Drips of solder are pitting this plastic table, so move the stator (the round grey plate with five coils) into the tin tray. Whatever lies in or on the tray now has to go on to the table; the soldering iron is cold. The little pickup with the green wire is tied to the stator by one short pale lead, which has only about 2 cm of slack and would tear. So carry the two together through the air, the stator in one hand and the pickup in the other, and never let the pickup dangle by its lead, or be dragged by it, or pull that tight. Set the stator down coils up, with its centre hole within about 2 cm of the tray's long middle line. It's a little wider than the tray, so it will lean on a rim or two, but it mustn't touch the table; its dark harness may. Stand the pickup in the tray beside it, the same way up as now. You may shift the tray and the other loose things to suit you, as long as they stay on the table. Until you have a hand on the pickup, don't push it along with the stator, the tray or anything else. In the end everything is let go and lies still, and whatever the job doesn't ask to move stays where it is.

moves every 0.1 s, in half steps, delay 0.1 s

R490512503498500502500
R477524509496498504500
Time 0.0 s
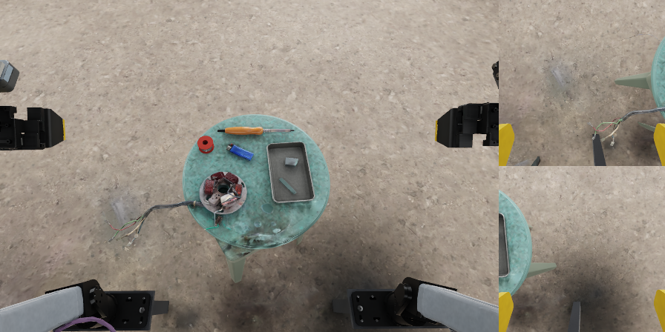C564 R596601316501588548600500497093 L406600319498587549600502502093

R447558519490496507486
R424584530487496509486
R410602539485498511482
R409604545487502511489
R411604553487504513483
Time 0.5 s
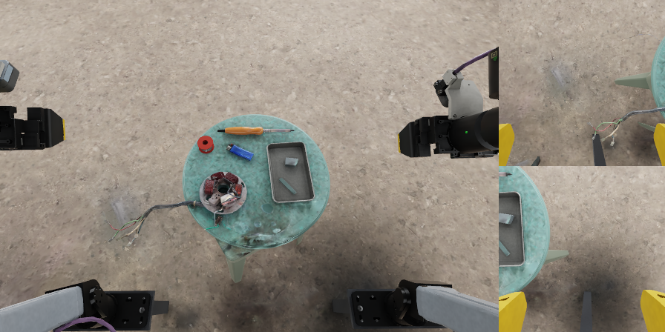C564 R580617319492593536600507506069 L406600319498587549600502502093

R409606555487504513488
R405608557487504513483
R397610554487502515488
R397610552487502517483
R397610548487502519489
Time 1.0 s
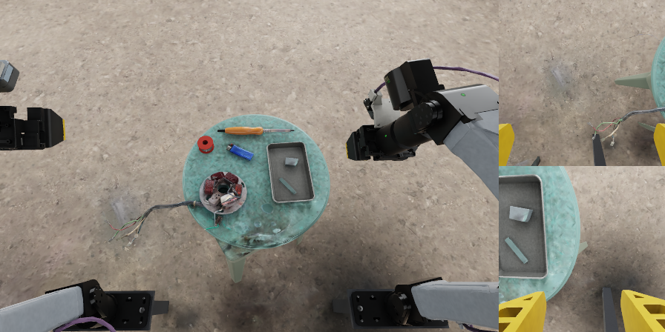C564 R561640327486596523599513507042 L406600319498587549600502502093

R407600541489502519488
R418590531489500517493
R441570521493502514500
R455558513497502510500
R472542504498502508500
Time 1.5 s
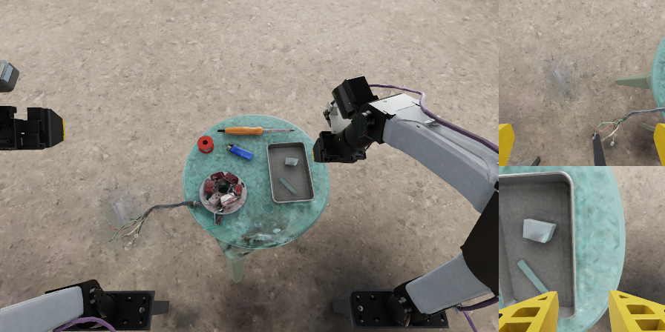C564 R548657333480596517598519507030 L406600319498587549600502502093

R480532501498502506500
R486522497496502506500
R488518493496500506500
R488516491494500504500
R491516489494500504500
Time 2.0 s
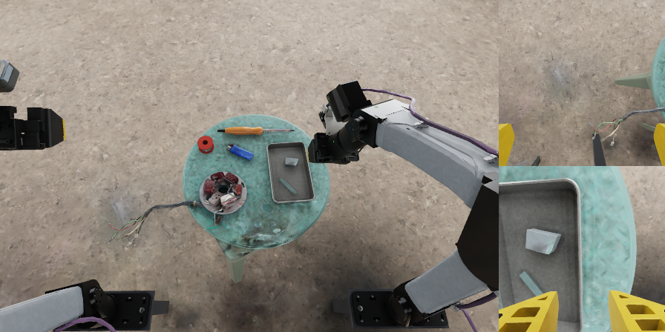C564 R547659335478596520598521507030 L406600319498587549600502502093

R491516487492500504500
R491516487492500504500
R493514488494500502500
R494510492
R498504496
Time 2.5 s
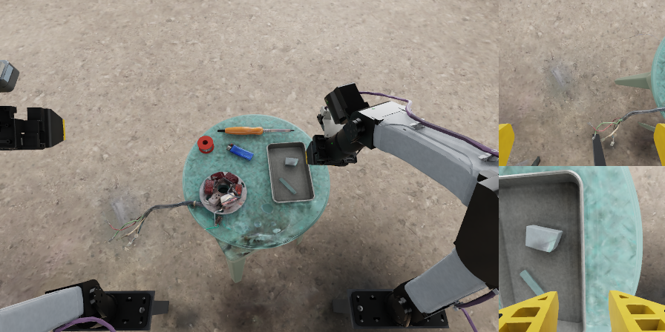C564 R546661333478596517597522506030 L406600319498587549600502502093

hold
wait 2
R500508500
R498518498
R494540496
R490558495
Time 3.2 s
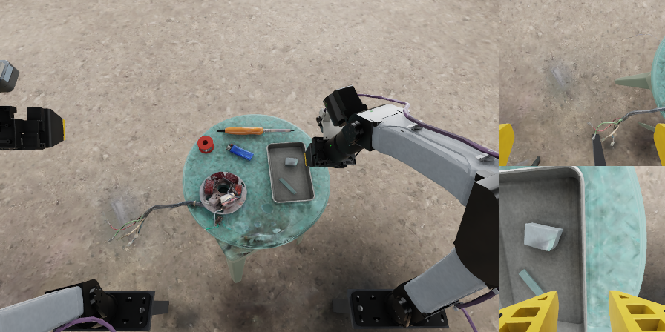C564 R545664332477596516597522506030 L406600319498587549600502502093

R486558499
R486548507
R487530513506500502500
R491520516506500502500
R493512510
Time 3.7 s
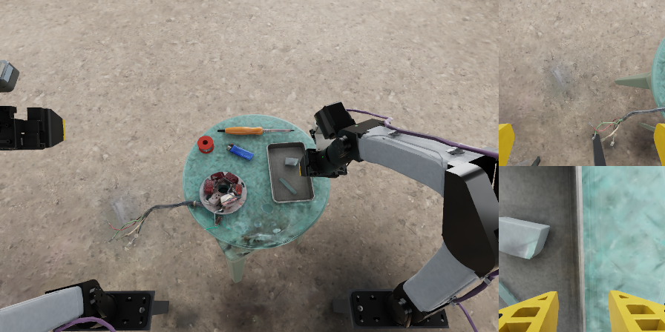C564 R543674331477596515597522506030 L406600319498587549600502502093

R496508506
R496504504
hold
hold
hold
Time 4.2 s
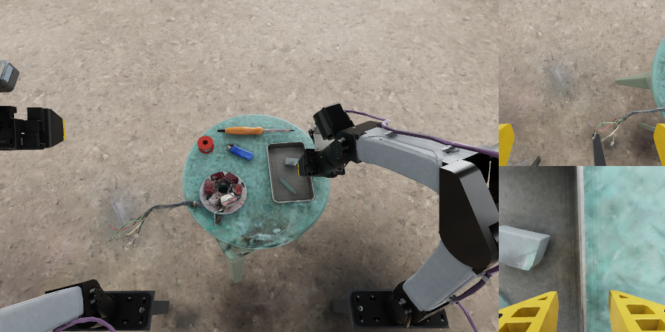C564 R543675332477596516597523506030 L406600319498587549600502502093

hold
R500500500500500498470
R500500500500500498470
R502500500500500498489
hold
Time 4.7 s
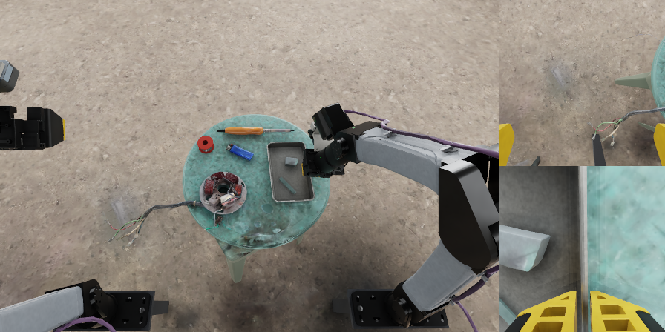C564 R543675332477596516597522506005 L406600319498587549600502502093

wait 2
R502500500500496500496
R500500498500490500496
R498498496500478500496
R494498494500464500496
R488498491500450500496
R483498489500440500496
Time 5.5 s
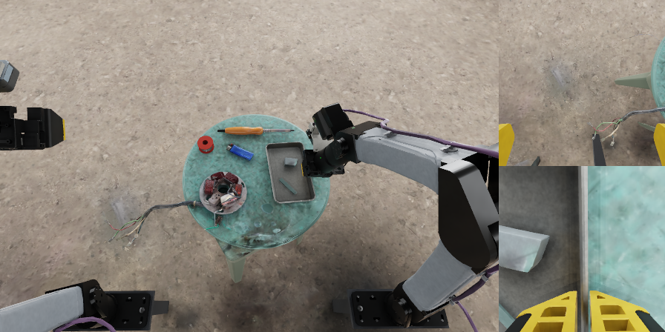C564 R542675332476596515596522516004 L406600319498587549600502502093

R479498485498434500496
R473498480496432502497
R471496480496438502497
R471498478494444502497
R477498477494456504497
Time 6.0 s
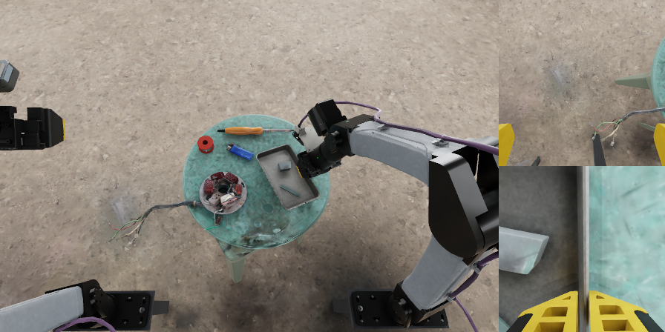C564 R538675332474596509586519547003 L406600319498587549600502502093

R481498479494466504497
R487498479492476506497
R491498481492482504497
R493498484492488504497
R495498484492490504497
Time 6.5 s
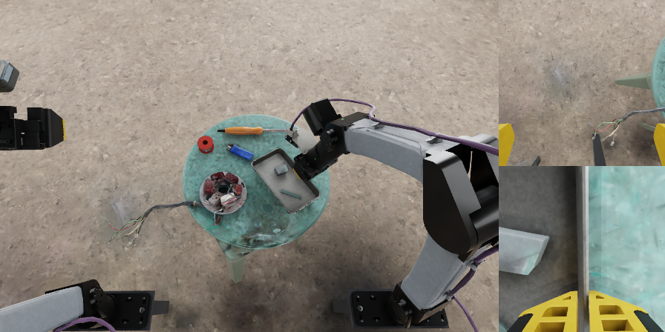C564 R537675331473596506580519556003 L406600319498587549600502502093

R495498486492490504497
R495498486492492504497
R497496488494496504497
R499498488494500502497
R500498492
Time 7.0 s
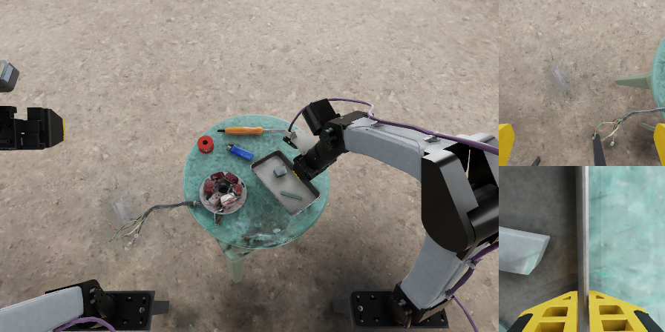C564 R536675330472596502577522559003 L406600319498587549600502502093

R500498494
R502498496
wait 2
R502498500504502494497
R504500500509502486497
R504500500517502477497
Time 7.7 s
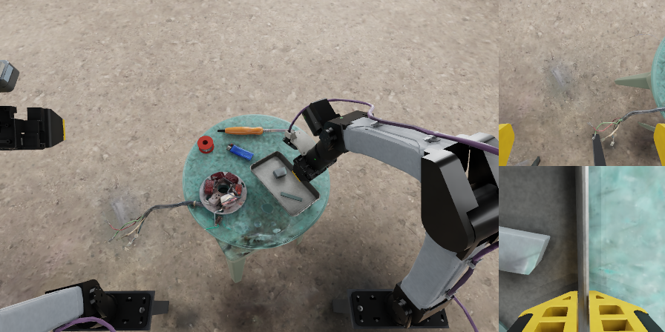C564 R536675330472596502577522559003 L406600319498587549600502502093

R506500502526502465497
R508500502526502467497
R512500507524502473497
R518500509519504483497
R518500509517506489497
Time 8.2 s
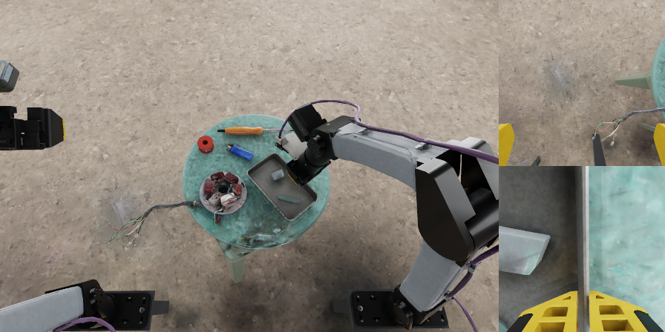C564 R534675329485599509578506562003 L406600319498587549600502502093

R518500509515506491497
R516498509512506493497
R516498509512506493497
R513498511510504495497
R511498511508504496497
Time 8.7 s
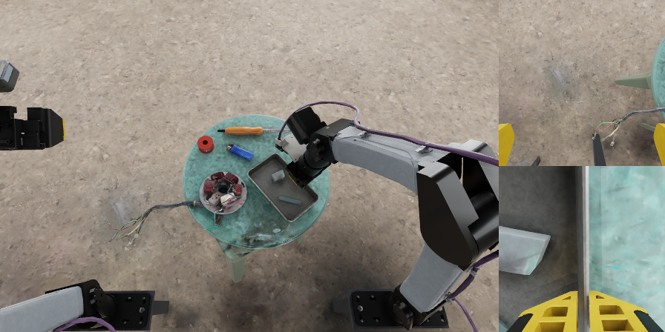C564 R535675328488599512579503562003 L406600319498587549600502502093

R509498513506502496497
R507498510
R504500508
R502500506
R502500506
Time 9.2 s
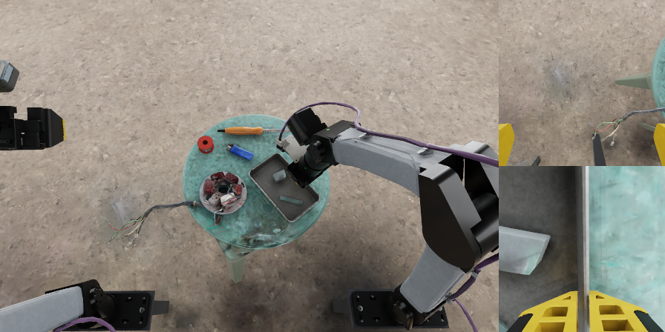C564 R536675328489599513579501561003 L406600319498587549600502502093

R502500506
R500498506502500500527
R500496506502500500527
R498494504502500502519
R494492504
R492474502
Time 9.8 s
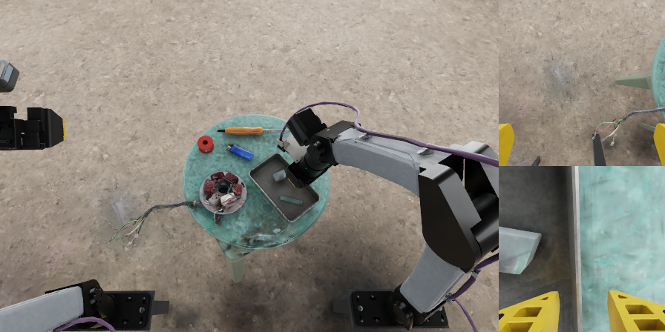C564 R537675329492599514579498561029 L406600319498587549600502502093

R490456501500498506500
R488416503500498506500
R486374505502500508500
R473372508504482506500
R468394500500466504500
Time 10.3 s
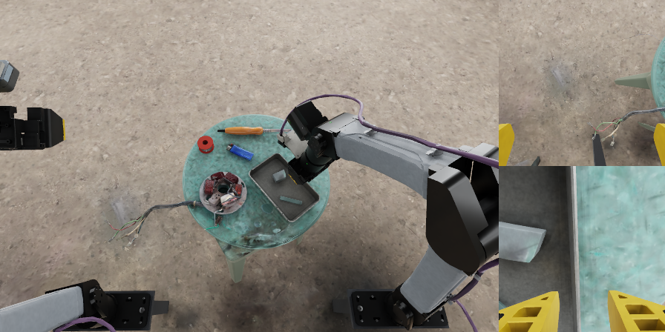C564 R536664331491598516579497561029 L406600319498587549600502502093

R471440488492444496500
R473472480488426491500
R469492478487414489506
R465508480485410489506
R461516482485406489505
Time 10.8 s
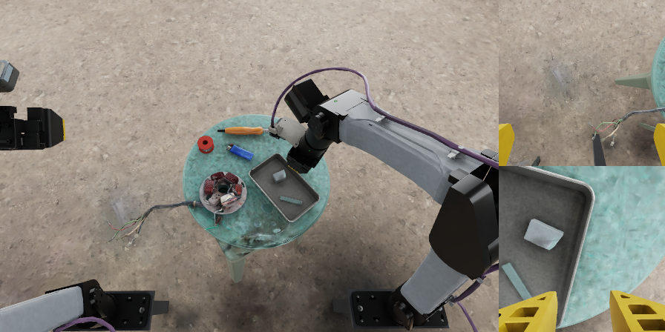C564 R533657332493599513551492585034 L406600319498587549600502502093

R457514483485406489500
R457512485486406491500
R457512487486406491500
R461512486486410491505
R463512484485414489505
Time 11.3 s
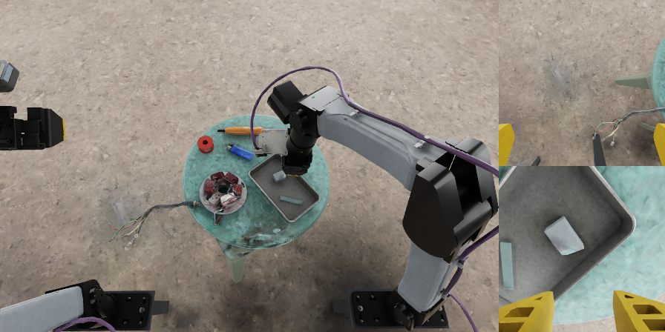C564 R527660332496600507500493600038 L406600319498587549600502502093

R469512482486424491500
R473510482486434493500
R481508483486452495500
R483504485488464497500
R487502485488476499500
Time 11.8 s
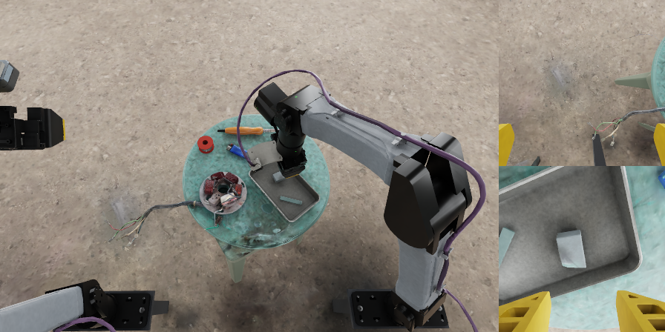C564 R524662332500600505466496594041 L406600319498587549600502502093

R489502483488484499500
R487502485488490501500
R487504485488492501500
R487504485488494501500
R489504485490496501500
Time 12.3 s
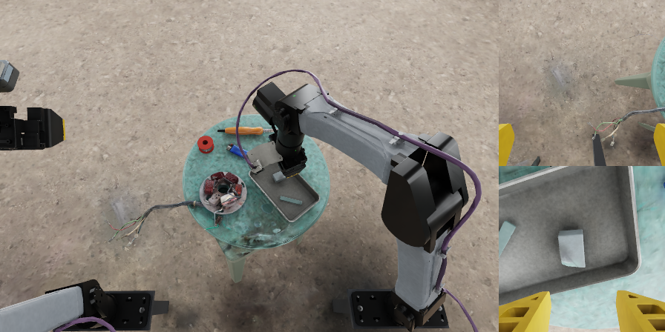C564 R524662332502600503461497592041 L406600319498587549600502502093

R491502485492498502500
R493500490494498504500
R494498494
R496500498
hold
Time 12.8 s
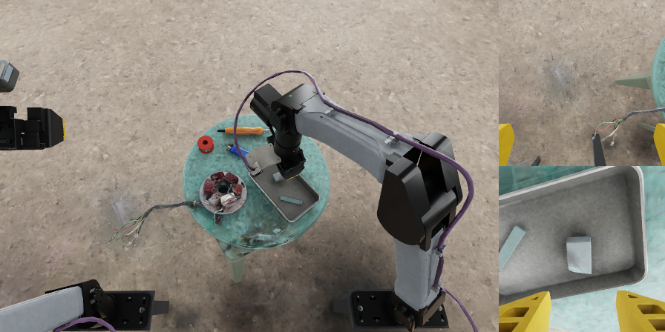C564 R523662330501600500459501591041 L406600319498587549600502502093

hold
hold
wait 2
R498510502
R496518500502498500500
R494542498
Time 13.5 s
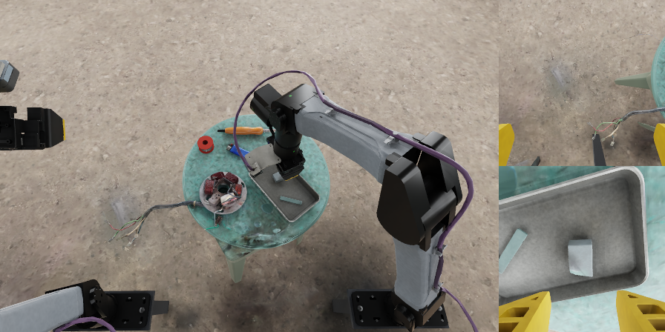C564 R523662330501600499459501591041 L406600319498587549600502502093

R490566493502494500500
R492574494
R490570497
R490550505506498502500
R492538508508500504500
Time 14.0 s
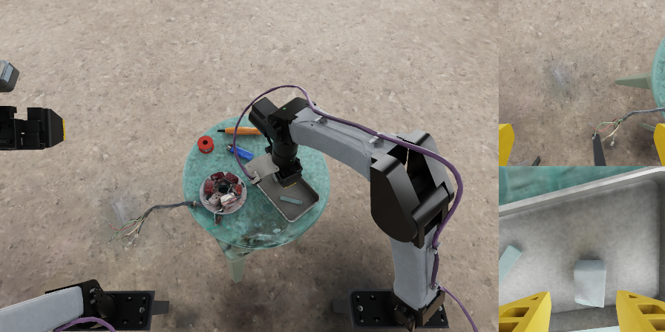C564 R523672328502600497457503590041 L406600319498587549600502502093

R494528506506500502500
R496524504
R496520502
R496516502
R498514500
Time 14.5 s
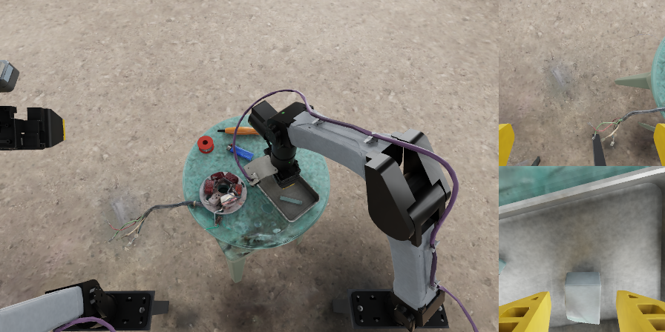C564 R522674329501600499457502590041 L406600319498587549600502502093

R498514500
R498514500
R498512500
R500508500
R500504500
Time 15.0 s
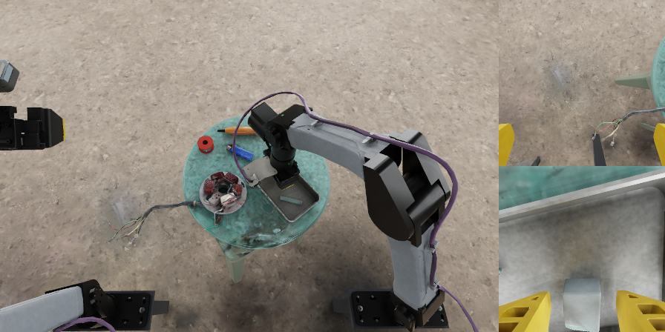C564 R521676329501600499457501590041 L406600319498587549600502502093

hold
hold
hold
hold
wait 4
R502500500500500500460
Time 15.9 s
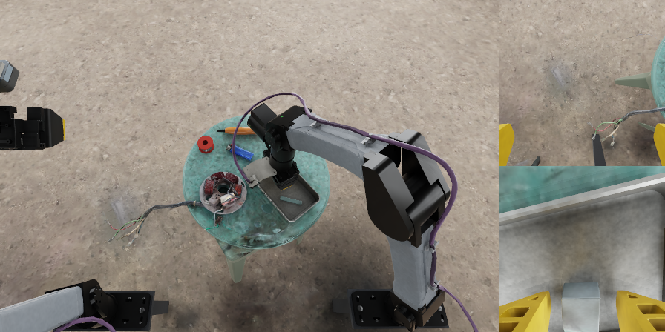C564 R521676329501600500457501590041 L406600319498587549600502502093

R502500500500500500460
R502500500500500500478
R502498500500500500478
R502498500500500500478
R502484500
R502468500
R502430500
R502390500
R527374522502512502490
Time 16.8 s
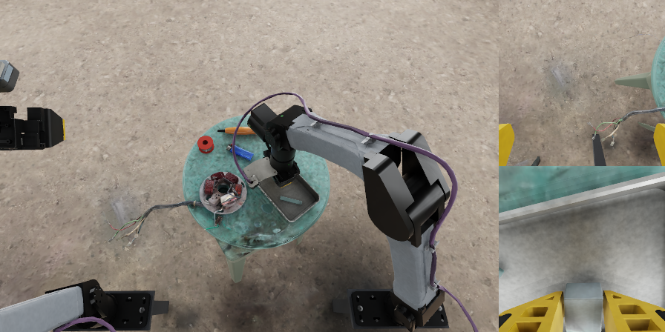C564 R522673329502600498457503590022 L406600319498587549600502502093

R554376537504526502490
R595408552502544502490
R624432567502560500490
R605468558504550502490
R570494542506534502490
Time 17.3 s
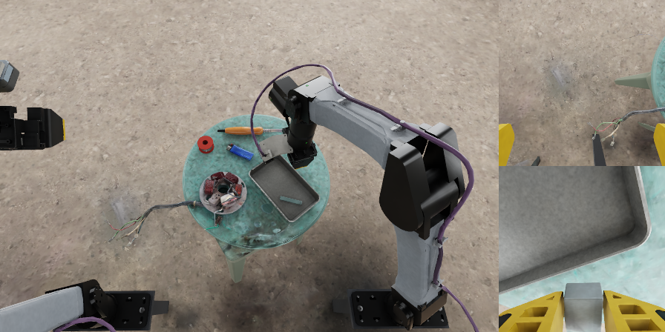C564 R538665339502600497482503598022 L406600319498587549600502502093

R529522522506516502490
R500546508506504504490
R493544510506502504490
R491540516508502504490
R491530519508502504490
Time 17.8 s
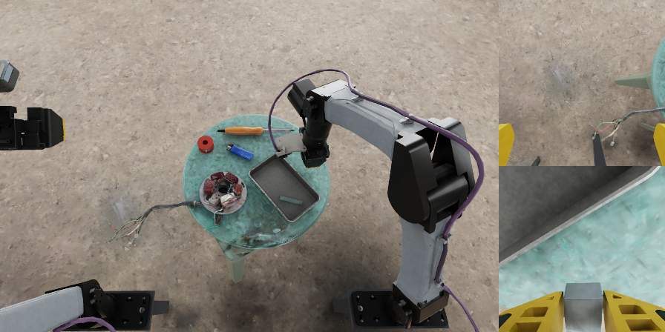C564 R542672340503600497488503599022 L406600319498587549600502502093

R491526518506502504490
R493518514506500504490
R493512512
R495506510
R495500510
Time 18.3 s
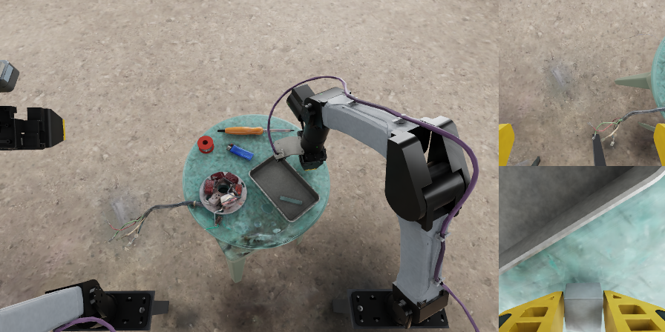C564 R542676341502600499488501599022 L406600319498587549600502502093

R495500510
R496500506
R496500506
R498500506
R498500504
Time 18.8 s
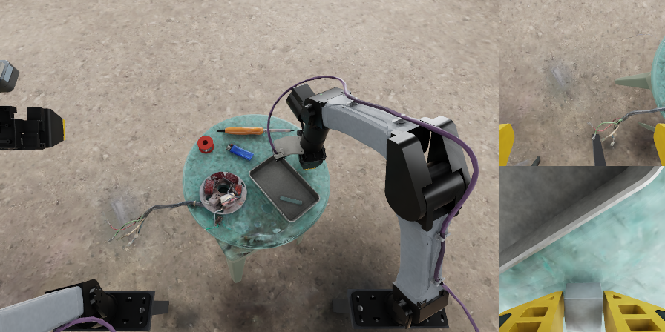C564 R542676342501600500488500599022 L406600319498587549600502502093

hold
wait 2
R498498500498500502521
R498498500498500502521
R498494500500500502518
R496492500
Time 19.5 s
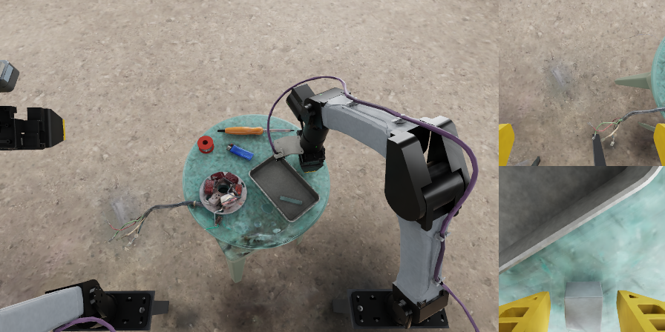C564 R542677342501600500488500599042 L406600319498587549600502502093

R496476500
R496462500
R496422500
R496382494
R486380457498514500500
R477392415496526500500
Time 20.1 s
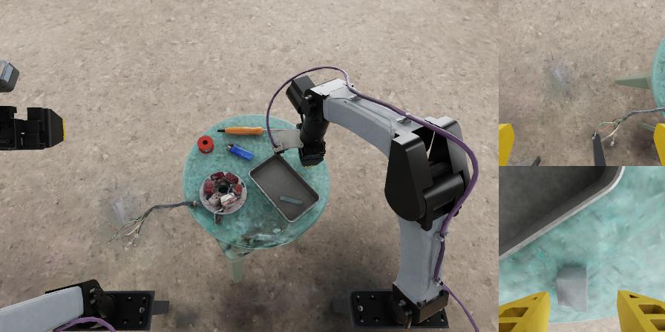C564 R540668344501600502489498599042 L406600319498587549600502502093

R462420364496542500492
R452446335496554500492
R459474349496558500492
R463490386500560502500
R476502436506548504500
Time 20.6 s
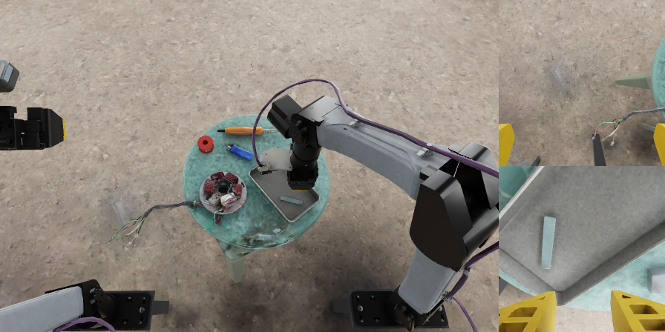C564 R531662316504600497511503599031 L406600319498587549600502502093

R484508467508534506500
R490502491510522507500
R492494502512514509500
R492484504512508509500
R492480502510504507500
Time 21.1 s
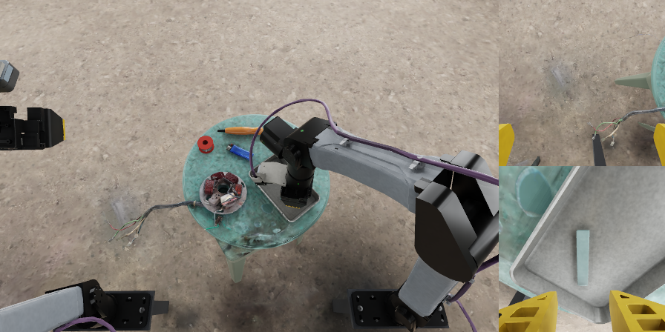C564 R530667312504600496525503597031 L406600319498587549600502502093

R494476502508502506500
R494474502508502506500
R494474502508502506500
R494474502508502506500
R496478500508502506500
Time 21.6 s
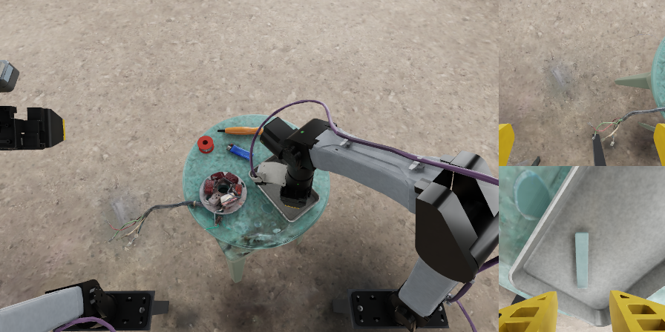C564 R530666312503600498526502597031 L406600319498587549600502502093

R498484500506502504500
R500496498
hold
R500506498
R500504500
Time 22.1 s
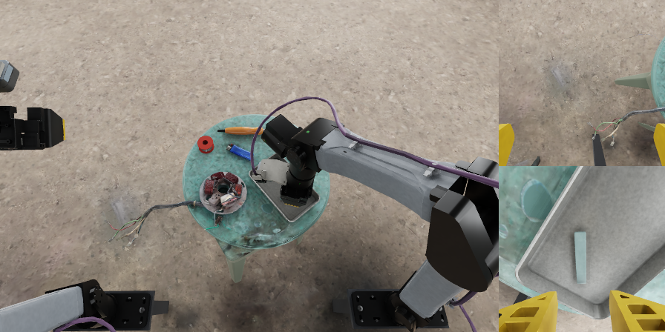C564 R529664312500600500527500596031 L406600319498587549600502502093

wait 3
R500510500
R500518500
R500538500
R500554500
R500562500
R498564502
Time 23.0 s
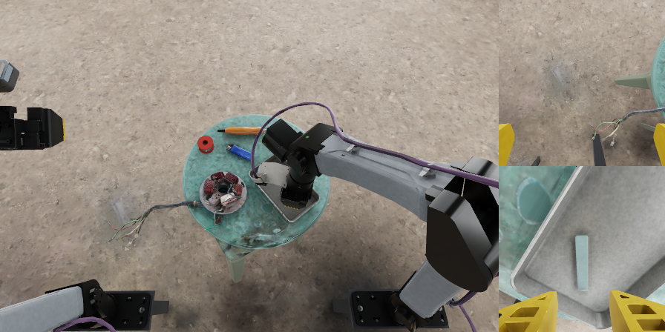C564 R529668312500600501527499596031 L406600319498587549600502502093

R498556504
R498548504
R498538504
R500534502
R500530500496500496500
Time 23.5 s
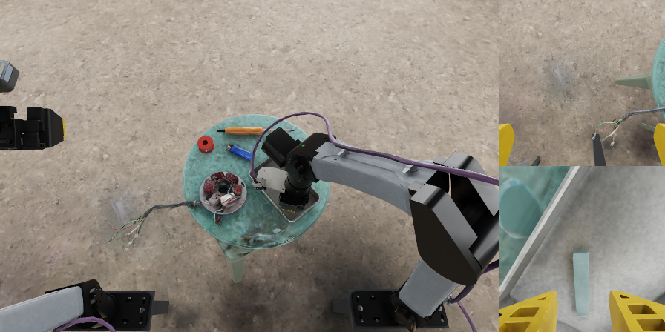C564 R529674312499600502527498596031 L406600319498587549600502502093

R502528498494500496500
R504526496494500496500
R504522496494500496500
R504520496494500496500
R504520496494500496500
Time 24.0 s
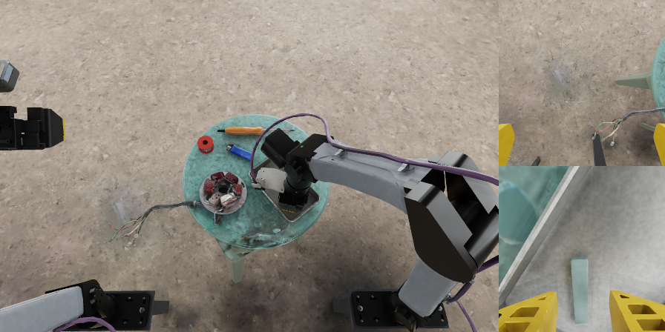C564 R529675312499600502527499596031 L406600319498587549600502502093

R504520496494500496500
R502516498
R502508500
R500508500
R500508500498500498469
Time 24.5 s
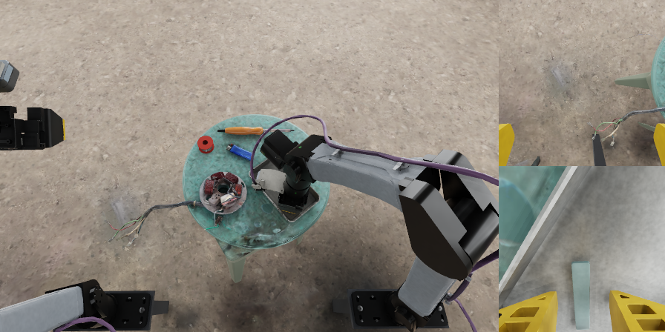C564 R529677312500600501527499596031 L406600319498587549600502502093

R502508500498500498468
R502508500500500498488
R504508500500500498491
R504508500500500498491
R504508500498500498491
R504508498
R504508498
R504506500
R504506500
R500500500500500500491
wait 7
R500484500
R500470500
R500428500
R502386500
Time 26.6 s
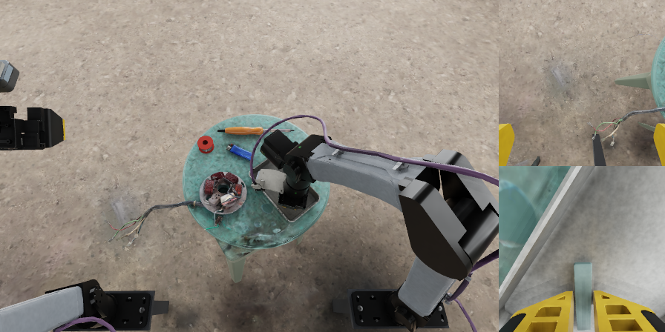C564 R529676312500600499527500596009 L406600319498587549600502502093

R485372481500508500491
R475372454502516500491
R451408413500532500491
R434440388498546500491
R445482405498546500491
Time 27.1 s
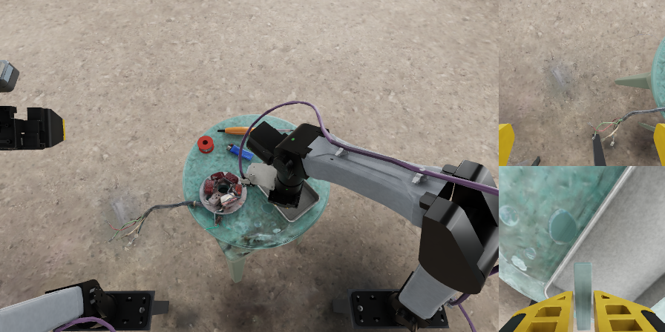C564 R519663303500600500535500594009 L406600319498587549600502502093

R462508434500540500491
R488536467502530502491
R500558492502522502491
R498556502504514502491
R491546510506508504491
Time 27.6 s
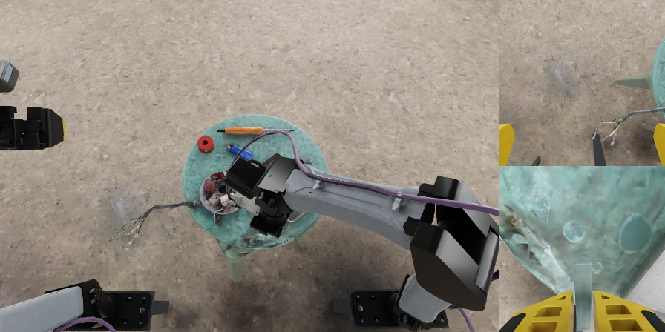C564 R515671294502600498549501587009 L406600319498587549600502502093

R489530511506506506491
R493520510506504506491
R496512508504502504491
R498508506
R500502504
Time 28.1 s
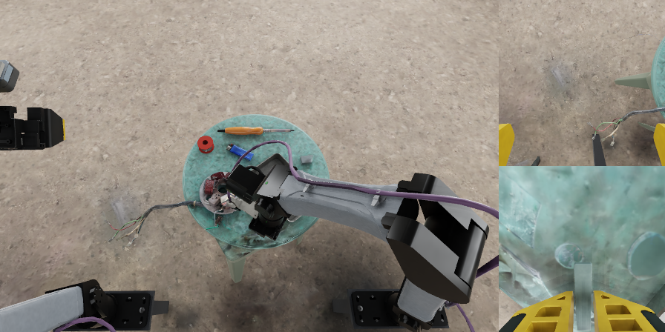C564 R514676294500600499550501587009 L406600319498587549600502502093

hold
R504498502
R504498502
R504496502
R504496502
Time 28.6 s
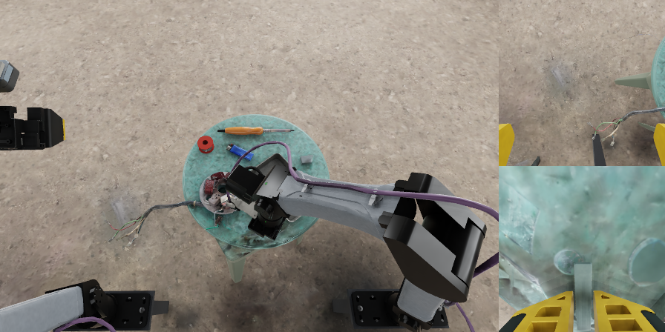C564 R513677295500600499550501587009 L406600319498587549600502502093

R502496502
R500494500
R500494502
R500494502
R500494502
R498494502
R498494502
R498494502
R498494502
R498494502
R498494502
R498494502
R498494502
R498496502
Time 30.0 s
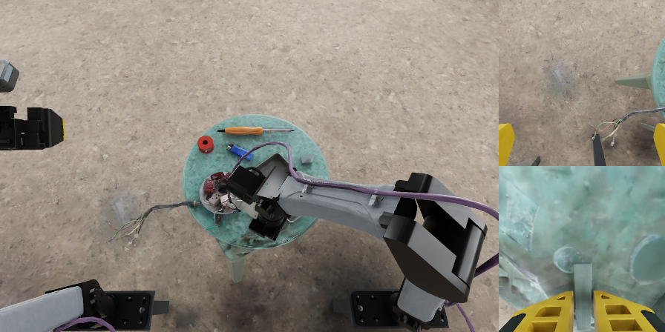C564 R514677294500600499550501586009 L406600319498587549600502502093

hold
hold
hold
R500498500502500500522 L512508503500508500500
R500496500502500500522 L524516507500518500500
R500496500500500500517 L555534515500540500494
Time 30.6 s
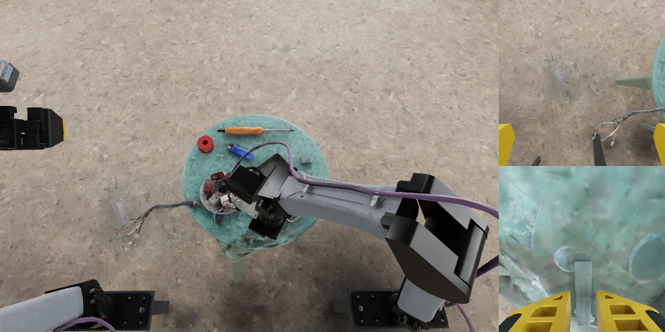C564 R513676294500600499550501586029 L407601319498587548600502500093

R500496500 L583548523502560498494
R502482500 L602552530504574498492
R500468500 L608550532508580496495
R498432500500510502500 L610546536512582495493
R494398498502518502500 L612552539510584495495
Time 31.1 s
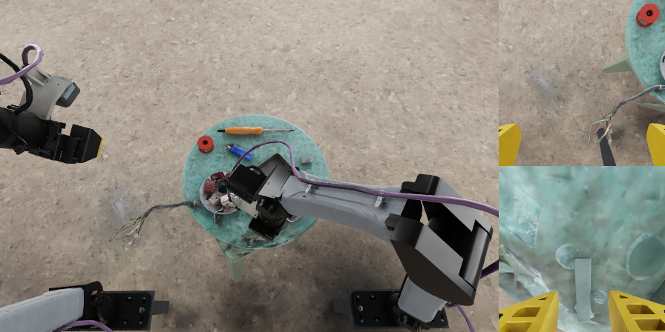C564 R513673295499600500551501586030 L424613322517589542592501461081

R484392497502540504500 L614558541508586494492
R478404495502556504500 L618564541506588494494
R479444487500570502505 L618566537506588492493
R481474483498576500505 L616564533506588492495
R481490489500580502506 L615564529504588492493
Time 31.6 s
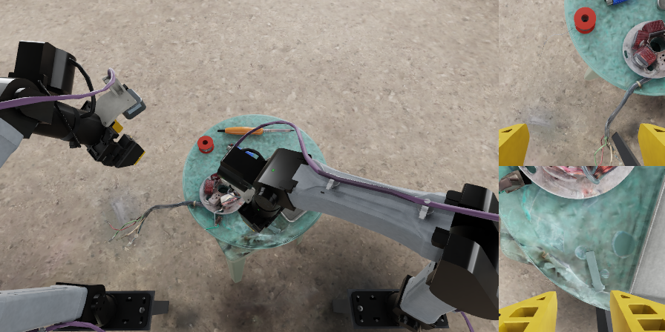C564 R506657295491599505575504566034 L445626329537589528561499421069

R472494498504582504500 L615562527504588492495
R464496504506582506506 L617558529505588490492
R455500509508582506505 L618548531509588486494
R451506511510584507506 L617544523509588486493
R451518515510586507500 L616546511505588486495
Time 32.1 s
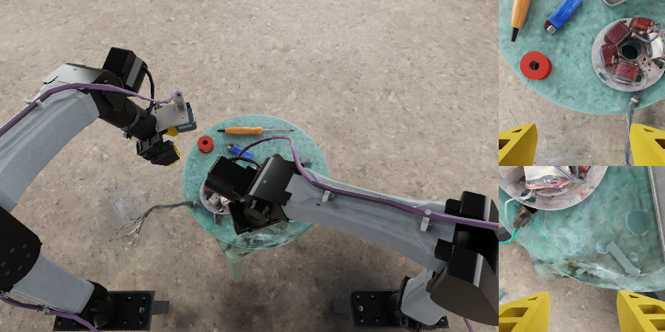C564 R500654293488599511597509524043 L465641335546589504513497401058

R453528515508584504506 L607546492497586490500
R451530517510584507500 L596546476488582491500
R443530521510576507500 L577544454478574497500
R435534520510568505500 L564540440472568500500
R439536522510556503500 L548534433470558502500
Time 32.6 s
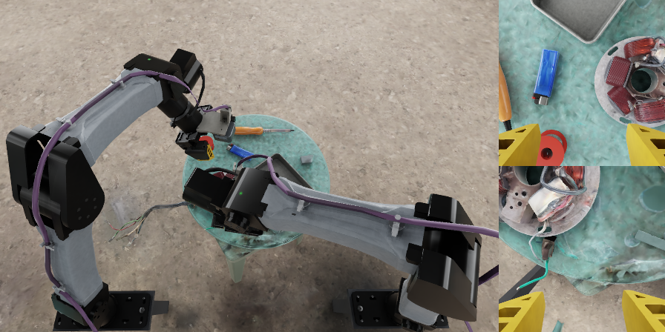C564 R491656294489598519596515478049 L484651338544588483465499406055

R449540519508548500500 L538526430470550502500
R469538516506536496500 L522518435472538502500
R479532515506526496500 L511510443474526500500
R489528511506516494500 L503504450476516501500
R493526510504508492500 L498502458478510501500
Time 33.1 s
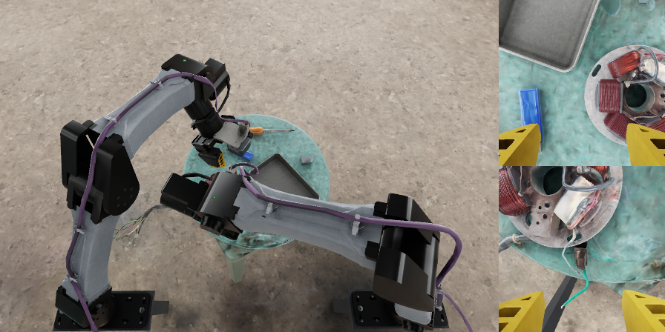C564 R484658295490597522589519458049 L490655333537588470446494416055

R494526508504504492500 L500500462478506501500
R494526508505502490500 L502502464478506501500
R496526508505502490500 L502504464478504501500
R496526508505500490500 L502504464480504501500
R502526504503500490500 L500504466482504501500
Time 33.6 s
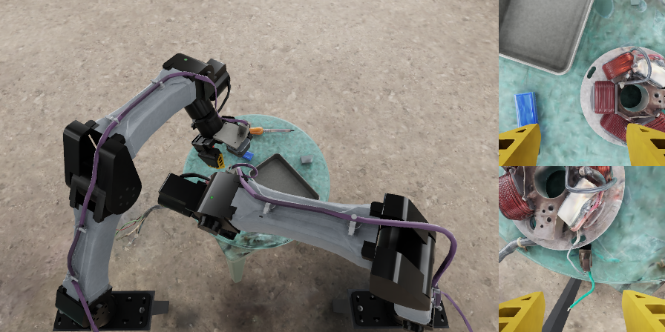C564 R482660296491597524588519457049 L490655332537587467444492417055

R504516502502500492500 L500500474486502501500
R502504502 L497500482490500501500
L496498492494500502500
L496498498
R506502496
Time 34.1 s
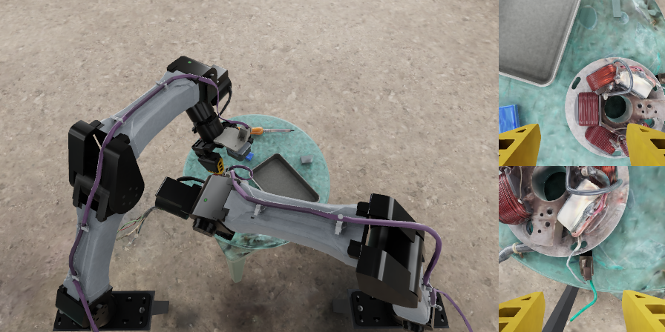C564 R482661297493596526588518457049 L490655328536584460443486419055

R506502496
R506502496
R504502496
hold
hold
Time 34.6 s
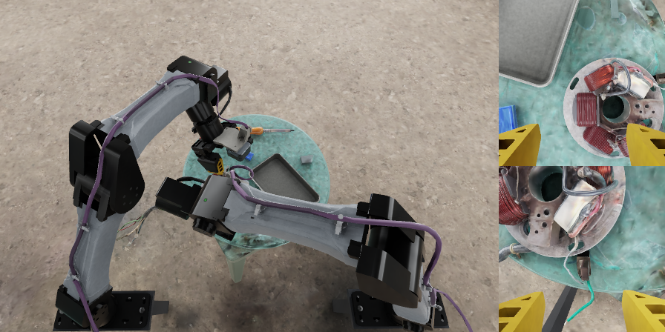C564 R483661296494597525589517457049 L490655328536584460443486419055

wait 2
R498508502 L502508500
R496514502498498500500 L502514496502498500500
R492532506498496500500 L505530490502494500500
R485548509498494502500 L507546486502490500500
R481556511500494504500 L510546493506492496500
R481560511500494504500 L516532503512492493500
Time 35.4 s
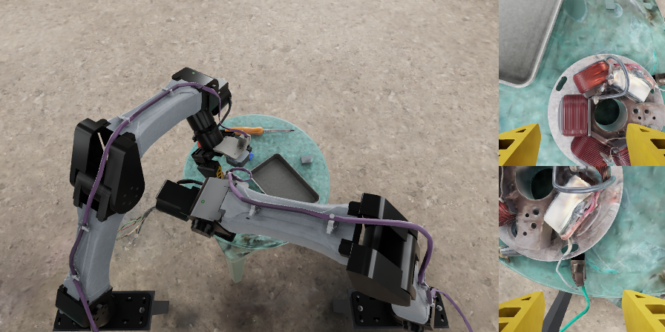C564 R482666297496597524589514457049 L488665324533583455445478419055

R486554507500494506500 L519512511517494491500
R490546507500494506500 L517502513517494491500
R492536506500496506500 L517492513515496491500
R488528507500496506500 L513492511514496493500
R490524505500496506500 L509492511514496495500
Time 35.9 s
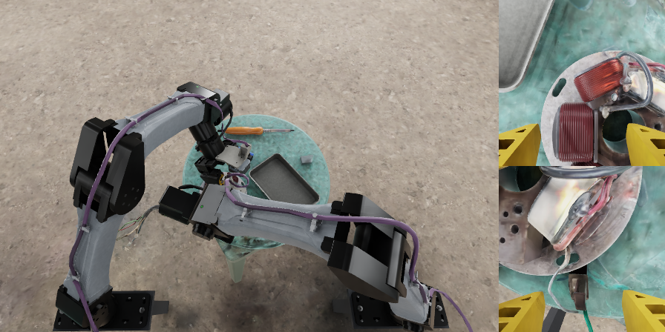C564 R481672297496597525589515458049 L490670324536583457446481418055

R494524506500496504500 L508492508512498495500
R496520504 L505490510514498497500
R496518504 L505490510512498497500
R498518502 L503490510512498497500
R500518504 L503490510512498499500
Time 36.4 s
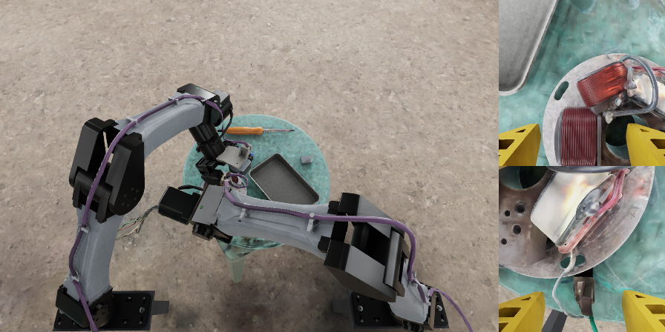C564 R481674297495597525589516458049 L490670324537583458446482418055

R498514502 L503490510512498499500
R496508500 L503492510510500501500
R496502500 L500492506506500500500
L500494502
L498496500
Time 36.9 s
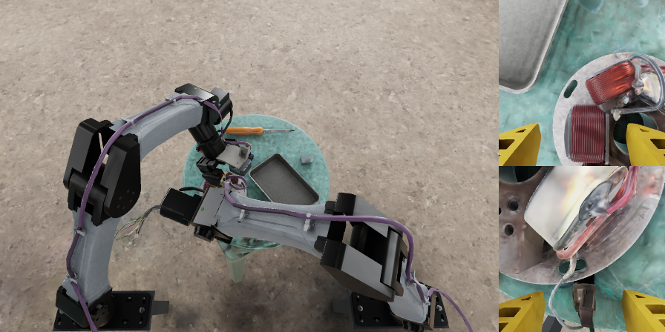C564 R480676297494597525590516460049 L491669326538584462446487417055

L498496498
L498498498
L500498498
hold
hold
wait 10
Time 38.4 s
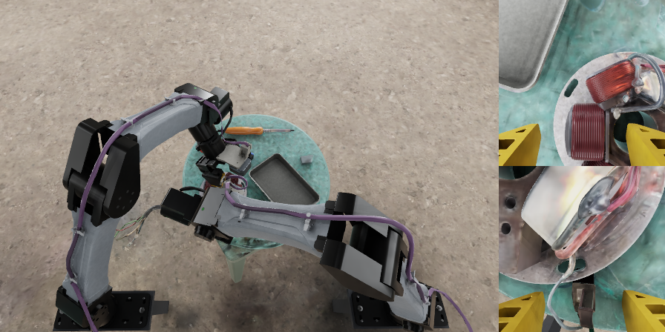C564 R480676297494597524590516460049 L491669325538585462446487417055

hold
hold
hold
hold
hold
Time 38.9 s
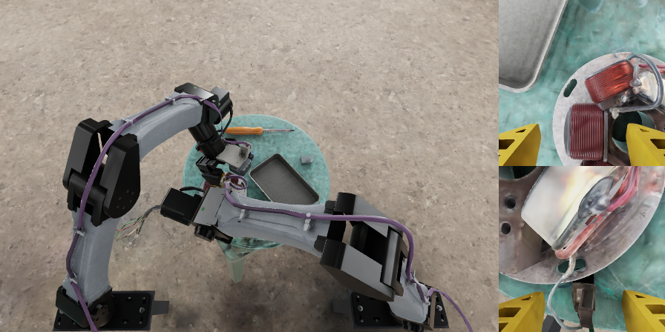C564 R480676297494597524590516460049 L491669325538585462446487417055

hold
R500498500500500500460 L500500498500500500486
R498498500500500500460 L500500500500500500486
R498498502500500500470 L500500500500500500492
R498498502500500502486
R498498502500500500486
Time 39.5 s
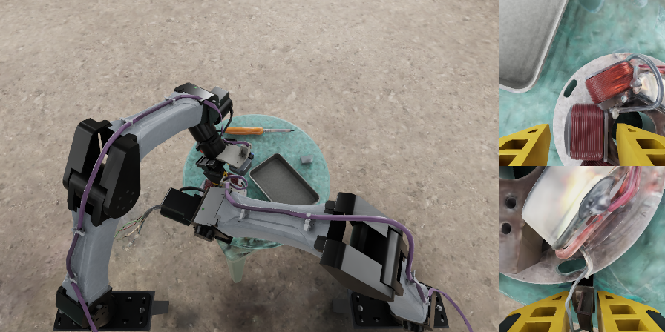C564 R480676297494597524590516460014 L491669325538585462446487417041

R498498502500500500487
L500500500500500500460
L500500500500500500460
L500500500500500500472
L500500502500500500472
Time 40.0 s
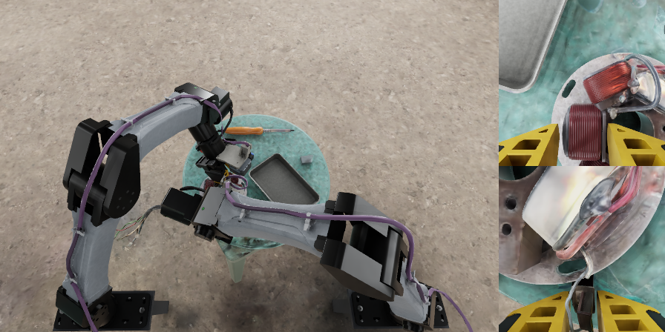C564 R480676297494597524590516460014 L491669325537585462446486417029

L500500500500500500472
R498492500 L500494500
R498486500 L500486502
R498472500 L500468500
R502458498 L500450500
R504448496 L500434498
R508442496 L500424492
R510446495 L497428484492498498490
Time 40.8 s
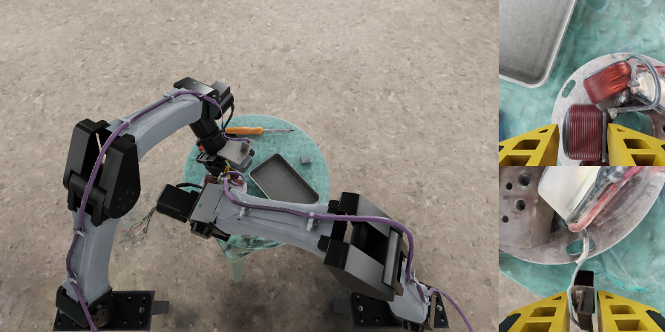C564 R479671298493597525590517460014 L491665329537587466446491417029

R510450495 L494438474488498499490
R510460493 L492448469486498501490
R506464492 L494452474488498499490
R504466494 L495456478490498499490
R502466494 L495460478490498497490
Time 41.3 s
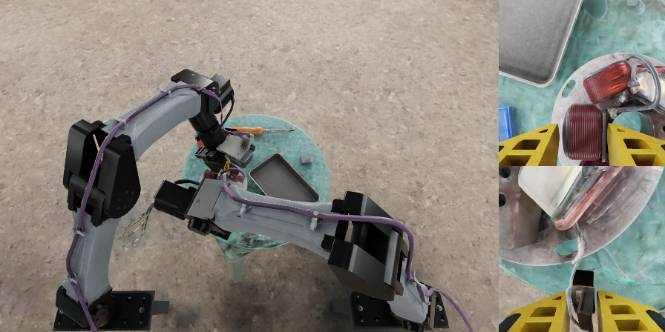C564 R480669298495597524590514459014 L491662328536586465445490417029

R502464494 L495462478490498497490
R500464496 L495462478490498497490
R500468496 L497464478490498497490
R498478498 L497466480492498498490
R500492498 L499472484494498498490
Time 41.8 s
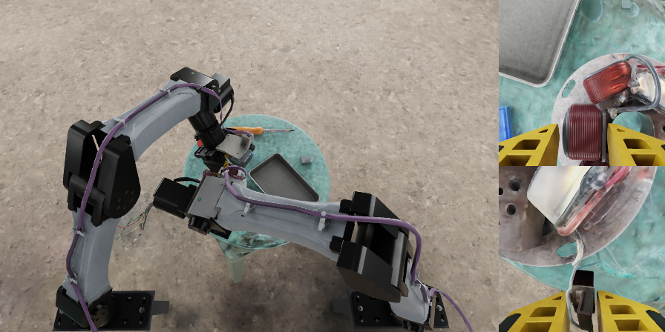C564 R480665298493597525590517459014 L491660327535586464446487417029

L501478488496498496490
R502506498 L502486492
R502506500 L502498496
R500506500 L500506498
R500506500 L500508500
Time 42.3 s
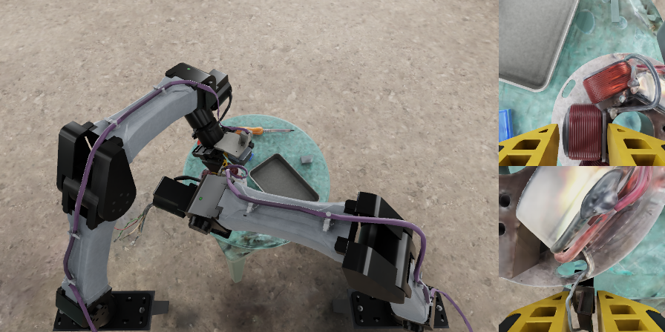C564 R480664298493597524590516459014 L491656326538585463446488417029

R500506498 L500508500
R500506500 L500508500
R500506500 L498508500
R500506500 L498508500
R500506500 L498508500
R500506500 L500508500
R500506500 L500508498
R500506500 L500508500
R500506500 L500508500
R500504500 L500506502
R500504500 L500506502
R500504500 L500504502
R500504500 L502504502
R500504500 L502504502
R500504500 L502504502
R512502503500496500490 L508502506500494500490
R522500503500492500490 L514500509500490500490
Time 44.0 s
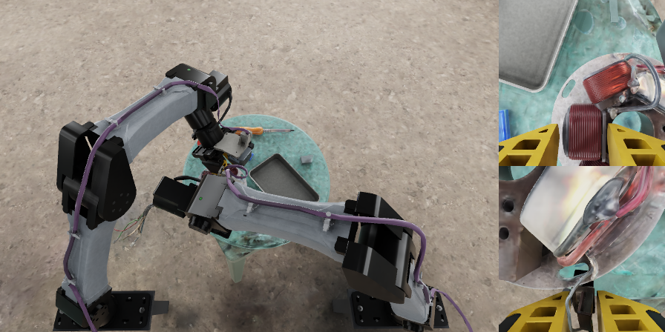C564 R480664298493597524590516459014 L491656326537585463446487417029

R552494507498480498490 L531494518500478500490
R575478514500472500490 L547486525502466498490
R594456530502462504490 L568482534504454496490
R602444538504452508490 L584476541506446494490
R606454542504446508490 L592474545508442492490
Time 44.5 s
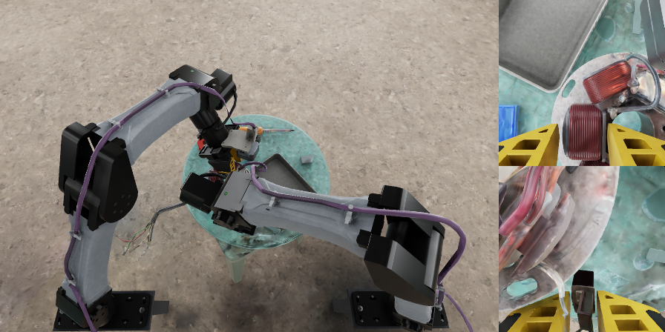C564 R498665299497598520596508472014 L497657329541586470465484408029

R608470540504442506490 L595472548510438493490
R606482538504440504490 L593472554514436493490
R600486538506438502490 L589472557518436493490
R582490537506442504490 L579476559521442491490
R566496534508446506490 L573474560523448489490
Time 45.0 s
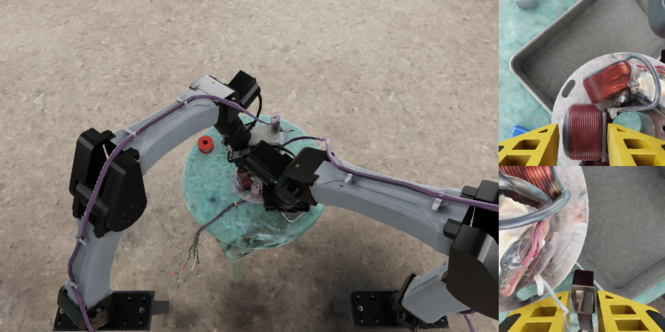C564 R524663307495599515600505500014 L510659331545588484500482402029

R541514526508458506490 L561478560525460487490
R523528517508466508490 L553484557527470486490
R503534512508476508490 L543490553527482486490
R491532512509484511490 L537492550527490484490
R487524513509490511490 L539482550527496484490
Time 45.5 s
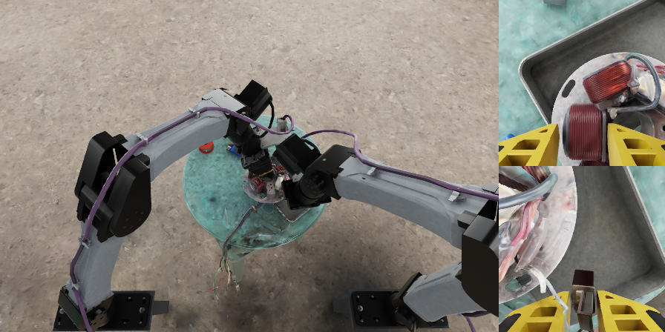C564 R531669309493599514598504518014 L513664332544589491518482403029

R487520511508494508490 L539476548527498482490
R489514509506496506490 L539474546527498482490
R492512508504498506490 L537474544527500484490
R494512506 L535474544527500484490
R496514502 L536474542525500483490
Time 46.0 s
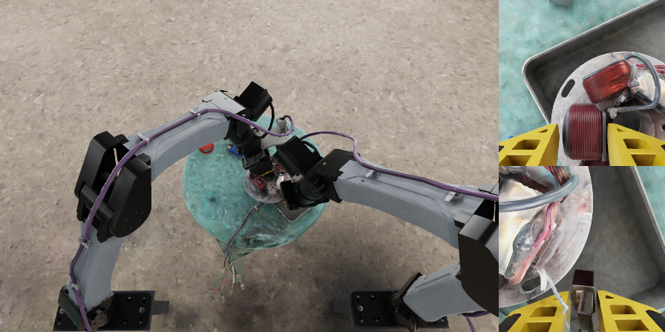C564 R530670310491598517598506519014 L514664333545589493519483403029

R498514502 L536474542525502483490
R498514502 L534474542525500485490
R498510502 L532474538523500485490
R498504504 L528476532519502487490
L525476525515502487490
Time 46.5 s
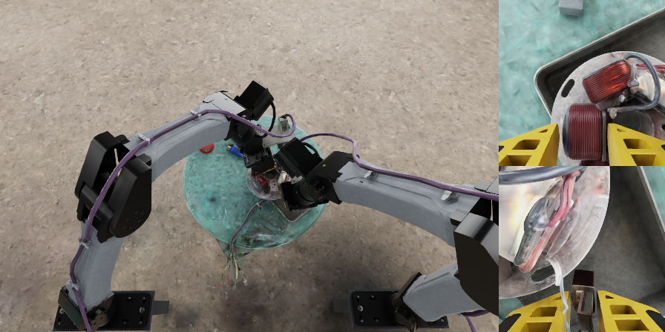C564 R530671310489598517598507520014 L516664336547588498519488403029

L519478521513502489490
L515480517511502491490
L511484513508502494490
L508486508504502496490
L506488504
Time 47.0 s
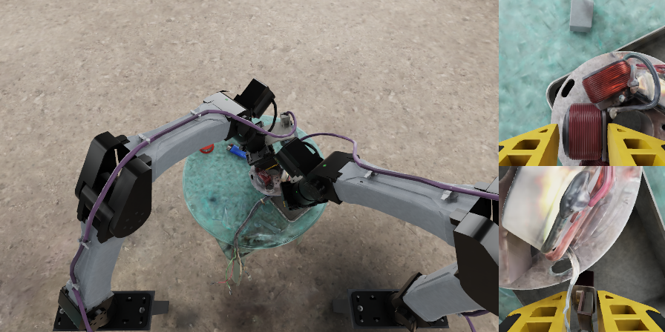C564 R530671311489598518598508520014 L518663338549587501519491402029

L504488504
L504488504
R502502498 L506490504
R502504500 L506492506
R502508500 L506500508
R502512504 L504510508
R500518504 L502522506
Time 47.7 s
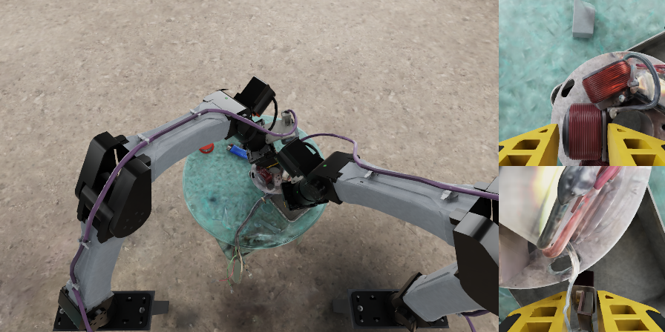C564 R531672311489598517598508520014 L518662339550586502518492402029

R500522504 L502532506
R498518504 L502534504
R496512504 L500536504
R496506504 L498538502
R496504502 L496538500
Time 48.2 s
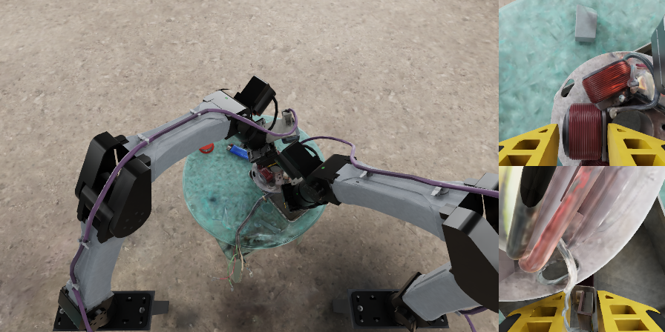C564 R531675311489598517598507520014 L519661339551586504517494402029

R498504500 L496540500
L496540498
L496540498
L494540498
L494538498494498504490
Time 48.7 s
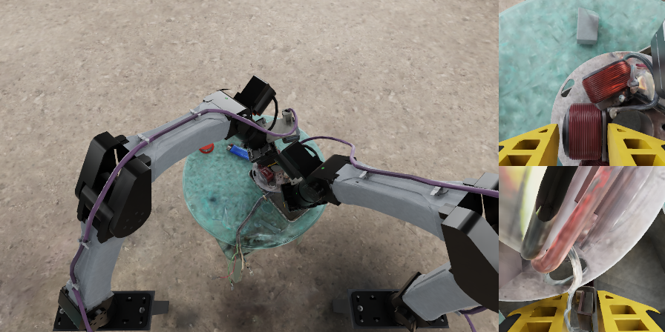C564 R531675311489598518598508520014 L519662340552585504517494402029

L494534496494500504490
L494528494494500504490
L494522494
L494522494
L494520496
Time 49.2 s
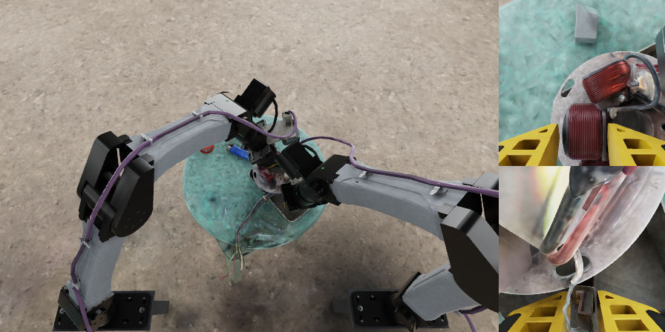C564 R531675311489598518598508520014 L520664339552585503517493402029

L494518498
L494516498
L494514498
L492514500
L492514500
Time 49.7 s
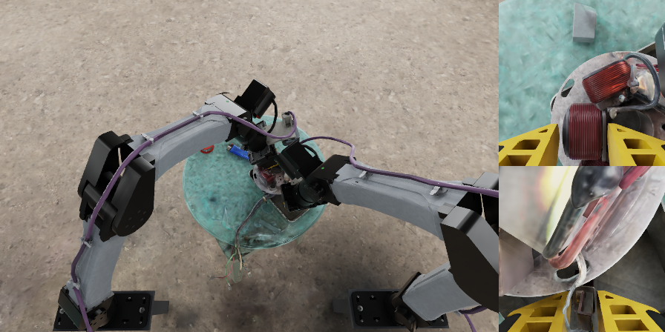C564 R531675311489598518598508520014 L520664339553585502517492402029

L492512500
L492516500
L492520498
L492524498
L490526497
L490526497
L490528497
L490528497502500506490
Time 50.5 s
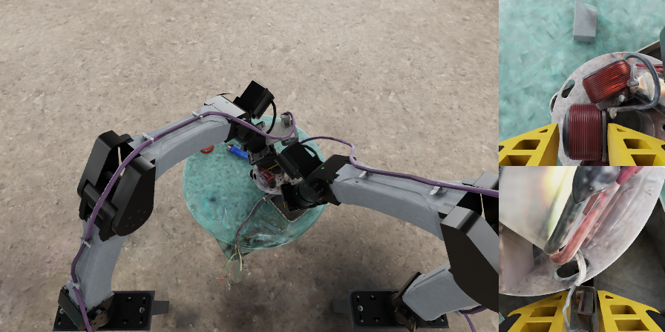C564 R531675311489598518598508520014 L520665339554584502517491402029

L490528497502500506490
L490528497502500508490
L490528497502500508490
L490528497502500508490
L490528497502500508490
L490528497502500508490
L490528497502500508490
R500500500 L490518497502500508490
R500498500 L490510497502500508490
L490502497502500508522
R500496500 L490496497502500508522
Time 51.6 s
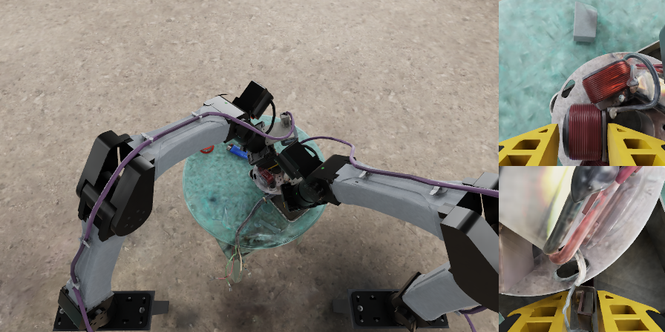C564 R531675311489598518598508520014 L520665339554584502517491402030

R500496500500500500525 L488492497502500508519
R500494500500500500525 L488488497502500508500
R500492500500500500519 L486480497502500508500
R500486502 L486470499502500508500
R502474504 L482442501502498508500
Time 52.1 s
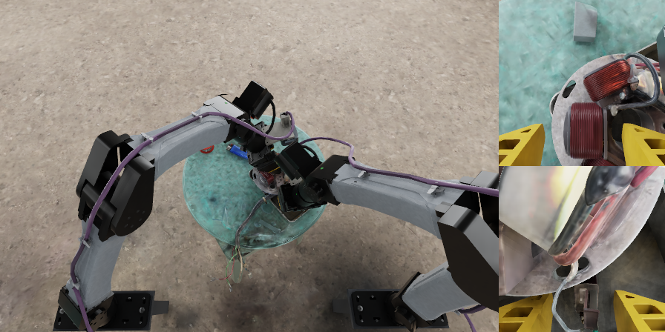C564 R530676311489598516598508520037 L519665339554584502517491402049

R504462504 L480416503502498508500
R506430506 L462392502503498510500
R505396510506502500500 L442380495505496514500
R515356511518512499500 L407402483507494518500
R528330504530520500500 L379416477511494521500
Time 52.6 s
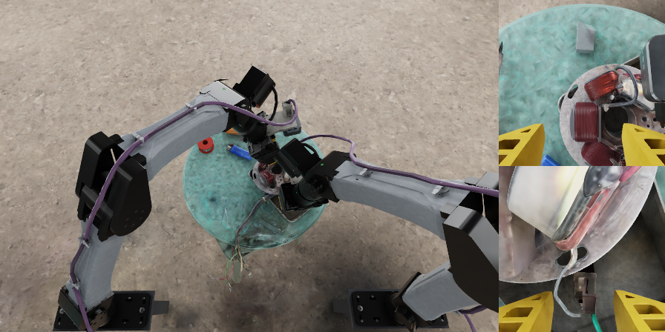C564 R530670311489598516598508520037 L518654340553585502518490402049

R563348480534528494500 L375430475513494519500
R592378461537534490500 L385450477513496519500
R603416452533534488500 L413468483511498517500
R607444448527534486500 L433478484509500517500
R582458467521528485500 L451478489509502515500
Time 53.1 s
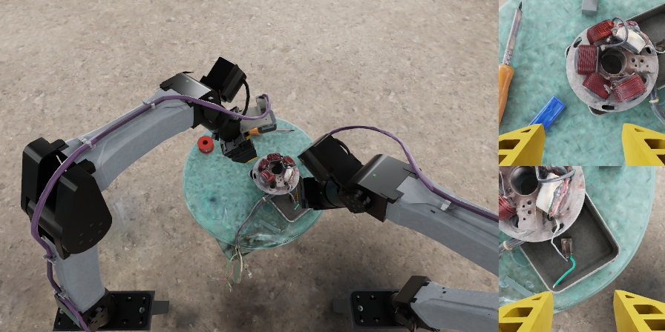C564 R542650304492594534600505507037 L502648337549587506522494403049

R561464482517522489500 L460472492509502511500
R540470494515516491500 L464466494510500509500
R532476496512512493500 L466466496510500509500
R526476498510510495500 L468464496510500509500
R524474499510508497500 L468466496510500509500
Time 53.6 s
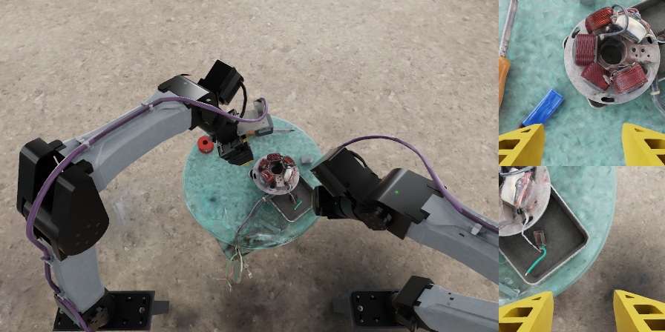C564 R547649302498593537600502501037 L501648337548588506521495402049

R522472499510508497500 L472470494508500508500
R522472499510508497500 L478482495504500506500
R518476501510506499500 L486500493500500506500
R510484501506504498500 L494510496496500504500
R504492502 L498510498
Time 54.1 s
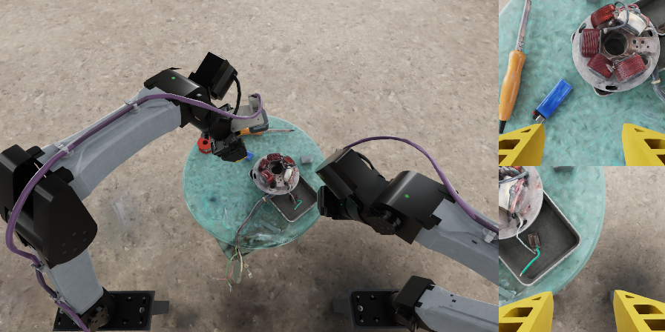C564 R549646302500591541600501498037 L498643336545589510521500402049

L502506500
R498498502 L502506502
R496498504 L504506502
R496498504 L504504502
R496498502 L504504502
R496498502 L504504502
R496498502 L504504502
R496498502 L504504500
R496498502 L504504500
R496498502 L504504500
L504504500
L504504500
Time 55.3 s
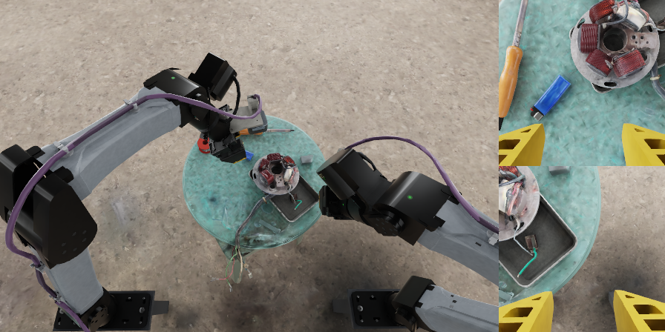C564 R550645302501591542600500497037 L497643336545589509521499402049

L504504502
L504502500
hold
L504496500
L504496500
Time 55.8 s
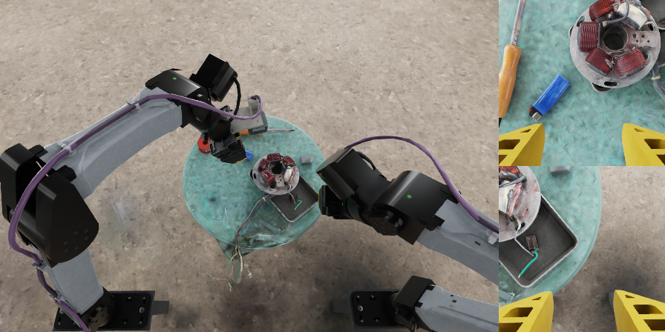C564 R550645302501591542600500498037 L497644336544589509521499402049

L504496500
L504496502
L502496502
L502498502
hold
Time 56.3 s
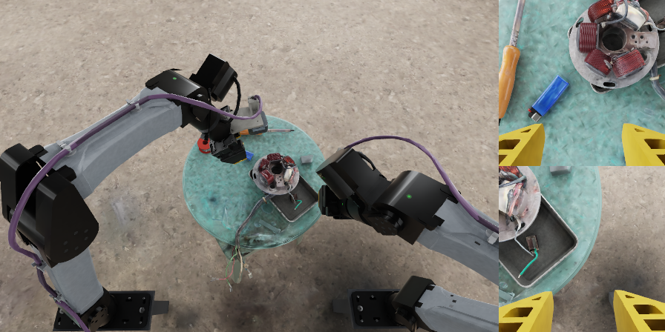C564 R550645302501591542600500498037 L497644336545589508521498402049

hold
hold
hold
hold
hold
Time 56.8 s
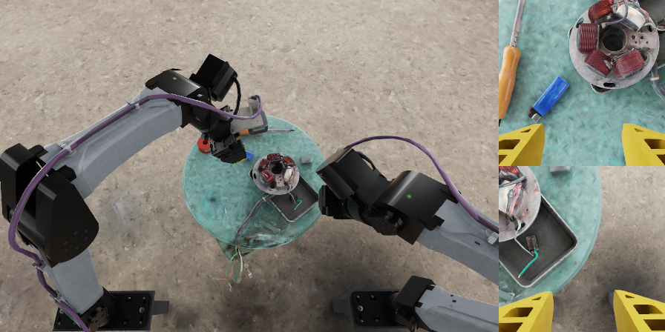C564 R550645302501591542600500498037 L497644336545589508521499402049

done
